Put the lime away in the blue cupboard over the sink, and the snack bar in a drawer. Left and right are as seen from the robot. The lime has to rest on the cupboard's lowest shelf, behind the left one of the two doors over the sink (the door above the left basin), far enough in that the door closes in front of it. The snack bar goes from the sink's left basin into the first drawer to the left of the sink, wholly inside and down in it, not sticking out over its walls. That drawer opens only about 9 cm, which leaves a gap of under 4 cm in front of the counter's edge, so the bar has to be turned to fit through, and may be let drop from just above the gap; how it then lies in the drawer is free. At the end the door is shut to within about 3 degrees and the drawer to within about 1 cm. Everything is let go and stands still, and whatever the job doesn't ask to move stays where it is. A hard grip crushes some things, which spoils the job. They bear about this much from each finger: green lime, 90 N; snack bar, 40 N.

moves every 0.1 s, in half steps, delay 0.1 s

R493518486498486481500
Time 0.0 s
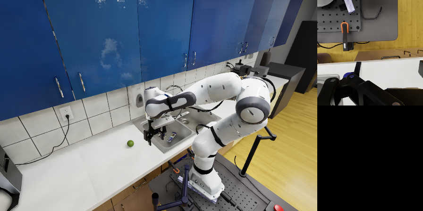C531 R494671417509597479418495443088e586567374

R486534470494472462500
R475556457498458446500
R459570454500452438500
R449584453506452438494
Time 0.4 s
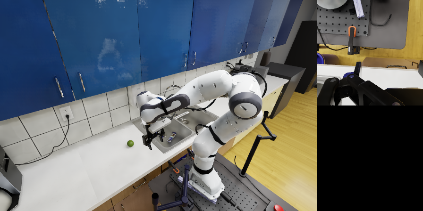C531 R494677413530594484430511429088e573564382

R443594454511452441494
R440604456518452447487
R438610457523452454492
R436618459529452462486
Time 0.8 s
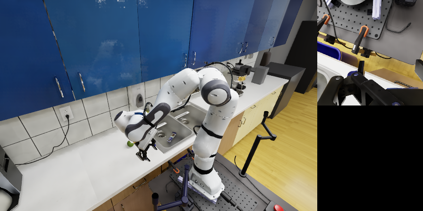C531 R489690408553585502454531417076e550562396

R433626460534450467493
R432638464541448473487
R430646464546446478493
R429656469551446485484
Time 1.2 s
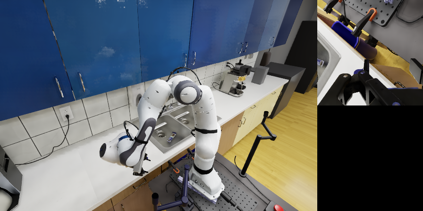C531 R481708402560573534485552416063e521574405

R428662475553446492490
R426666483558446499484
R425668487559446503492
R426668493557446509486
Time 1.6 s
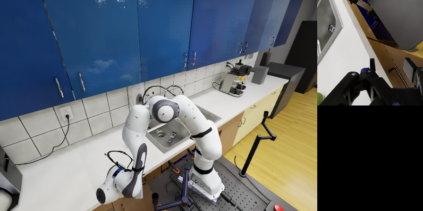C531 R473732398546558568512571431045e498597397

R426668499557448513494
R433654507550454516500
R439640515545462517500
R450610523533474516500
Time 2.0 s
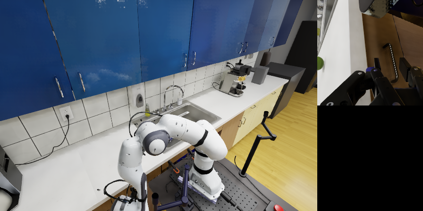C531 R465758397520540589525586456036e488624379

R458584529524482514500
R466546523516492510500
R474516515511496507500
R478496505507500506500
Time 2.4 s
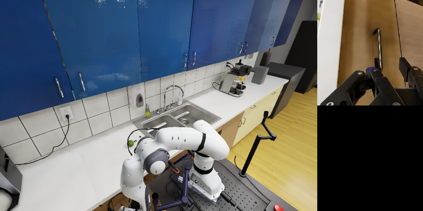C531 R461773401509530595525592468036e488641372

R482488500505500505500
R485486501505498505500
R489488502
R494490501
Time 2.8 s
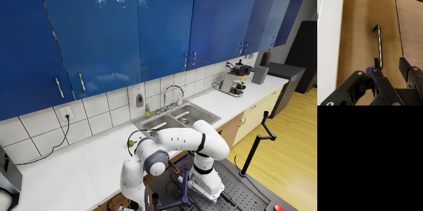C531 R460772401509530595523592469036e488643371

R496494501
R498496502
hold
hold
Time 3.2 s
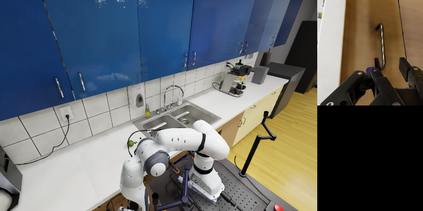C531 R459771401508528596523593471036e488643371

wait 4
R503504521
R507508541
R511514560
R515522567
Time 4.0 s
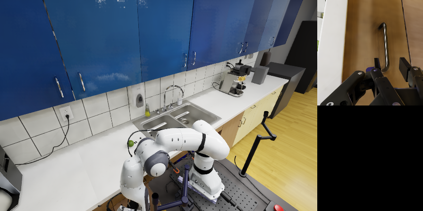C531 R459771405507526596522594473036e488643372

R515524561494502499500
R515524551492504498500
R513520534492502498500
R510518519492502498500
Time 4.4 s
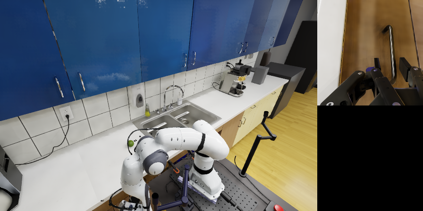C531 R460772413508525596523594474036e487643374

R508516508492502498465
R507514504492502500465
R508514502492502500468
R508512502492502500478
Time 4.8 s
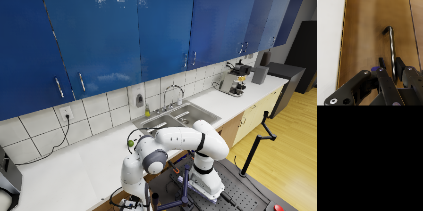C531 R460774414508527596523593472012e487643375

R505504505496502499488
R505500507496502499491
R505500507496502499491
R505500507496502499491
R505500507
R505500507
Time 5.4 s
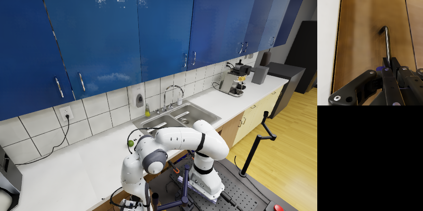C531 R460774414508528596523593471009e487643375

R505500507
R505500507
R513500497
R520500486
R537500463
R555500441
R569500422
R581500408
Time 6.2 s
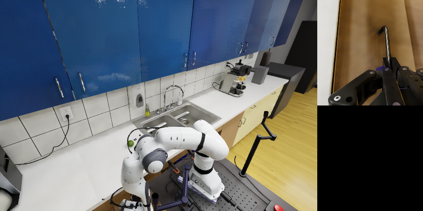C531 R462774412508529595522593470009e487642375

R578500409
R573500416
R560500434
R549500448
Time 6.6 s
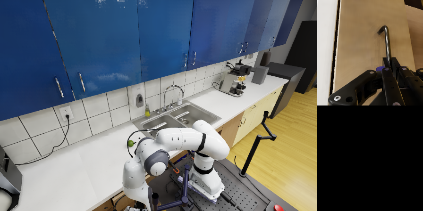C531 R470774401507529595522593470009e488642370

R540500458
R537500465
R536500467
R537500465
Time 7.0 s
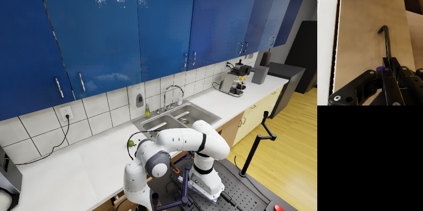C531 R472774398507530595522593470009e489642369

R537500463
R540500462
R537500465
R534500469
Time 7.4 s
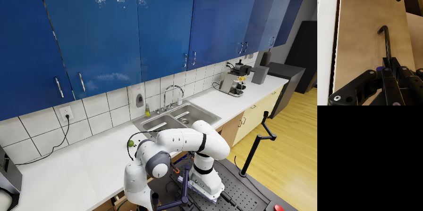C531 R473774396507530595522593469009e489642368

R531500474
R528500476
R528500476
R528500476
R528500476
R528500476
R519500482502504498528
R509498490502504498528
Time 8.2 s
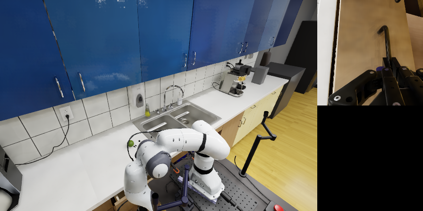C531 R474774396507530595522593469010e489642368

R509498488502504498527
R507498487502504498517
R505488470503502497507
R502480453
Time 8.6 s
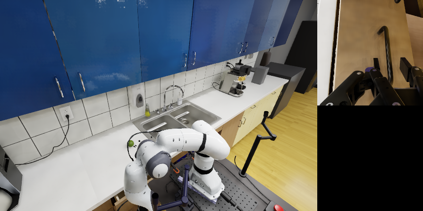C531 R474774396507530595522593469038e490641367

R495450431494500488500
R487424415488498481500
R477384431471494467500
R473354459457490455500
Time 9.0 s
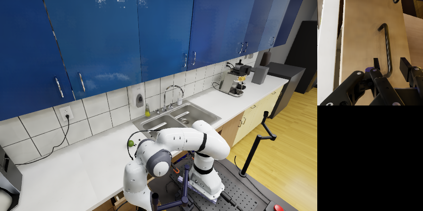C531 R471768386507535593527589465038e490633370

R481346512444490448500
R489350557434492448500
R506370600429494451500
R521388622428494457500
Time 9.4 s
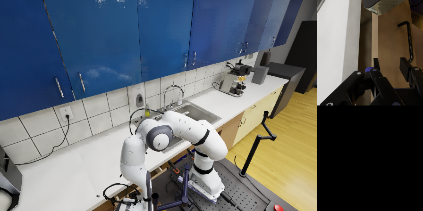C531 R464748390514558580547568443038e494608385

R535410633432494464500
R541426633435492471500
R547442634439492480500
R545452634442494485500
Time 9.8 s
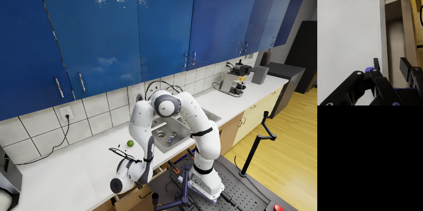C531 R467739412523576561555541427038e505588407

R546464638447494490500
R545472644450494495500
R544482648455494500500
R546488650458494505500
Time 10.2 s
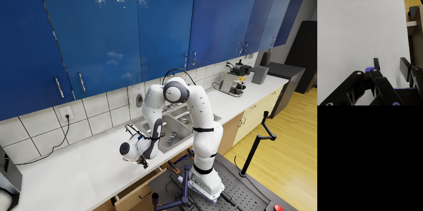C531 R477734440528589537557516419038e521577423

R546494650461494508500
R545498652463494510500
R545502652467492511506
R545504652470492514506
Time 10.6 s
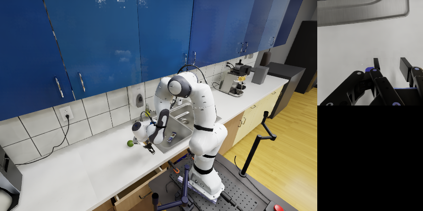C531 R488734464526595520556502417039e533575434

R543508653474490515509
R540512655476488515500
R540520655478486517509
R540526655479486518500
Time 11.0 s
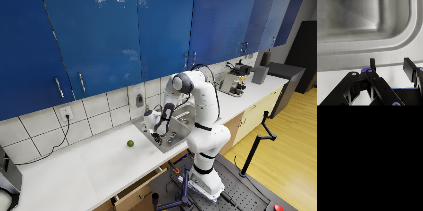C531 R501734487520598509558496419049e543577443

R544530656481484520507
R544532658481482520500
R546534658483480521507
R547534661482478523505
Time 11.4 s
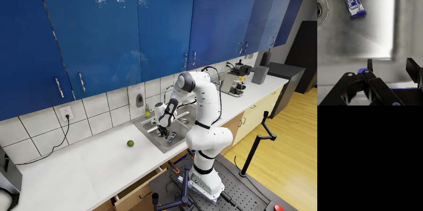C531 R513736506514599503562494422057e552581451

R554534660485476521505
R557536661485474521500
R562538660485470521500
R562542658486468524500
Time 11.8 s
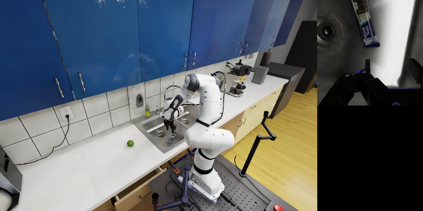C531 R530739531505600497571494429062e566591462

R555552644488468524500
R548562630489468522500
R523574596492474519500
R500582570492480517500
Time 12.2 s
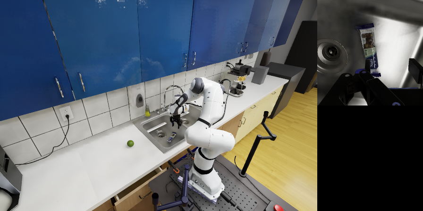C531 R543744547500600494579496438062e576601468

R478564542495486513500
R467542527496490509500
R466520521496492507500
R471506520497492505500
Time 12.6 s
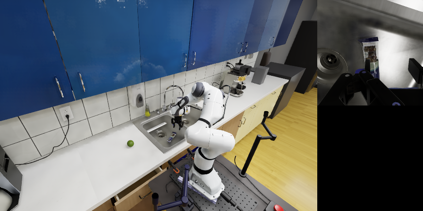C531 R545752552496600493581499442062e579610473

R474502517497492505500
R474504515497494505500
R477508511497496503500
R484510507
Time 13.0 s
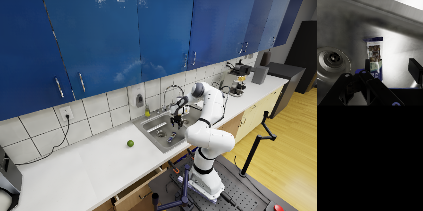C531 R543752553495600492583500444062e579612473

R491508504
R498504502
hold
R506498499
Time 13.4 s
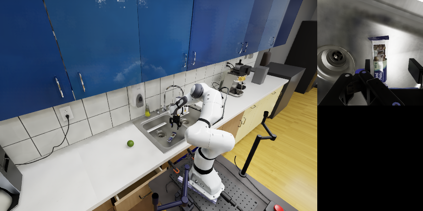C531 R541753554494599491583500445062e578614474

R507496497
R507498497
R505498497
R505496497
R503496497
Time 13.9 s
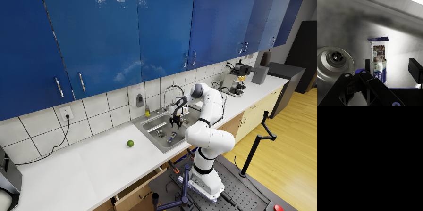C531 R541753554494599491583500444062e578614474

R501496496
R500496498
R500496498
R500496498
R501496496
R501496496
R501498496
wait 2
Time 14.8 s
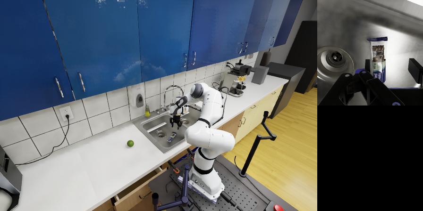C531 R542753554495599491583499445062e578613474

hold
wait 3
R492526500502496502500
R484550498502492502500
R478578499502490502500
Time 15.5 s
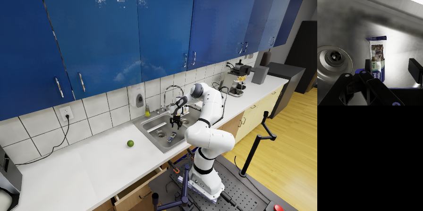C531 R542753553495599490584499445062e577614474

R473600502502488502500
R476606507502490502500
R480604514504490501500
R487586520506494501500
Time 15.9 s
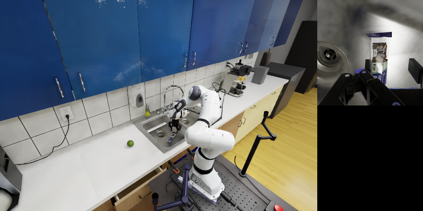C531 R538765550495599488586498449062e575620477

R491572522506494501500
R495552523506496501500
R497540524
R497530522
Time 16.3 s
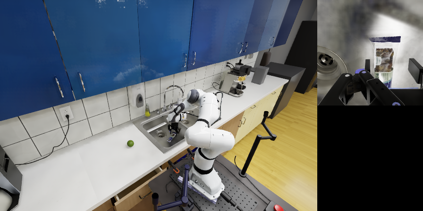C531 R538772550495599489586499450062e574626478

R497524522
R497522520
R496520518
R496522518
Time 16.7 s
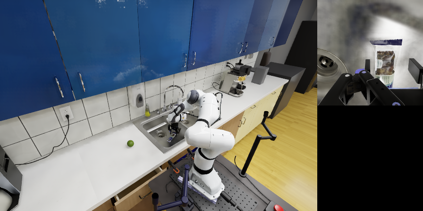C531 R538773550495599489586499450062e573627479

R496522516
R497520514
R496514509
R496508507
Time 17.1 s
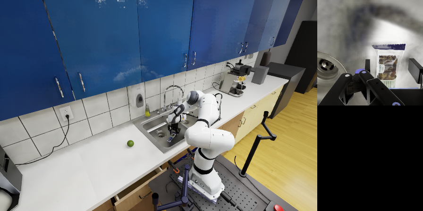C531 R538775552495599491587499451062e573629479

R497500503
R496496501
R496494499
R497494497
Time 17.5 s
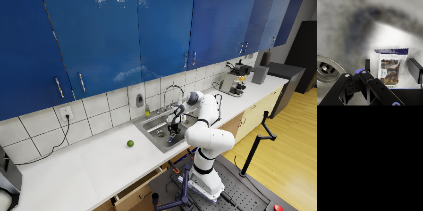C531 R537776553495600491587500451062e573631479

R499496496
R501496496
R503496495
R503496495
R503496495
R503496495
R503496495
R503496495
R503496495
R501496494
R501496496
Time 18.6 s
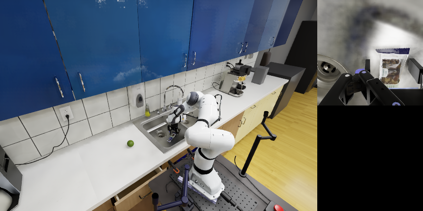C531 R537776553495600491587500451062e573630479

R499496496
R500496498
hold
hold
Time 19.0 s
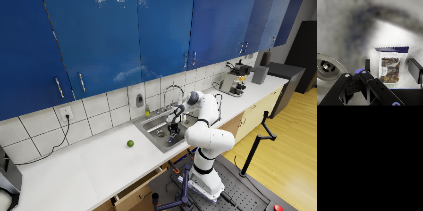C531 R537775553495599491587500451062e574630479

hold
hold
hold
R500502500498500500480
R500504500498500500480
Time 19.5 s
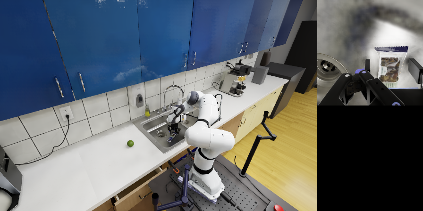C531 R537775552495599491587500451059e574630479

R500504502500500500471
R499504504500500500481
R499502504500500500479
R497504503500500500488
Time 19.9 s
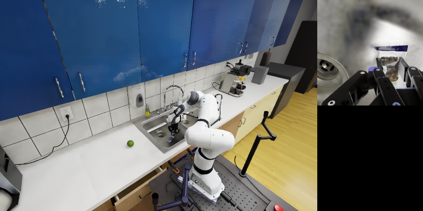C531 R537775552495599491587500451029e574630479

R497502503500500500489
R499500504500500500490
R498480502500500500490
R498462502
R495428493
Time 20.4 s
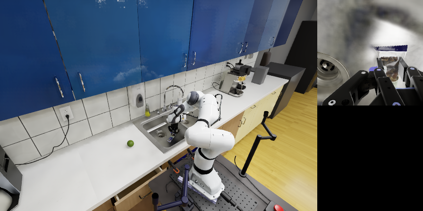C531 R537774552495599491587500451028e574629479

R494398482
R485368458502500500490
R478348435
R467346404503500497490
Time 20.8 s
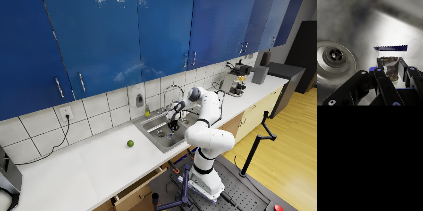C531 R535762552494600492588501453028e575619476

R457348381504502493490
R447362363507502489490
R441374355511502488490
R436390350516500485490
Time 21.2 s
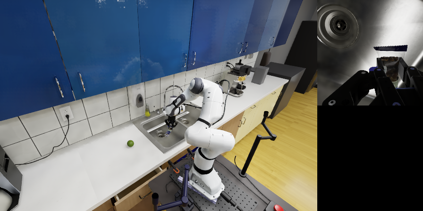C531 R527741537497600492590499456028e572598467

R434400349518500484490
R427410352523498481490
R422416355525496479490
R419422360532494479490
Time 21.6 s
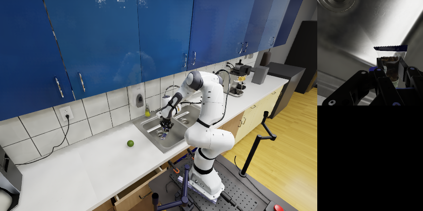C531 R515729514506600497592494460028e563581453

R414426365534492477490
R409432368539490480490
R407434370541488481490
R407438370545486482490
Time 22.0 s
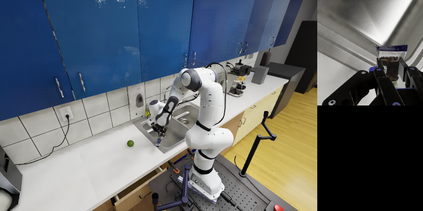C531 R502721492518598512593487467028e551571436

R404440373547484482490
R400444374553480485490
R393446375556476490490
R390452372558472497490
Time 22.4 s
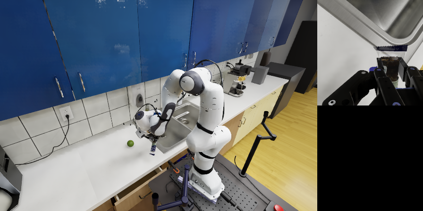C531 R489715470527590535595481476028e543567422

R386454369559470501490
R385458367560466508490
R380466362559462511490
R375474356558458517490
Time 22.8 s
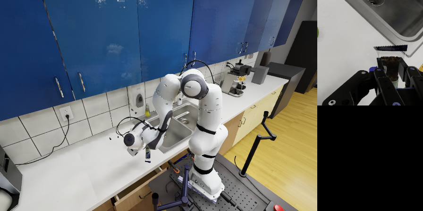C531 R476708449521572566598482489028e536567412

R372484350555456521490
R376492342552454524490
R379498337549454528490
R385506332544452531490
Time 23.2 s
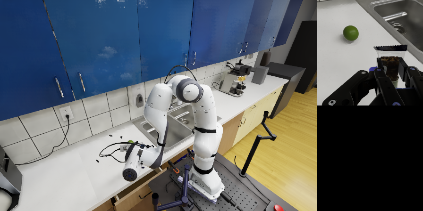C531 R461702428495547588599488512028e523572406

R391510331542452532490
R404518345536456531490
R416524358530460529490
R434534386521470525490
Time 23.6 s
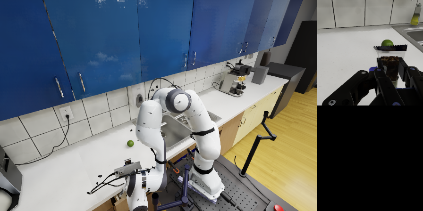C531 R446699401462521590591494540028e508584396

R449538408515478522490
R464534444506488518490
R474528469501496513490
R479520485497500512490
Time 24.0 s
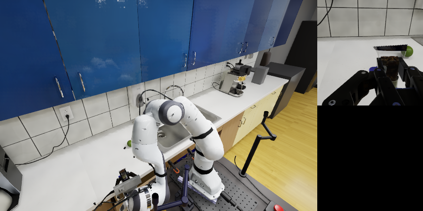C531 R442702391452512587587495549028e501592389

R481514492498502510490
R484512490498500510490
R486512489496500509490
R490512490496500507490
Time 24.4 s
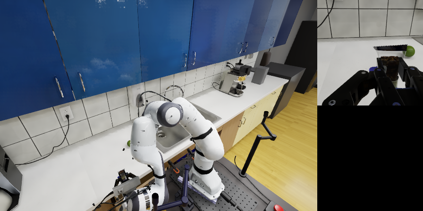C531 R441703391452511587587498549028e500594388

R495510493
R497506495
hold
hold
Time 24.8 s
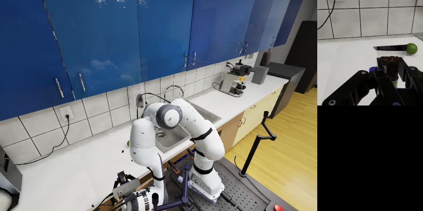C531 R440704390452511587587500549028e499595387

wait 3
R502518502
R502536502
R502568500
R500594498
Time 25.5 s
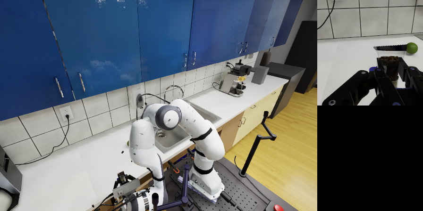C531 R440706390451510587587500549028e498597386

R501618496
R499634496
R497640495
R495640495
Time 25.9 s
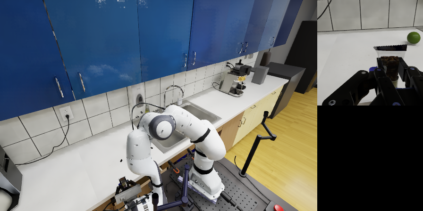C531 R440721391451510586587500550028e492608383

R493630496
R491620496
R487598495
R482582496
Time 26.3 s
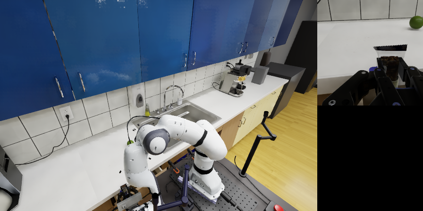C531 R440739391451510586587500550028e488624379

R482560496
R482544496
R487530495
R491520494
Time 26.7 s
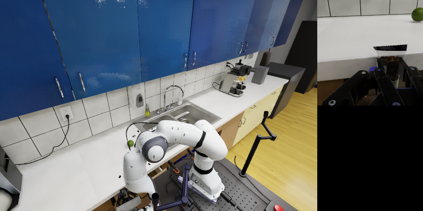C531 R438747391451508587587500549028e487632377

R495516495
R497514495
R499512496
R500510498
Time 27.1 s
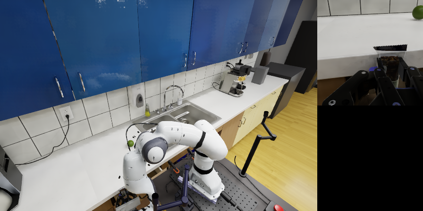C531 R437748391452509587587501549028e487633377

R500506498
hold
hold
hold
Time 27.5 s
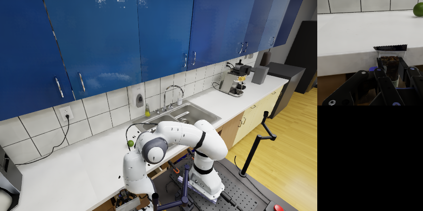C531 R437749390451511587587501549028e487633377

hold
R497498503502500498526
R496498507502500498526
R496498507500500500524
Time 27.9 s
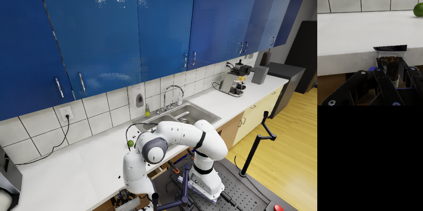C531 R437749390451511587587500549033e487633377

R499500506500500500515
R507498506500502500505
R515498507
R529498517500506500500
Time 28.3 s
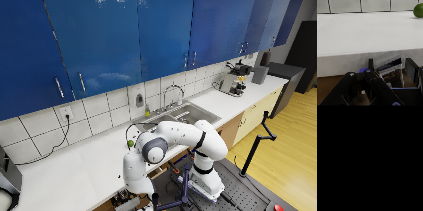C531 R437749391452510587587500549053e487633377

R543498526500508500500
R556498535500514500500
R565496540498518502500
R570494543497522503500
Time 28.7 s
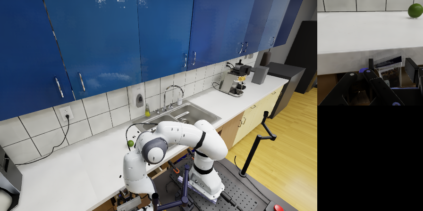C531 R441750394455510589589498546053e487633377

R572490545497524505500
R571488547499526506500
R571486547499528506500
R570484543499530506500
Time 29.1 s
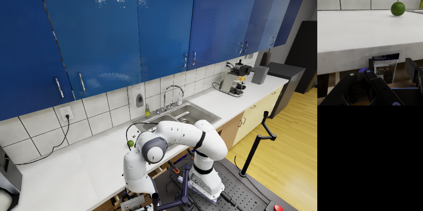C531 R450751400466511593594497534053e486633378

R567484540499530506500
R560484532499528506500
R555484527499526506500
R546486521499524506500
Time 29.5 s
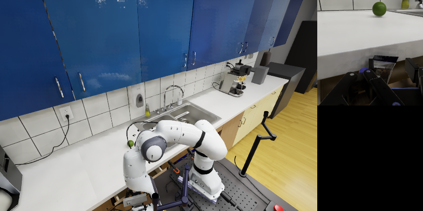C531 R456751404476511597597497524053e486633380

R539486517501520506500
R528486513501516506500
R521486507501512506500
R518488504501508506500
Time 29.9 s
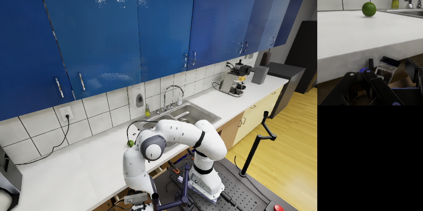C531 R460750406483511598598497517053e486633381

R518488504501508506500
R518488504501508506500
R516492504499506504500
R512496503
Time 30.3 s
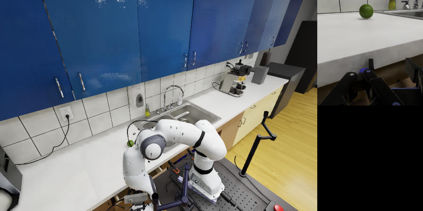C531 R461749406485510598599499515053e485633382

R509500504
R508500502
hold
hold
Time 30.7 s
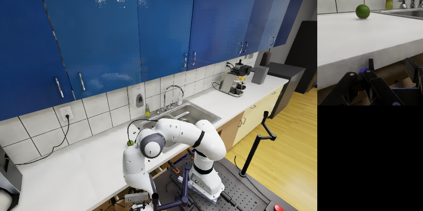C531 R462749407487511599599500514053e485633384

hold
R496500499
R496500499
R496500499
R497496479500498500490
R497494458500498500490
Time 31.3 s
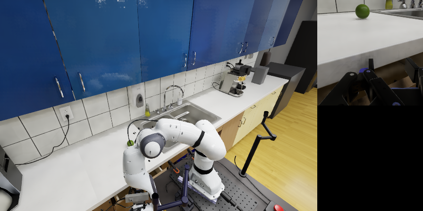C531 R463749406486511598599500514051e485633384

R496492427498496500472
R496492403496494499479
R491504389494490499461
R485516386491484496471
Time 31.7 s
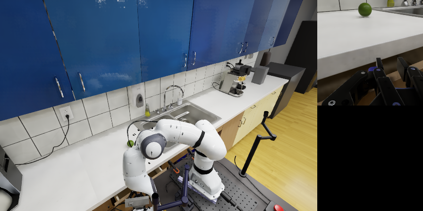C531 R463748397484514598599501516024e486633380

R479548413491484496481
R477576441489484493491
R473590473492490492500
R472592498495492493500
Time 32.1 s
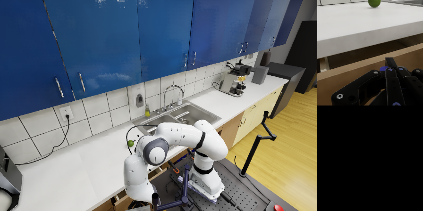C531 R462752384476519595597503524000e488635374

R468568515499496494500
R462546522499496494500
R458526523499496494500
R453516524499494494500
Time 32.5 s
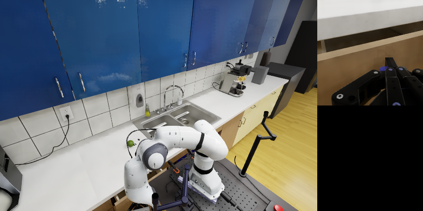C531 R460761386476520595597502524000e487641373

R446512537499496494500
R439512550497496493500
R434510563497496493500
R425508577497496493500
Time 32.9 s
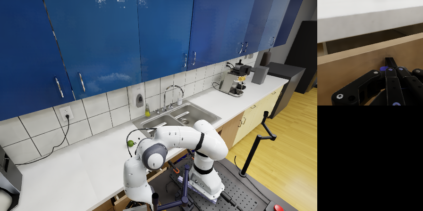C531 R455762391476519595597502524000e487641376

R425504577497496493500
R428502572497496493500
R440502556497496493500
R449502542497494493500
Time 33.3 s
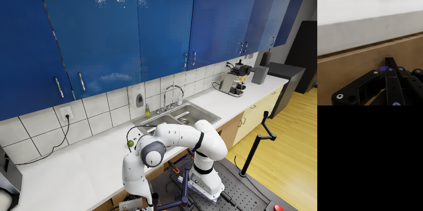C531 R448762401476520595597502524000e486640380

R458502529499494494500
R464500524499494494500
R464500521499494494500
R464500521497494495500
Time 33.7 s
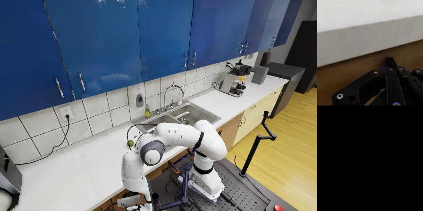C531 R446762404476519595597502524000e485640381

R464500521497494495500
R464500521497494493500
R467500519497494493500
R470500516499494494500
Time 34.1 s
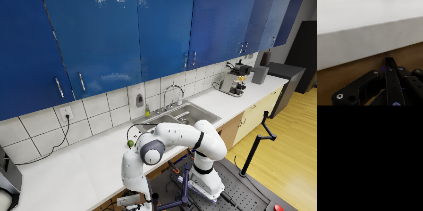C531 R445762405476520595597502524000e485640382

R470500514499494494500
R473500512499494494500
R473500512499494494500
R473500510499496496500
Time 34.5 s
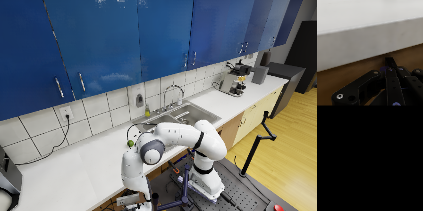C531 R444763406476520595597501524000e485640382

R476500507
R481498504
R484496507
R486496509
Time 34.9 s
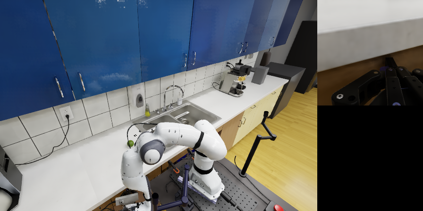C531 R443763406475521595597499525000e485639382

R486494509
R488494509
R502494484
R516492458501498504500
R542466432497500512500
R572444410495500521500
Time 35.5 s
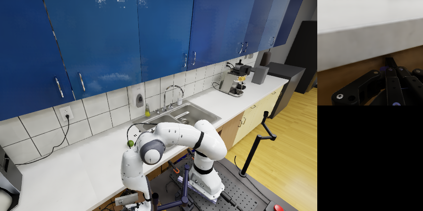C531 R442763404475522594597500526000e485638381

R597396434492506535500
R608354469491508547500
R601330523490512551500
R594318565490516553500
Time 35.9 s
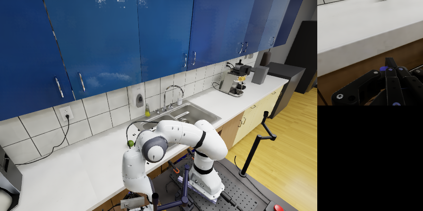C531 R451752396473522594596516524000e487628378

R589320596488518553500
R587326612488520553500
R585338620486522550500
R585346620487524548500
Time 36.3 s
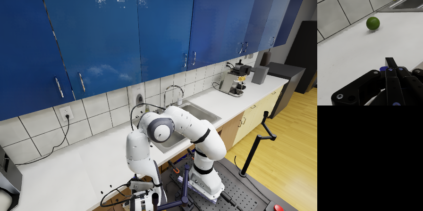C531 R460725412477518596590542514000e495603386

R583352620487526546500
R580356617487528546500
R580360617489530547500
R579364619490530545500
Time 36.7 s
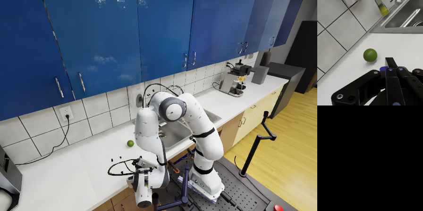C531 R468706432487519597580560499000e510582395

R581368621490532545500
R582372624492536545500
R584374624492538545500
R585378622490540545500
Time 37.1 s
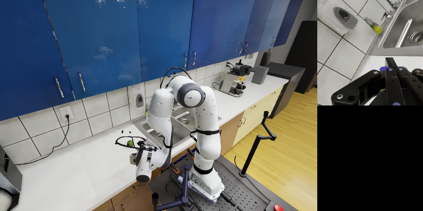C531 R475690450498521598567573486000e528569399

R588382619490542545500
R591382615490542543500
R591384611488542542514
R592386607486542542505
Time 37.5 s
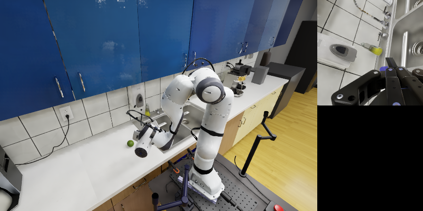C531 R487673471514526595545584470002e551562398

R595388604484542543508
R598390602483542545500
R597390596483540549509
R595388594482540551505
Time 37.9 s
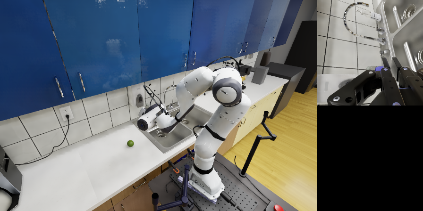C531 R501656490528537588518588457012e570561392

R592384589483536556510
R593384585482534560505
R593382579483530564510
R593380577482528568505
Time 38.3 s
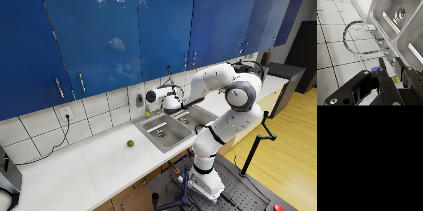C531 R518636508530555578479583449022e587565385

R591376570486524571511
R587374567487520573505
R584372564491516576507
R580370562492512578500
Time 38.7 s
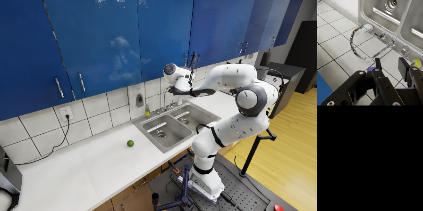C531 R532619518517567572447568449033e597569380

R577368559494508579500
R573364558496506579500
R561362555499502578500
R551362557501498576500
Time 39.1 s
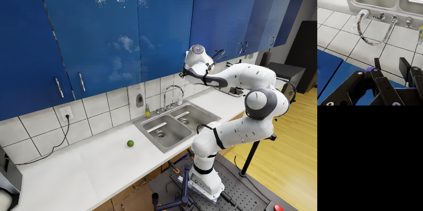C531 R549597528492569572421540454035e608576378

R534372557502494570500
R522380556504492564500
R499412557503492550500
R481438557502492537500
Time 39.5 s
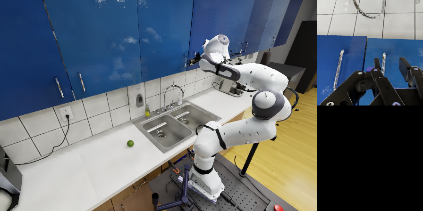C531 R562576538467556576411508455035e617581383

R466466541499492522500
R459482526498492510500
R460490513495494503500
R464492506496496501500
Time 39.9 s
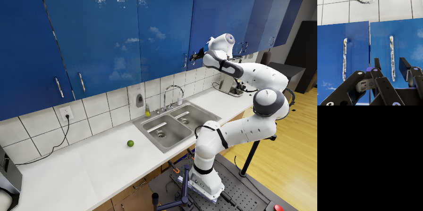C531 R562572542460552576412501453035e620583388

R466494505496496499500
R466496505496496499500
R470498505
R479498503
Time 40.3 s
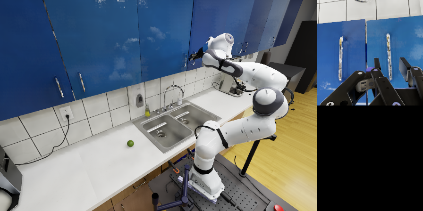C531 R560572542459552575412500452035e620582389

R491498502
hold
R503500497
R505502495
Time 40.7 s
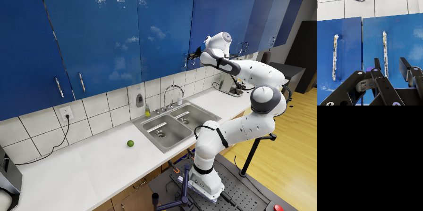C531 R557571544459552575412500452035e618580390

R506504493
R504504493
R503504495
R503502495
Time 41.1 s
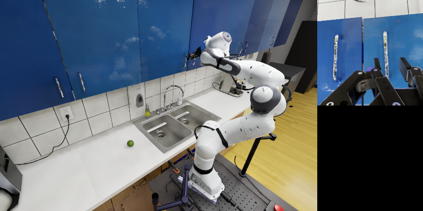C531 R557571543459553575412500452035e618580390

R503502495
R503500495
R501502496
hold
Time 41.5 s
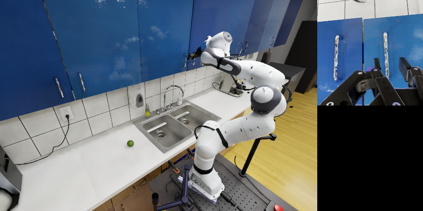C531 R558571543459553574412500452035e618581390

R498504498
R498504500
R498504500
hold
hold
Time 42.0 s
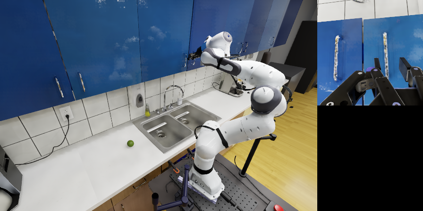C531 R558571543459553574412500452035e618581390

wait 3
R490512518
R479524536
R469536554
R464540570
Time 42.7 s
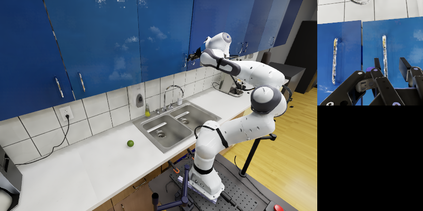C531 R557573544459554574412500452035e618580391

R464534570
R467526562
R476512550
R485502540
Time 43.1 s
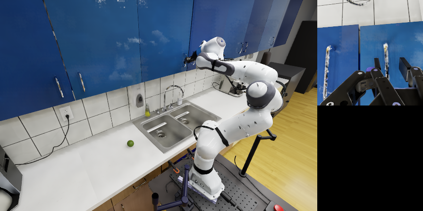C531 R552580550459554574413500451035e616578395

R491494531502502502465
R496490528502502502465
R496488526502500502469
R495488523503500503479
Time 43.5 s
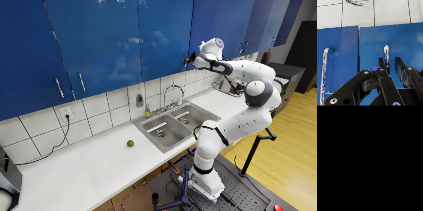C531 R552581552459554574412500452017e615577397

R495488523504500501489
R491488521504500501493
R491488521504500501493
R491488521504500501493
R491488521
R491488521
R491488521
R491488521
R499488512502502500493
R506488501502504500493
R516488483502508500493
R529490464502512500493
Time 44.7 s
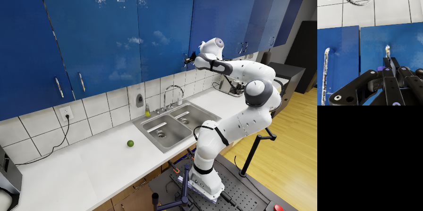C531 R552581552460554574412500452007e614577396

R541490438500518502493
R549490419500522502493
R554490398500526502493
R558490380500528502493
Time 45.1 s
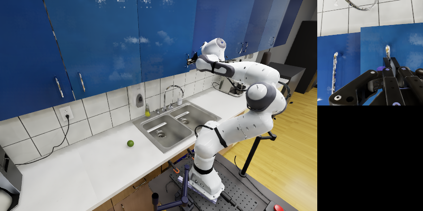C531 R557581544465555576409500458007e613577386

R555490367500528502493
R551490360500530502493
R542490354500530502493
R534490352500530502493
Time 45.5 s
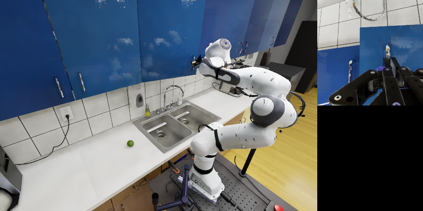C531 R564581526477557579404501471007e610582367

R526490352501530504493
R518490352501528504493
R507490352503528505493
R501490351503528505493
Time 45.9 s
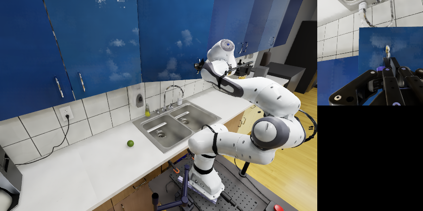C531 R568581505489559580401501485008e605592349

R491490350503528505493
R483490350503528505493
R476490361503526505493
R472490372503524505493
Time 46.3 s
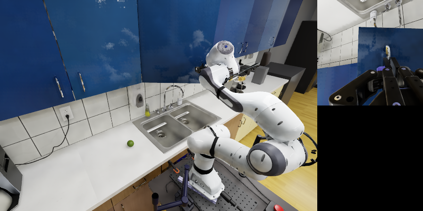C531 R568581484501560580400502500008e599605335

R469492392503520507493
R470492409503516507493
R473492428503512507493
R476492443503510507493
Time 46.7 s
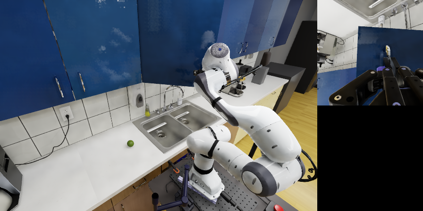C531 R564581468511560579401503511007e594615328

R481492465503506507493
R486492480503504507493
R490492491503502507493
R493492496501500506493
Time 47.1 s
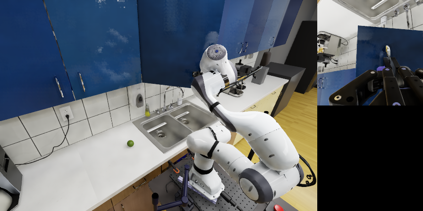C531 R563581462513560579401503514008e593618326

R493492496501500506493
R493492496501500506493
R493492496501500506493
R493492496501500506493
R494492499
R494492499
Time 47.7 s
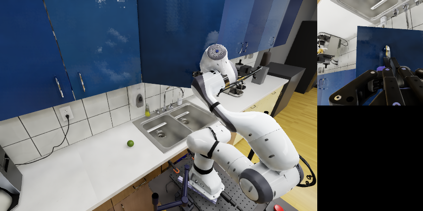C531 R562581462513560579401501515007e593618326

R494492501
R496492501
R496492501
R498494502502498500532
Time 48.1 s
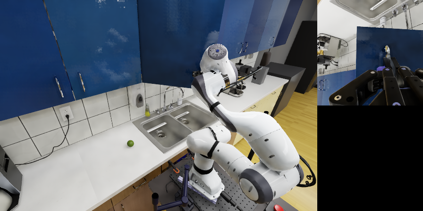C531 R562581462512560579401500515007e593618326

R502498502502498500532
R502498500502498500531
R508504502500500498521
R513498487498502498512
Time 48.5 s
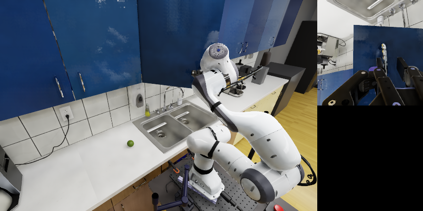C531 R561580461510560580401499513038e594618326

R519492471496502499500
R546500451485500503500
R574514437473498508500
R607550445458490515500
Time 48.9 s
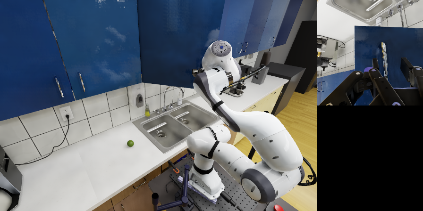C531 R563578456508564577401495515040e596619327

R628580460448480521500
R628610486439472525500
R618628505434466528500
R595638524434462530500
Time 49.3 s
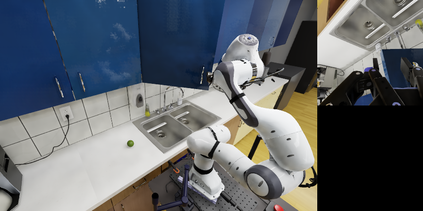C531 R581591451491582557402484508040e602618330

R577640538432458529500
R554642551434454528500e559410583
R536642559436452528500e561402600
R511646568440448527500
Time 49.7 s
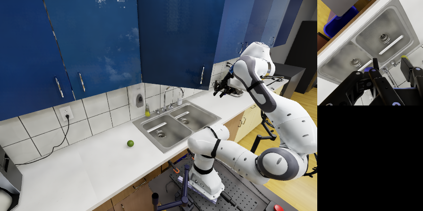C531 R589609457469591529405468497040e612613339

R494648572445444526500
R468644575455442527500
R452640577461440526500
R433630577474442525500
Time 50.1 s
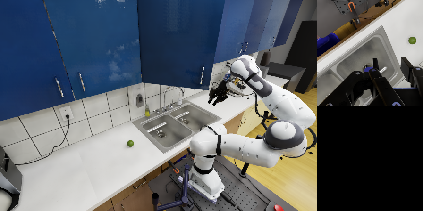C531 R585631469451587494415451484040e624603359

R420626578484446525500
R407618573492448525500
R398614567499450524500e521484650
R392610561506452526500e514496643
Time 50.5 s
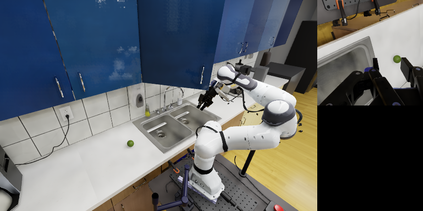C531 R569648481445578471428438468040e633599384

R387608556511452525500
R382604551517454524511
R377602546521454525511
R374602541525456524516
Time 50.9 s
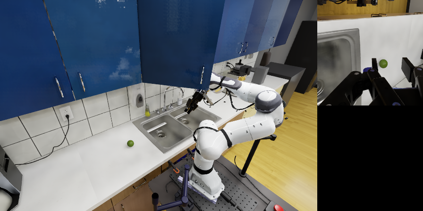C531 R548662490443572462446431451047e635601407

R370604538530458523508
R366602531533458526514
R361598525536458529507
R357598516538460529513
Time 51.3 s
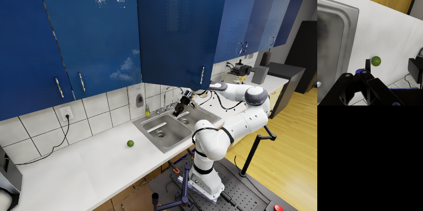C531 R523676498443572460466435432067e631606429

R354596512540462532507
R352596503544462533513
R349596494545464535507
R348598484547464535512
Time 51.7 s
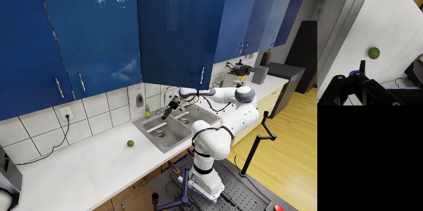C531 R503687501441572464483446418079e626613444

R348598473547466535506
R350598464549466536505
R352600458551468536500
R358602447550470534500
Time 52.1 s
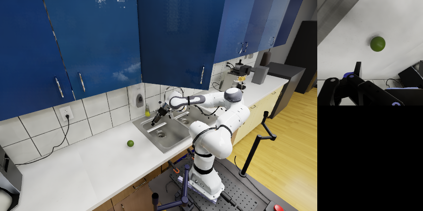C531 R479700500436571472502465406088e618622458

R362604440550472534500e417572573
R381600438542476530500
R398598442539478525500
R424586454530484519500
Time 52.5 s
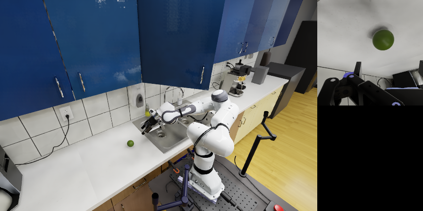C531 R456716492428567481516489402088e603631470

R444576465524486514500
R470550477514490509500
R489530485511492507500
R501516488509494506500
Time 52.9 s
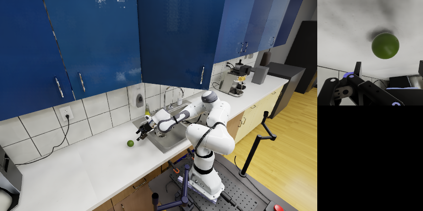C531 R449724489426565483519496402088e594635475

R507512487507494506500
R508512483507494506500
R509512479507494506500
R506510481505494505500
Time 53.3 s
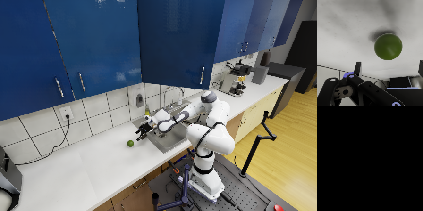C531 R449725490426565484520498402088e593636475

R504506481503496505500
R503500486
R504496493
R504496499
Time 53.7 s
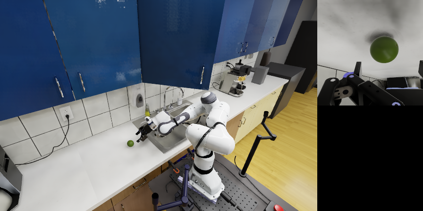C531 R448726487425564483522500402088e594637475

R504496501
R503496503
hold
hold
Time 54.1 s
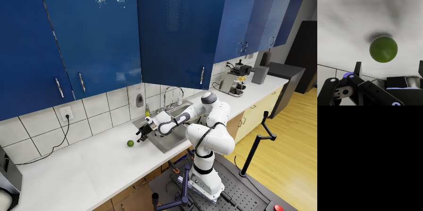C531 R449726487425564483522500402088e594637475

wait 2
R476520497
R455544492
R431564488
R414580489
R415576493
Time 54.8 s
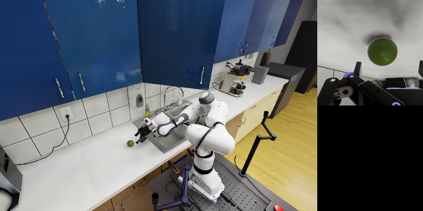C531 R444731485425564483523501403088e588639477

R427566498
R448550504
R465538510
R478526514498506498500
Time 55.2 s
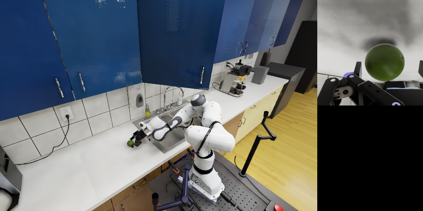C531 R436737483425563482524501403088e578643479

R487520513498506498500
R490516510
R490516508
R490516506
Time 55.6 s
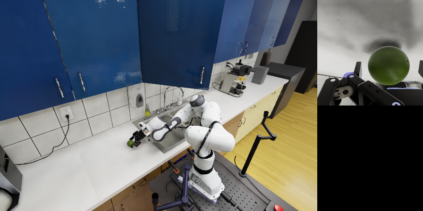C531 R435738484425563483524501403088e576644480

R490516506
R491512504
R491508502
R496504501
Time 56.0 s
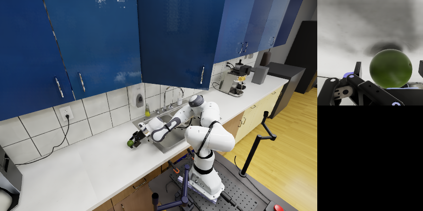C531 R434740484425564483522500402088e575644480

hold
hold
hold
hold
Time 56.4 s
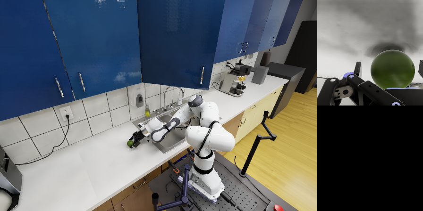C531 R433740484425564484521500402088e573644480

hold
R502498498500500500460
R502498498500500500460
R502498498500498500460e509506498
R502498498498498500460e509506498
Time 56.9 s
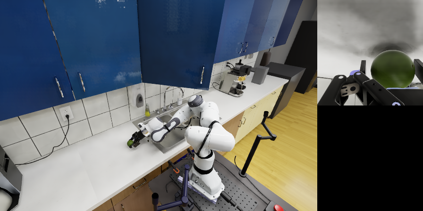C531 R433740484425564484521500402069e574644480

R502498498498500500467
R502500498498500500476
R502500498498498500476
R502500498498498500476
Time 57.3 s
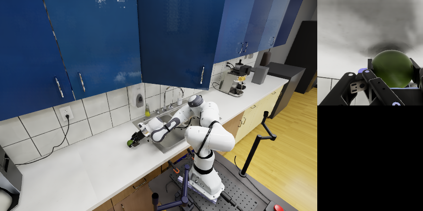C531 R434740485425564484521500402055e574644480

hold
hold
hold
hold
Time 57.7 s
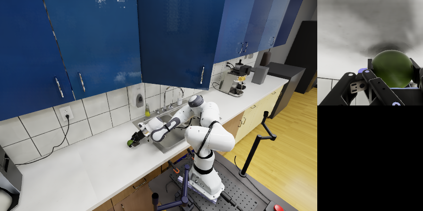C531 R434740485425564483521499402055e574645480

R504472501
R509444506
R528406521
R548380534500498498490
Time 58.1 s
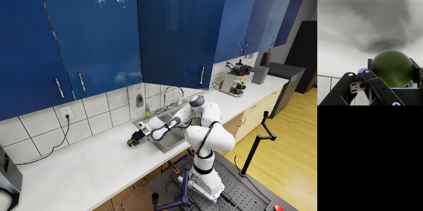C531 R434735485424563482522499402055e580643479

R577364548499498496490
R598358555499496494490
R610362556499496494490
R615368555497498493490
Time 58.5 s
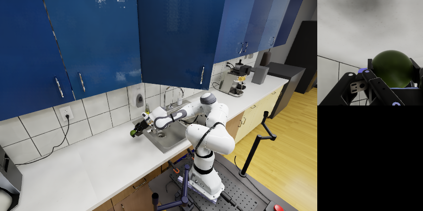C531 R443716494424563481523497403055e593639475

R613374553498498491490
R609378552498500491490
R607382551498502491490
R607384551498504491490
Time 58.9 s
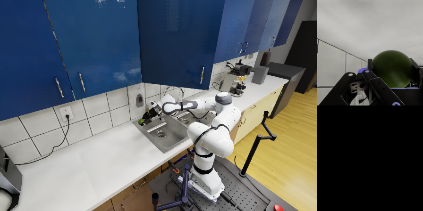C531 R461695504425563479524495403055e612633465

R607386551498504489490
R607388553498506489490
R606386555498508489490
R605386559498512489490
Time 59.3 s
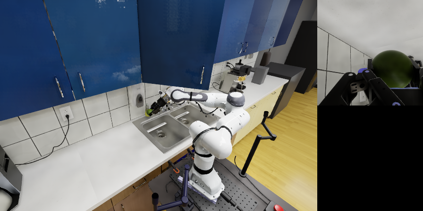C531 R479675511426564479523494403055e623628455

R605384559498514489490
R604382559498516489490
R602380556498518489490
R598376555498520489490
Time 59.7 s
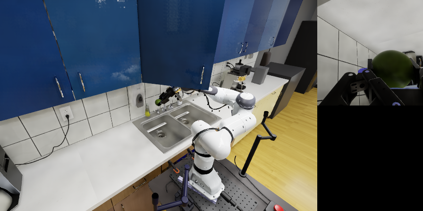C531 R497655518425564482518493402055e629623445

R595374553498524489490
R593370550498528491490
R588364547497532493490
R584360546497536495490e495426452
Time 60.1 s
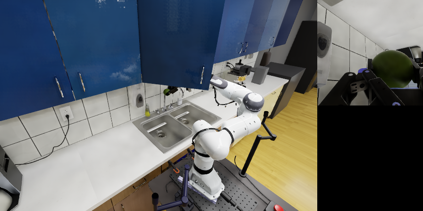C531 R513634524424564490510496401055e633618436

R576356544498538500490e493426451
R572354545498542502490
R561348547499544506490
R554344549500546510490
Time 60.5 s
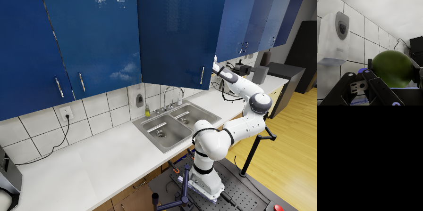C531 R529607528420560505493500400055e636612427

R538338560501546521490
R524336573504548528490
R505350583505542532490
R492364588505536534490
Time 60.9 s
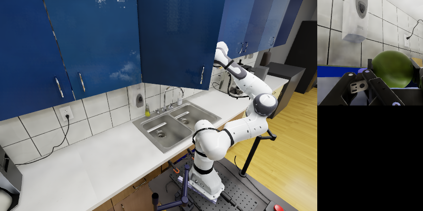C531 R537583534416548524475503403055e636608422

R479390583502528529490
R466408576499520524490
R464436559494514515490
R466458548493512511490
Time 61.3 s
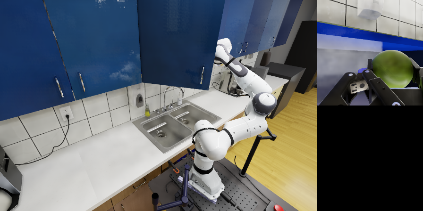C531 R537570541413537532467504406055e635607423

R473474539492510506490
R477482536493510505490
R480486532491510504490
R478486532491510504490
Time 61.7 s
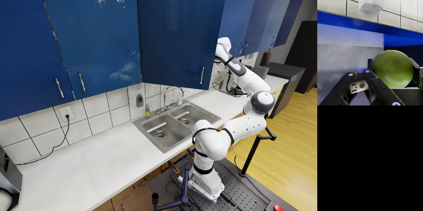C531 R537568542413536533466503406055e634607425

R479490530493508503490
R484496523496506501490
R493498515
R503500507
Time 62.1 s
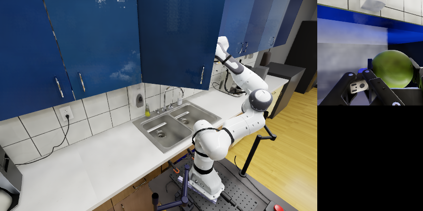C531 R533567545413535535463500407055e632604427

R506502501
R507502497
R503504495
R501504494
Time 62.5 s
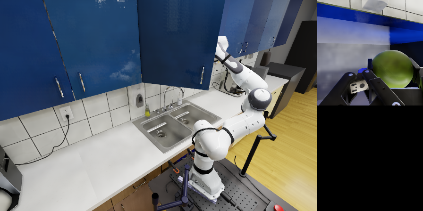C531 R534566546414536535462500408055e631604428

R501504494
R501504494
R501504494
R501504494
R501504494
R501504494
R499502494
R499502494
R499500496
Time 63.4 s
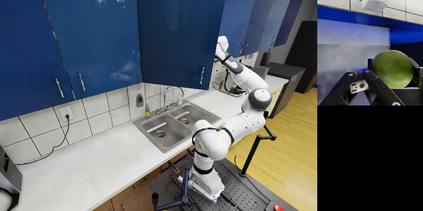C531 R534567546414536535462499408055e631604427

hold
R500496498
R500496498
R500496498
R478500507
R455504518
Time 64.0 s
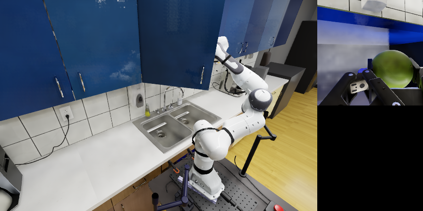C531 R534567546413536535462499407055e631604428

R427510531
R405514546
R392522557
R387526564
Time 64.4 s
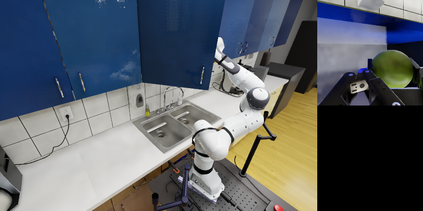C531 R525568547412534533465499406055e629604431

R397528563499506496490
R412526560499508496490
R434526555499508496490
R450526550499510496490
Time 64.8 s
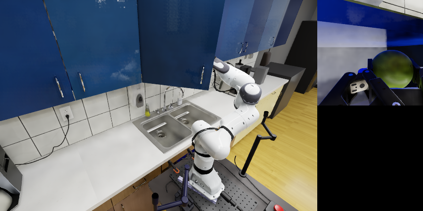C531 R509573552411534532466499406055e624602439

R470526542499510496490
R481524537499508496490
R489516528499508496533
R492508525499508496533
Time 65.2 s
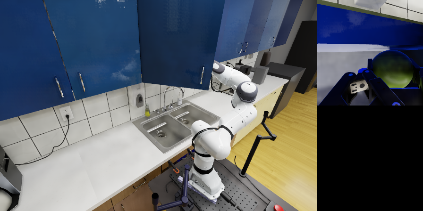C531 R505577555412534532465499406055e621601442

R493504521501508496532
R493506521499506496523
R492506519499506496514
R492506519499506496500
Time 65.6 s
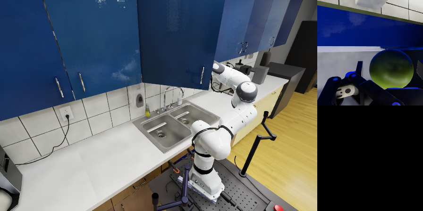C531 R505578556412534533465499406086e621601442

R492504519499506496500
R494502515
R497498512
R503498507
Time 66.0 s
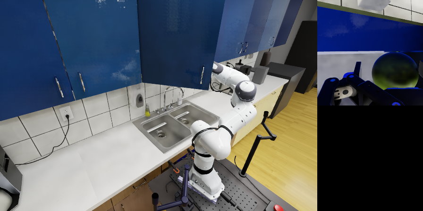C531 R503579557413536535463500407088e620600443

R503498503
hold
hold
hold
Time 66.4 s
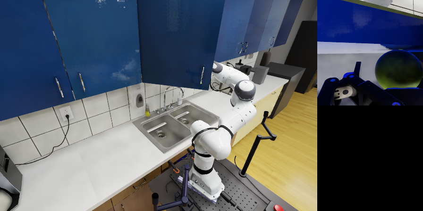C531 R504578558414536535462500407088e619599443

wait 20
R522488485
R545478473
R581466459
R608458451
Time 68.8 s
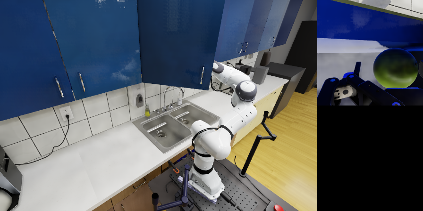C531 R507577556413536535463500407088e621600441

R631454438
R641452430496496501500
R642458416492494500500
R638464409490494500500
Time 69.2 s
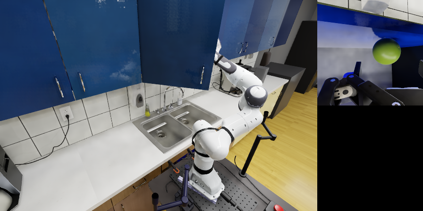C531 R527570548414538535462499408088e629602430

R632470401490496500493
R627472396490498500493
R622476390490502500480
R617478385490506498485
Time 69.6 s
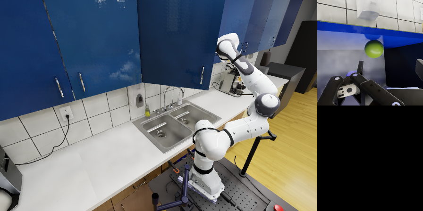C531 R552564531415542533462495408078e636606414

R608482377490510498473
R603484372490512498484
R594484366491516496471
R591486363491520496480e496516364
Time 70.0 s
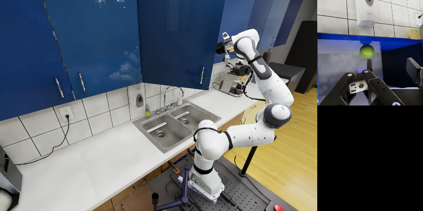C531 R568561514418545536457494410053e639609400

R582486357493526496474e486516353
R576486355493530496484
R562488348495536495471
R552488346495540495481
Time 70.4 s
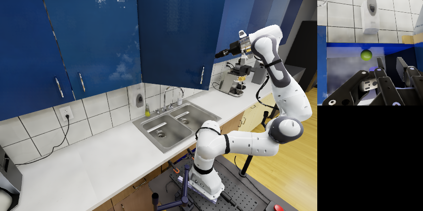C531 R583558492426550546444494417023e638612378

R526488342497548493482
R508490340497554493492e403526326
R462492354499564494493e374520323
R426496368499570494500
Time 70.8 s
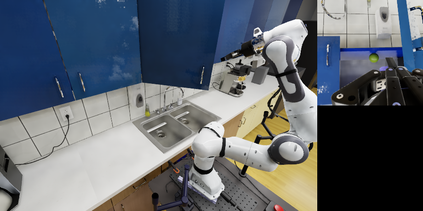C531 R589554466443553562425498433000e628616355

R388502417499568496500
R364502465500562498500
R374502520501546504500
R393500555501532506500e416450471
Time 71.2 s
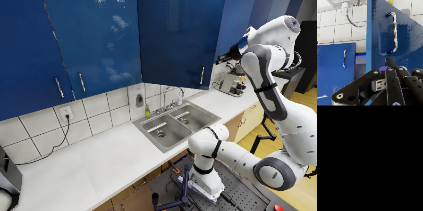C531 R573554450472556578407503464000e608617334

R430494572500516508500e448444496
R458488575500508510500
R482484561500502510500
R493480548500500508500
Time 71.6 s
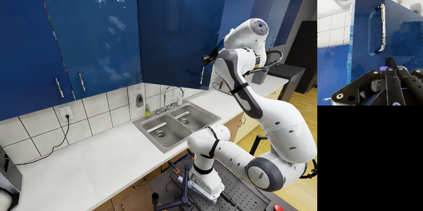C531 R562556457481556580403504475000e599612331

R501480539502498509500
R506480536502498509500
R508478535503498507500
R508480535503498507500
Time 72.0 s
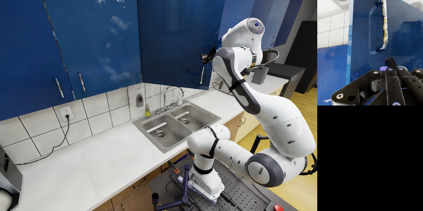C531 R562557461481557580403502475000e599609332

R508480539503498505500
R509478541503498505500
R510478547
R513480552
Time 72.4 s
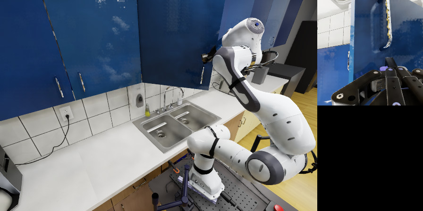C531 R563557465480557580403500475000e599607333

R517480561
R519480568
R520478583
R522478593504496499500
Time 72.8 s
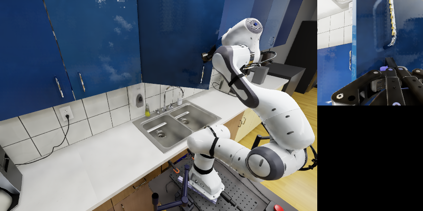C531 R564557470480557580403499476000e599604335

R521478607504496499500
R518478617504496499500
R515476633504494499500
R512476642502494498500
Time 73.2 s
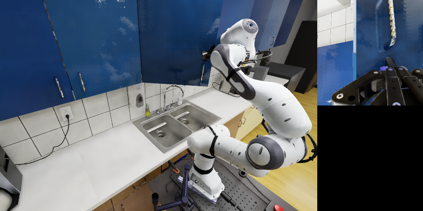C531 R567557482480556580403499476000e599597339

R505476657
R501476666
R492474677
R485474681
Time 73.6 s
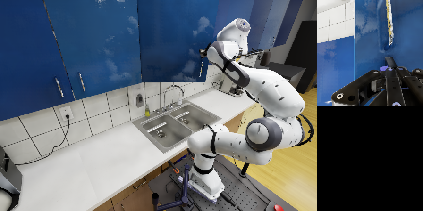C531 R568557501479556580403498475000e599586350

R476474677
R470474674
R465474660
R463474652
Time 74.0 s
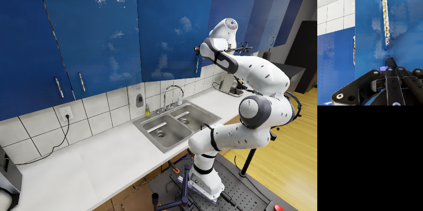C531 R564557523479557579403499475000e597574366

R461472635
R461472624
R463472608506498499500
R463472598506498499500
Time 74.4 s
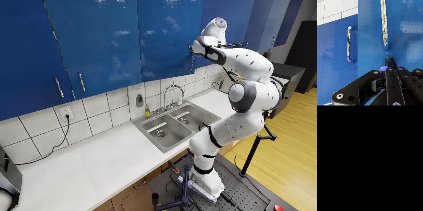C531 R558557540480558579403499475000e591567380

R466472585506498501500
R468472575506496501500
R475474564506496501500
R479474555506496499500
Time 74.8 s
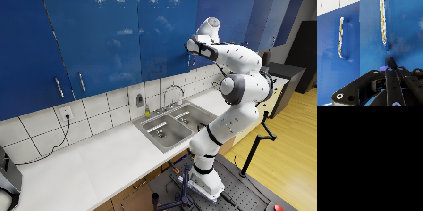C531 R554557549480558579403499476000e587564388

R483474545506496499500
R487476538506496499500
R488476532506496501500
R489478528506496501500
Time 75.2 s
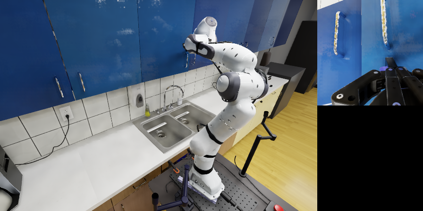C531 R552557553480558579403500476000e584563392

R492478525508496502500
R493478521508496502500
R494480519506496501500
R494480519506496501500
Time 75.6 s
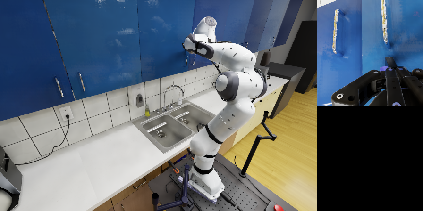C531 R551557554480558579403500476000e584562393

R494480519506496501500
R496482518506498499500
R497488514
R498494508
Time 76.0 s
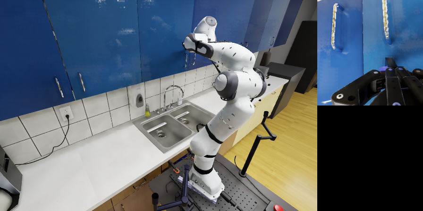C531 R551554556479556580403500475000e583562395

hold
hold
hold
hold
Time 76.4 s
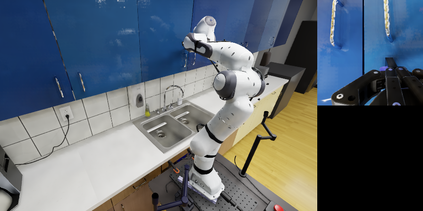C531 R551554557479555581403500475000e583562395

R501502496
R501502496
R501502496
R501502496
R501502496
R501502496
R501502496
R501502496
R501502496
R498504498
R498504498
R498504498
hold
R512502482
R524504467
R544514440500500500526
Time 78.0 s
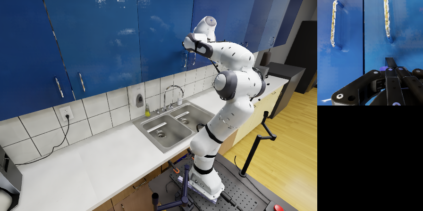C531 R551554556479555581403500474000e584563394

R562524418500500500526
R570542401498500498540
R572556393498498498540
R562568399498498498540
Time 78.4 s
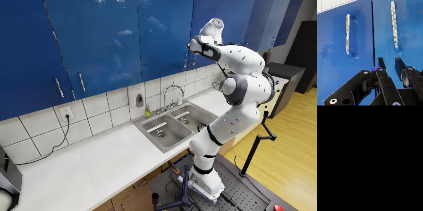C531 R560557547478555581403499475027e590565385

R554572408500498498540
R536560430500500498540
R523544452503500497537
R512524474503502497528
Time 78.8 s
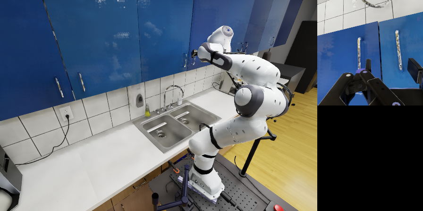C531 R568567534477556580404498473069e597571373

R509510490503502497518
R506502499501504496509
R509500504501504496500
R509498504501504496500
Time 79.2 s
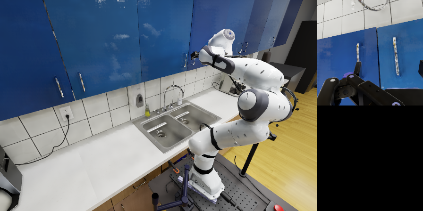C531 R567569532476555580404498472088e598573370

R511498505501504496500
R509498504
R507500506
R505500505
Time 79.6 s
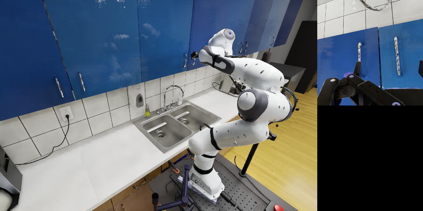C531 R568568532477555580404499473088e598573369

R501500504
R501500504
hold
hold
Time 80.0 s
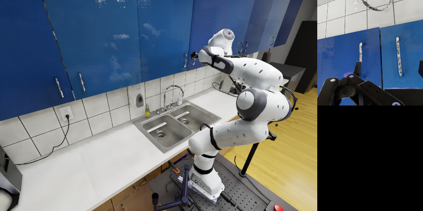C531 R569569532478556580403500474088e597573369

hold
hold
hold
hold
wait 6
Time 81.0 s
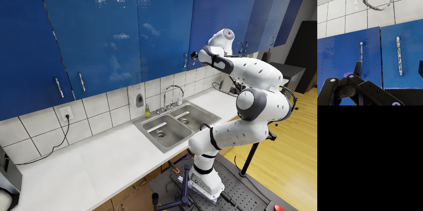C531 R569568532478555580403500474088e597573370

hold
hold
hold
hold
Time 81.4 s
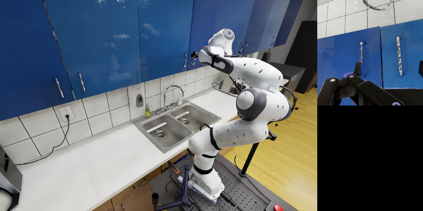C531 R569568532478555580403500474088e597573370

done
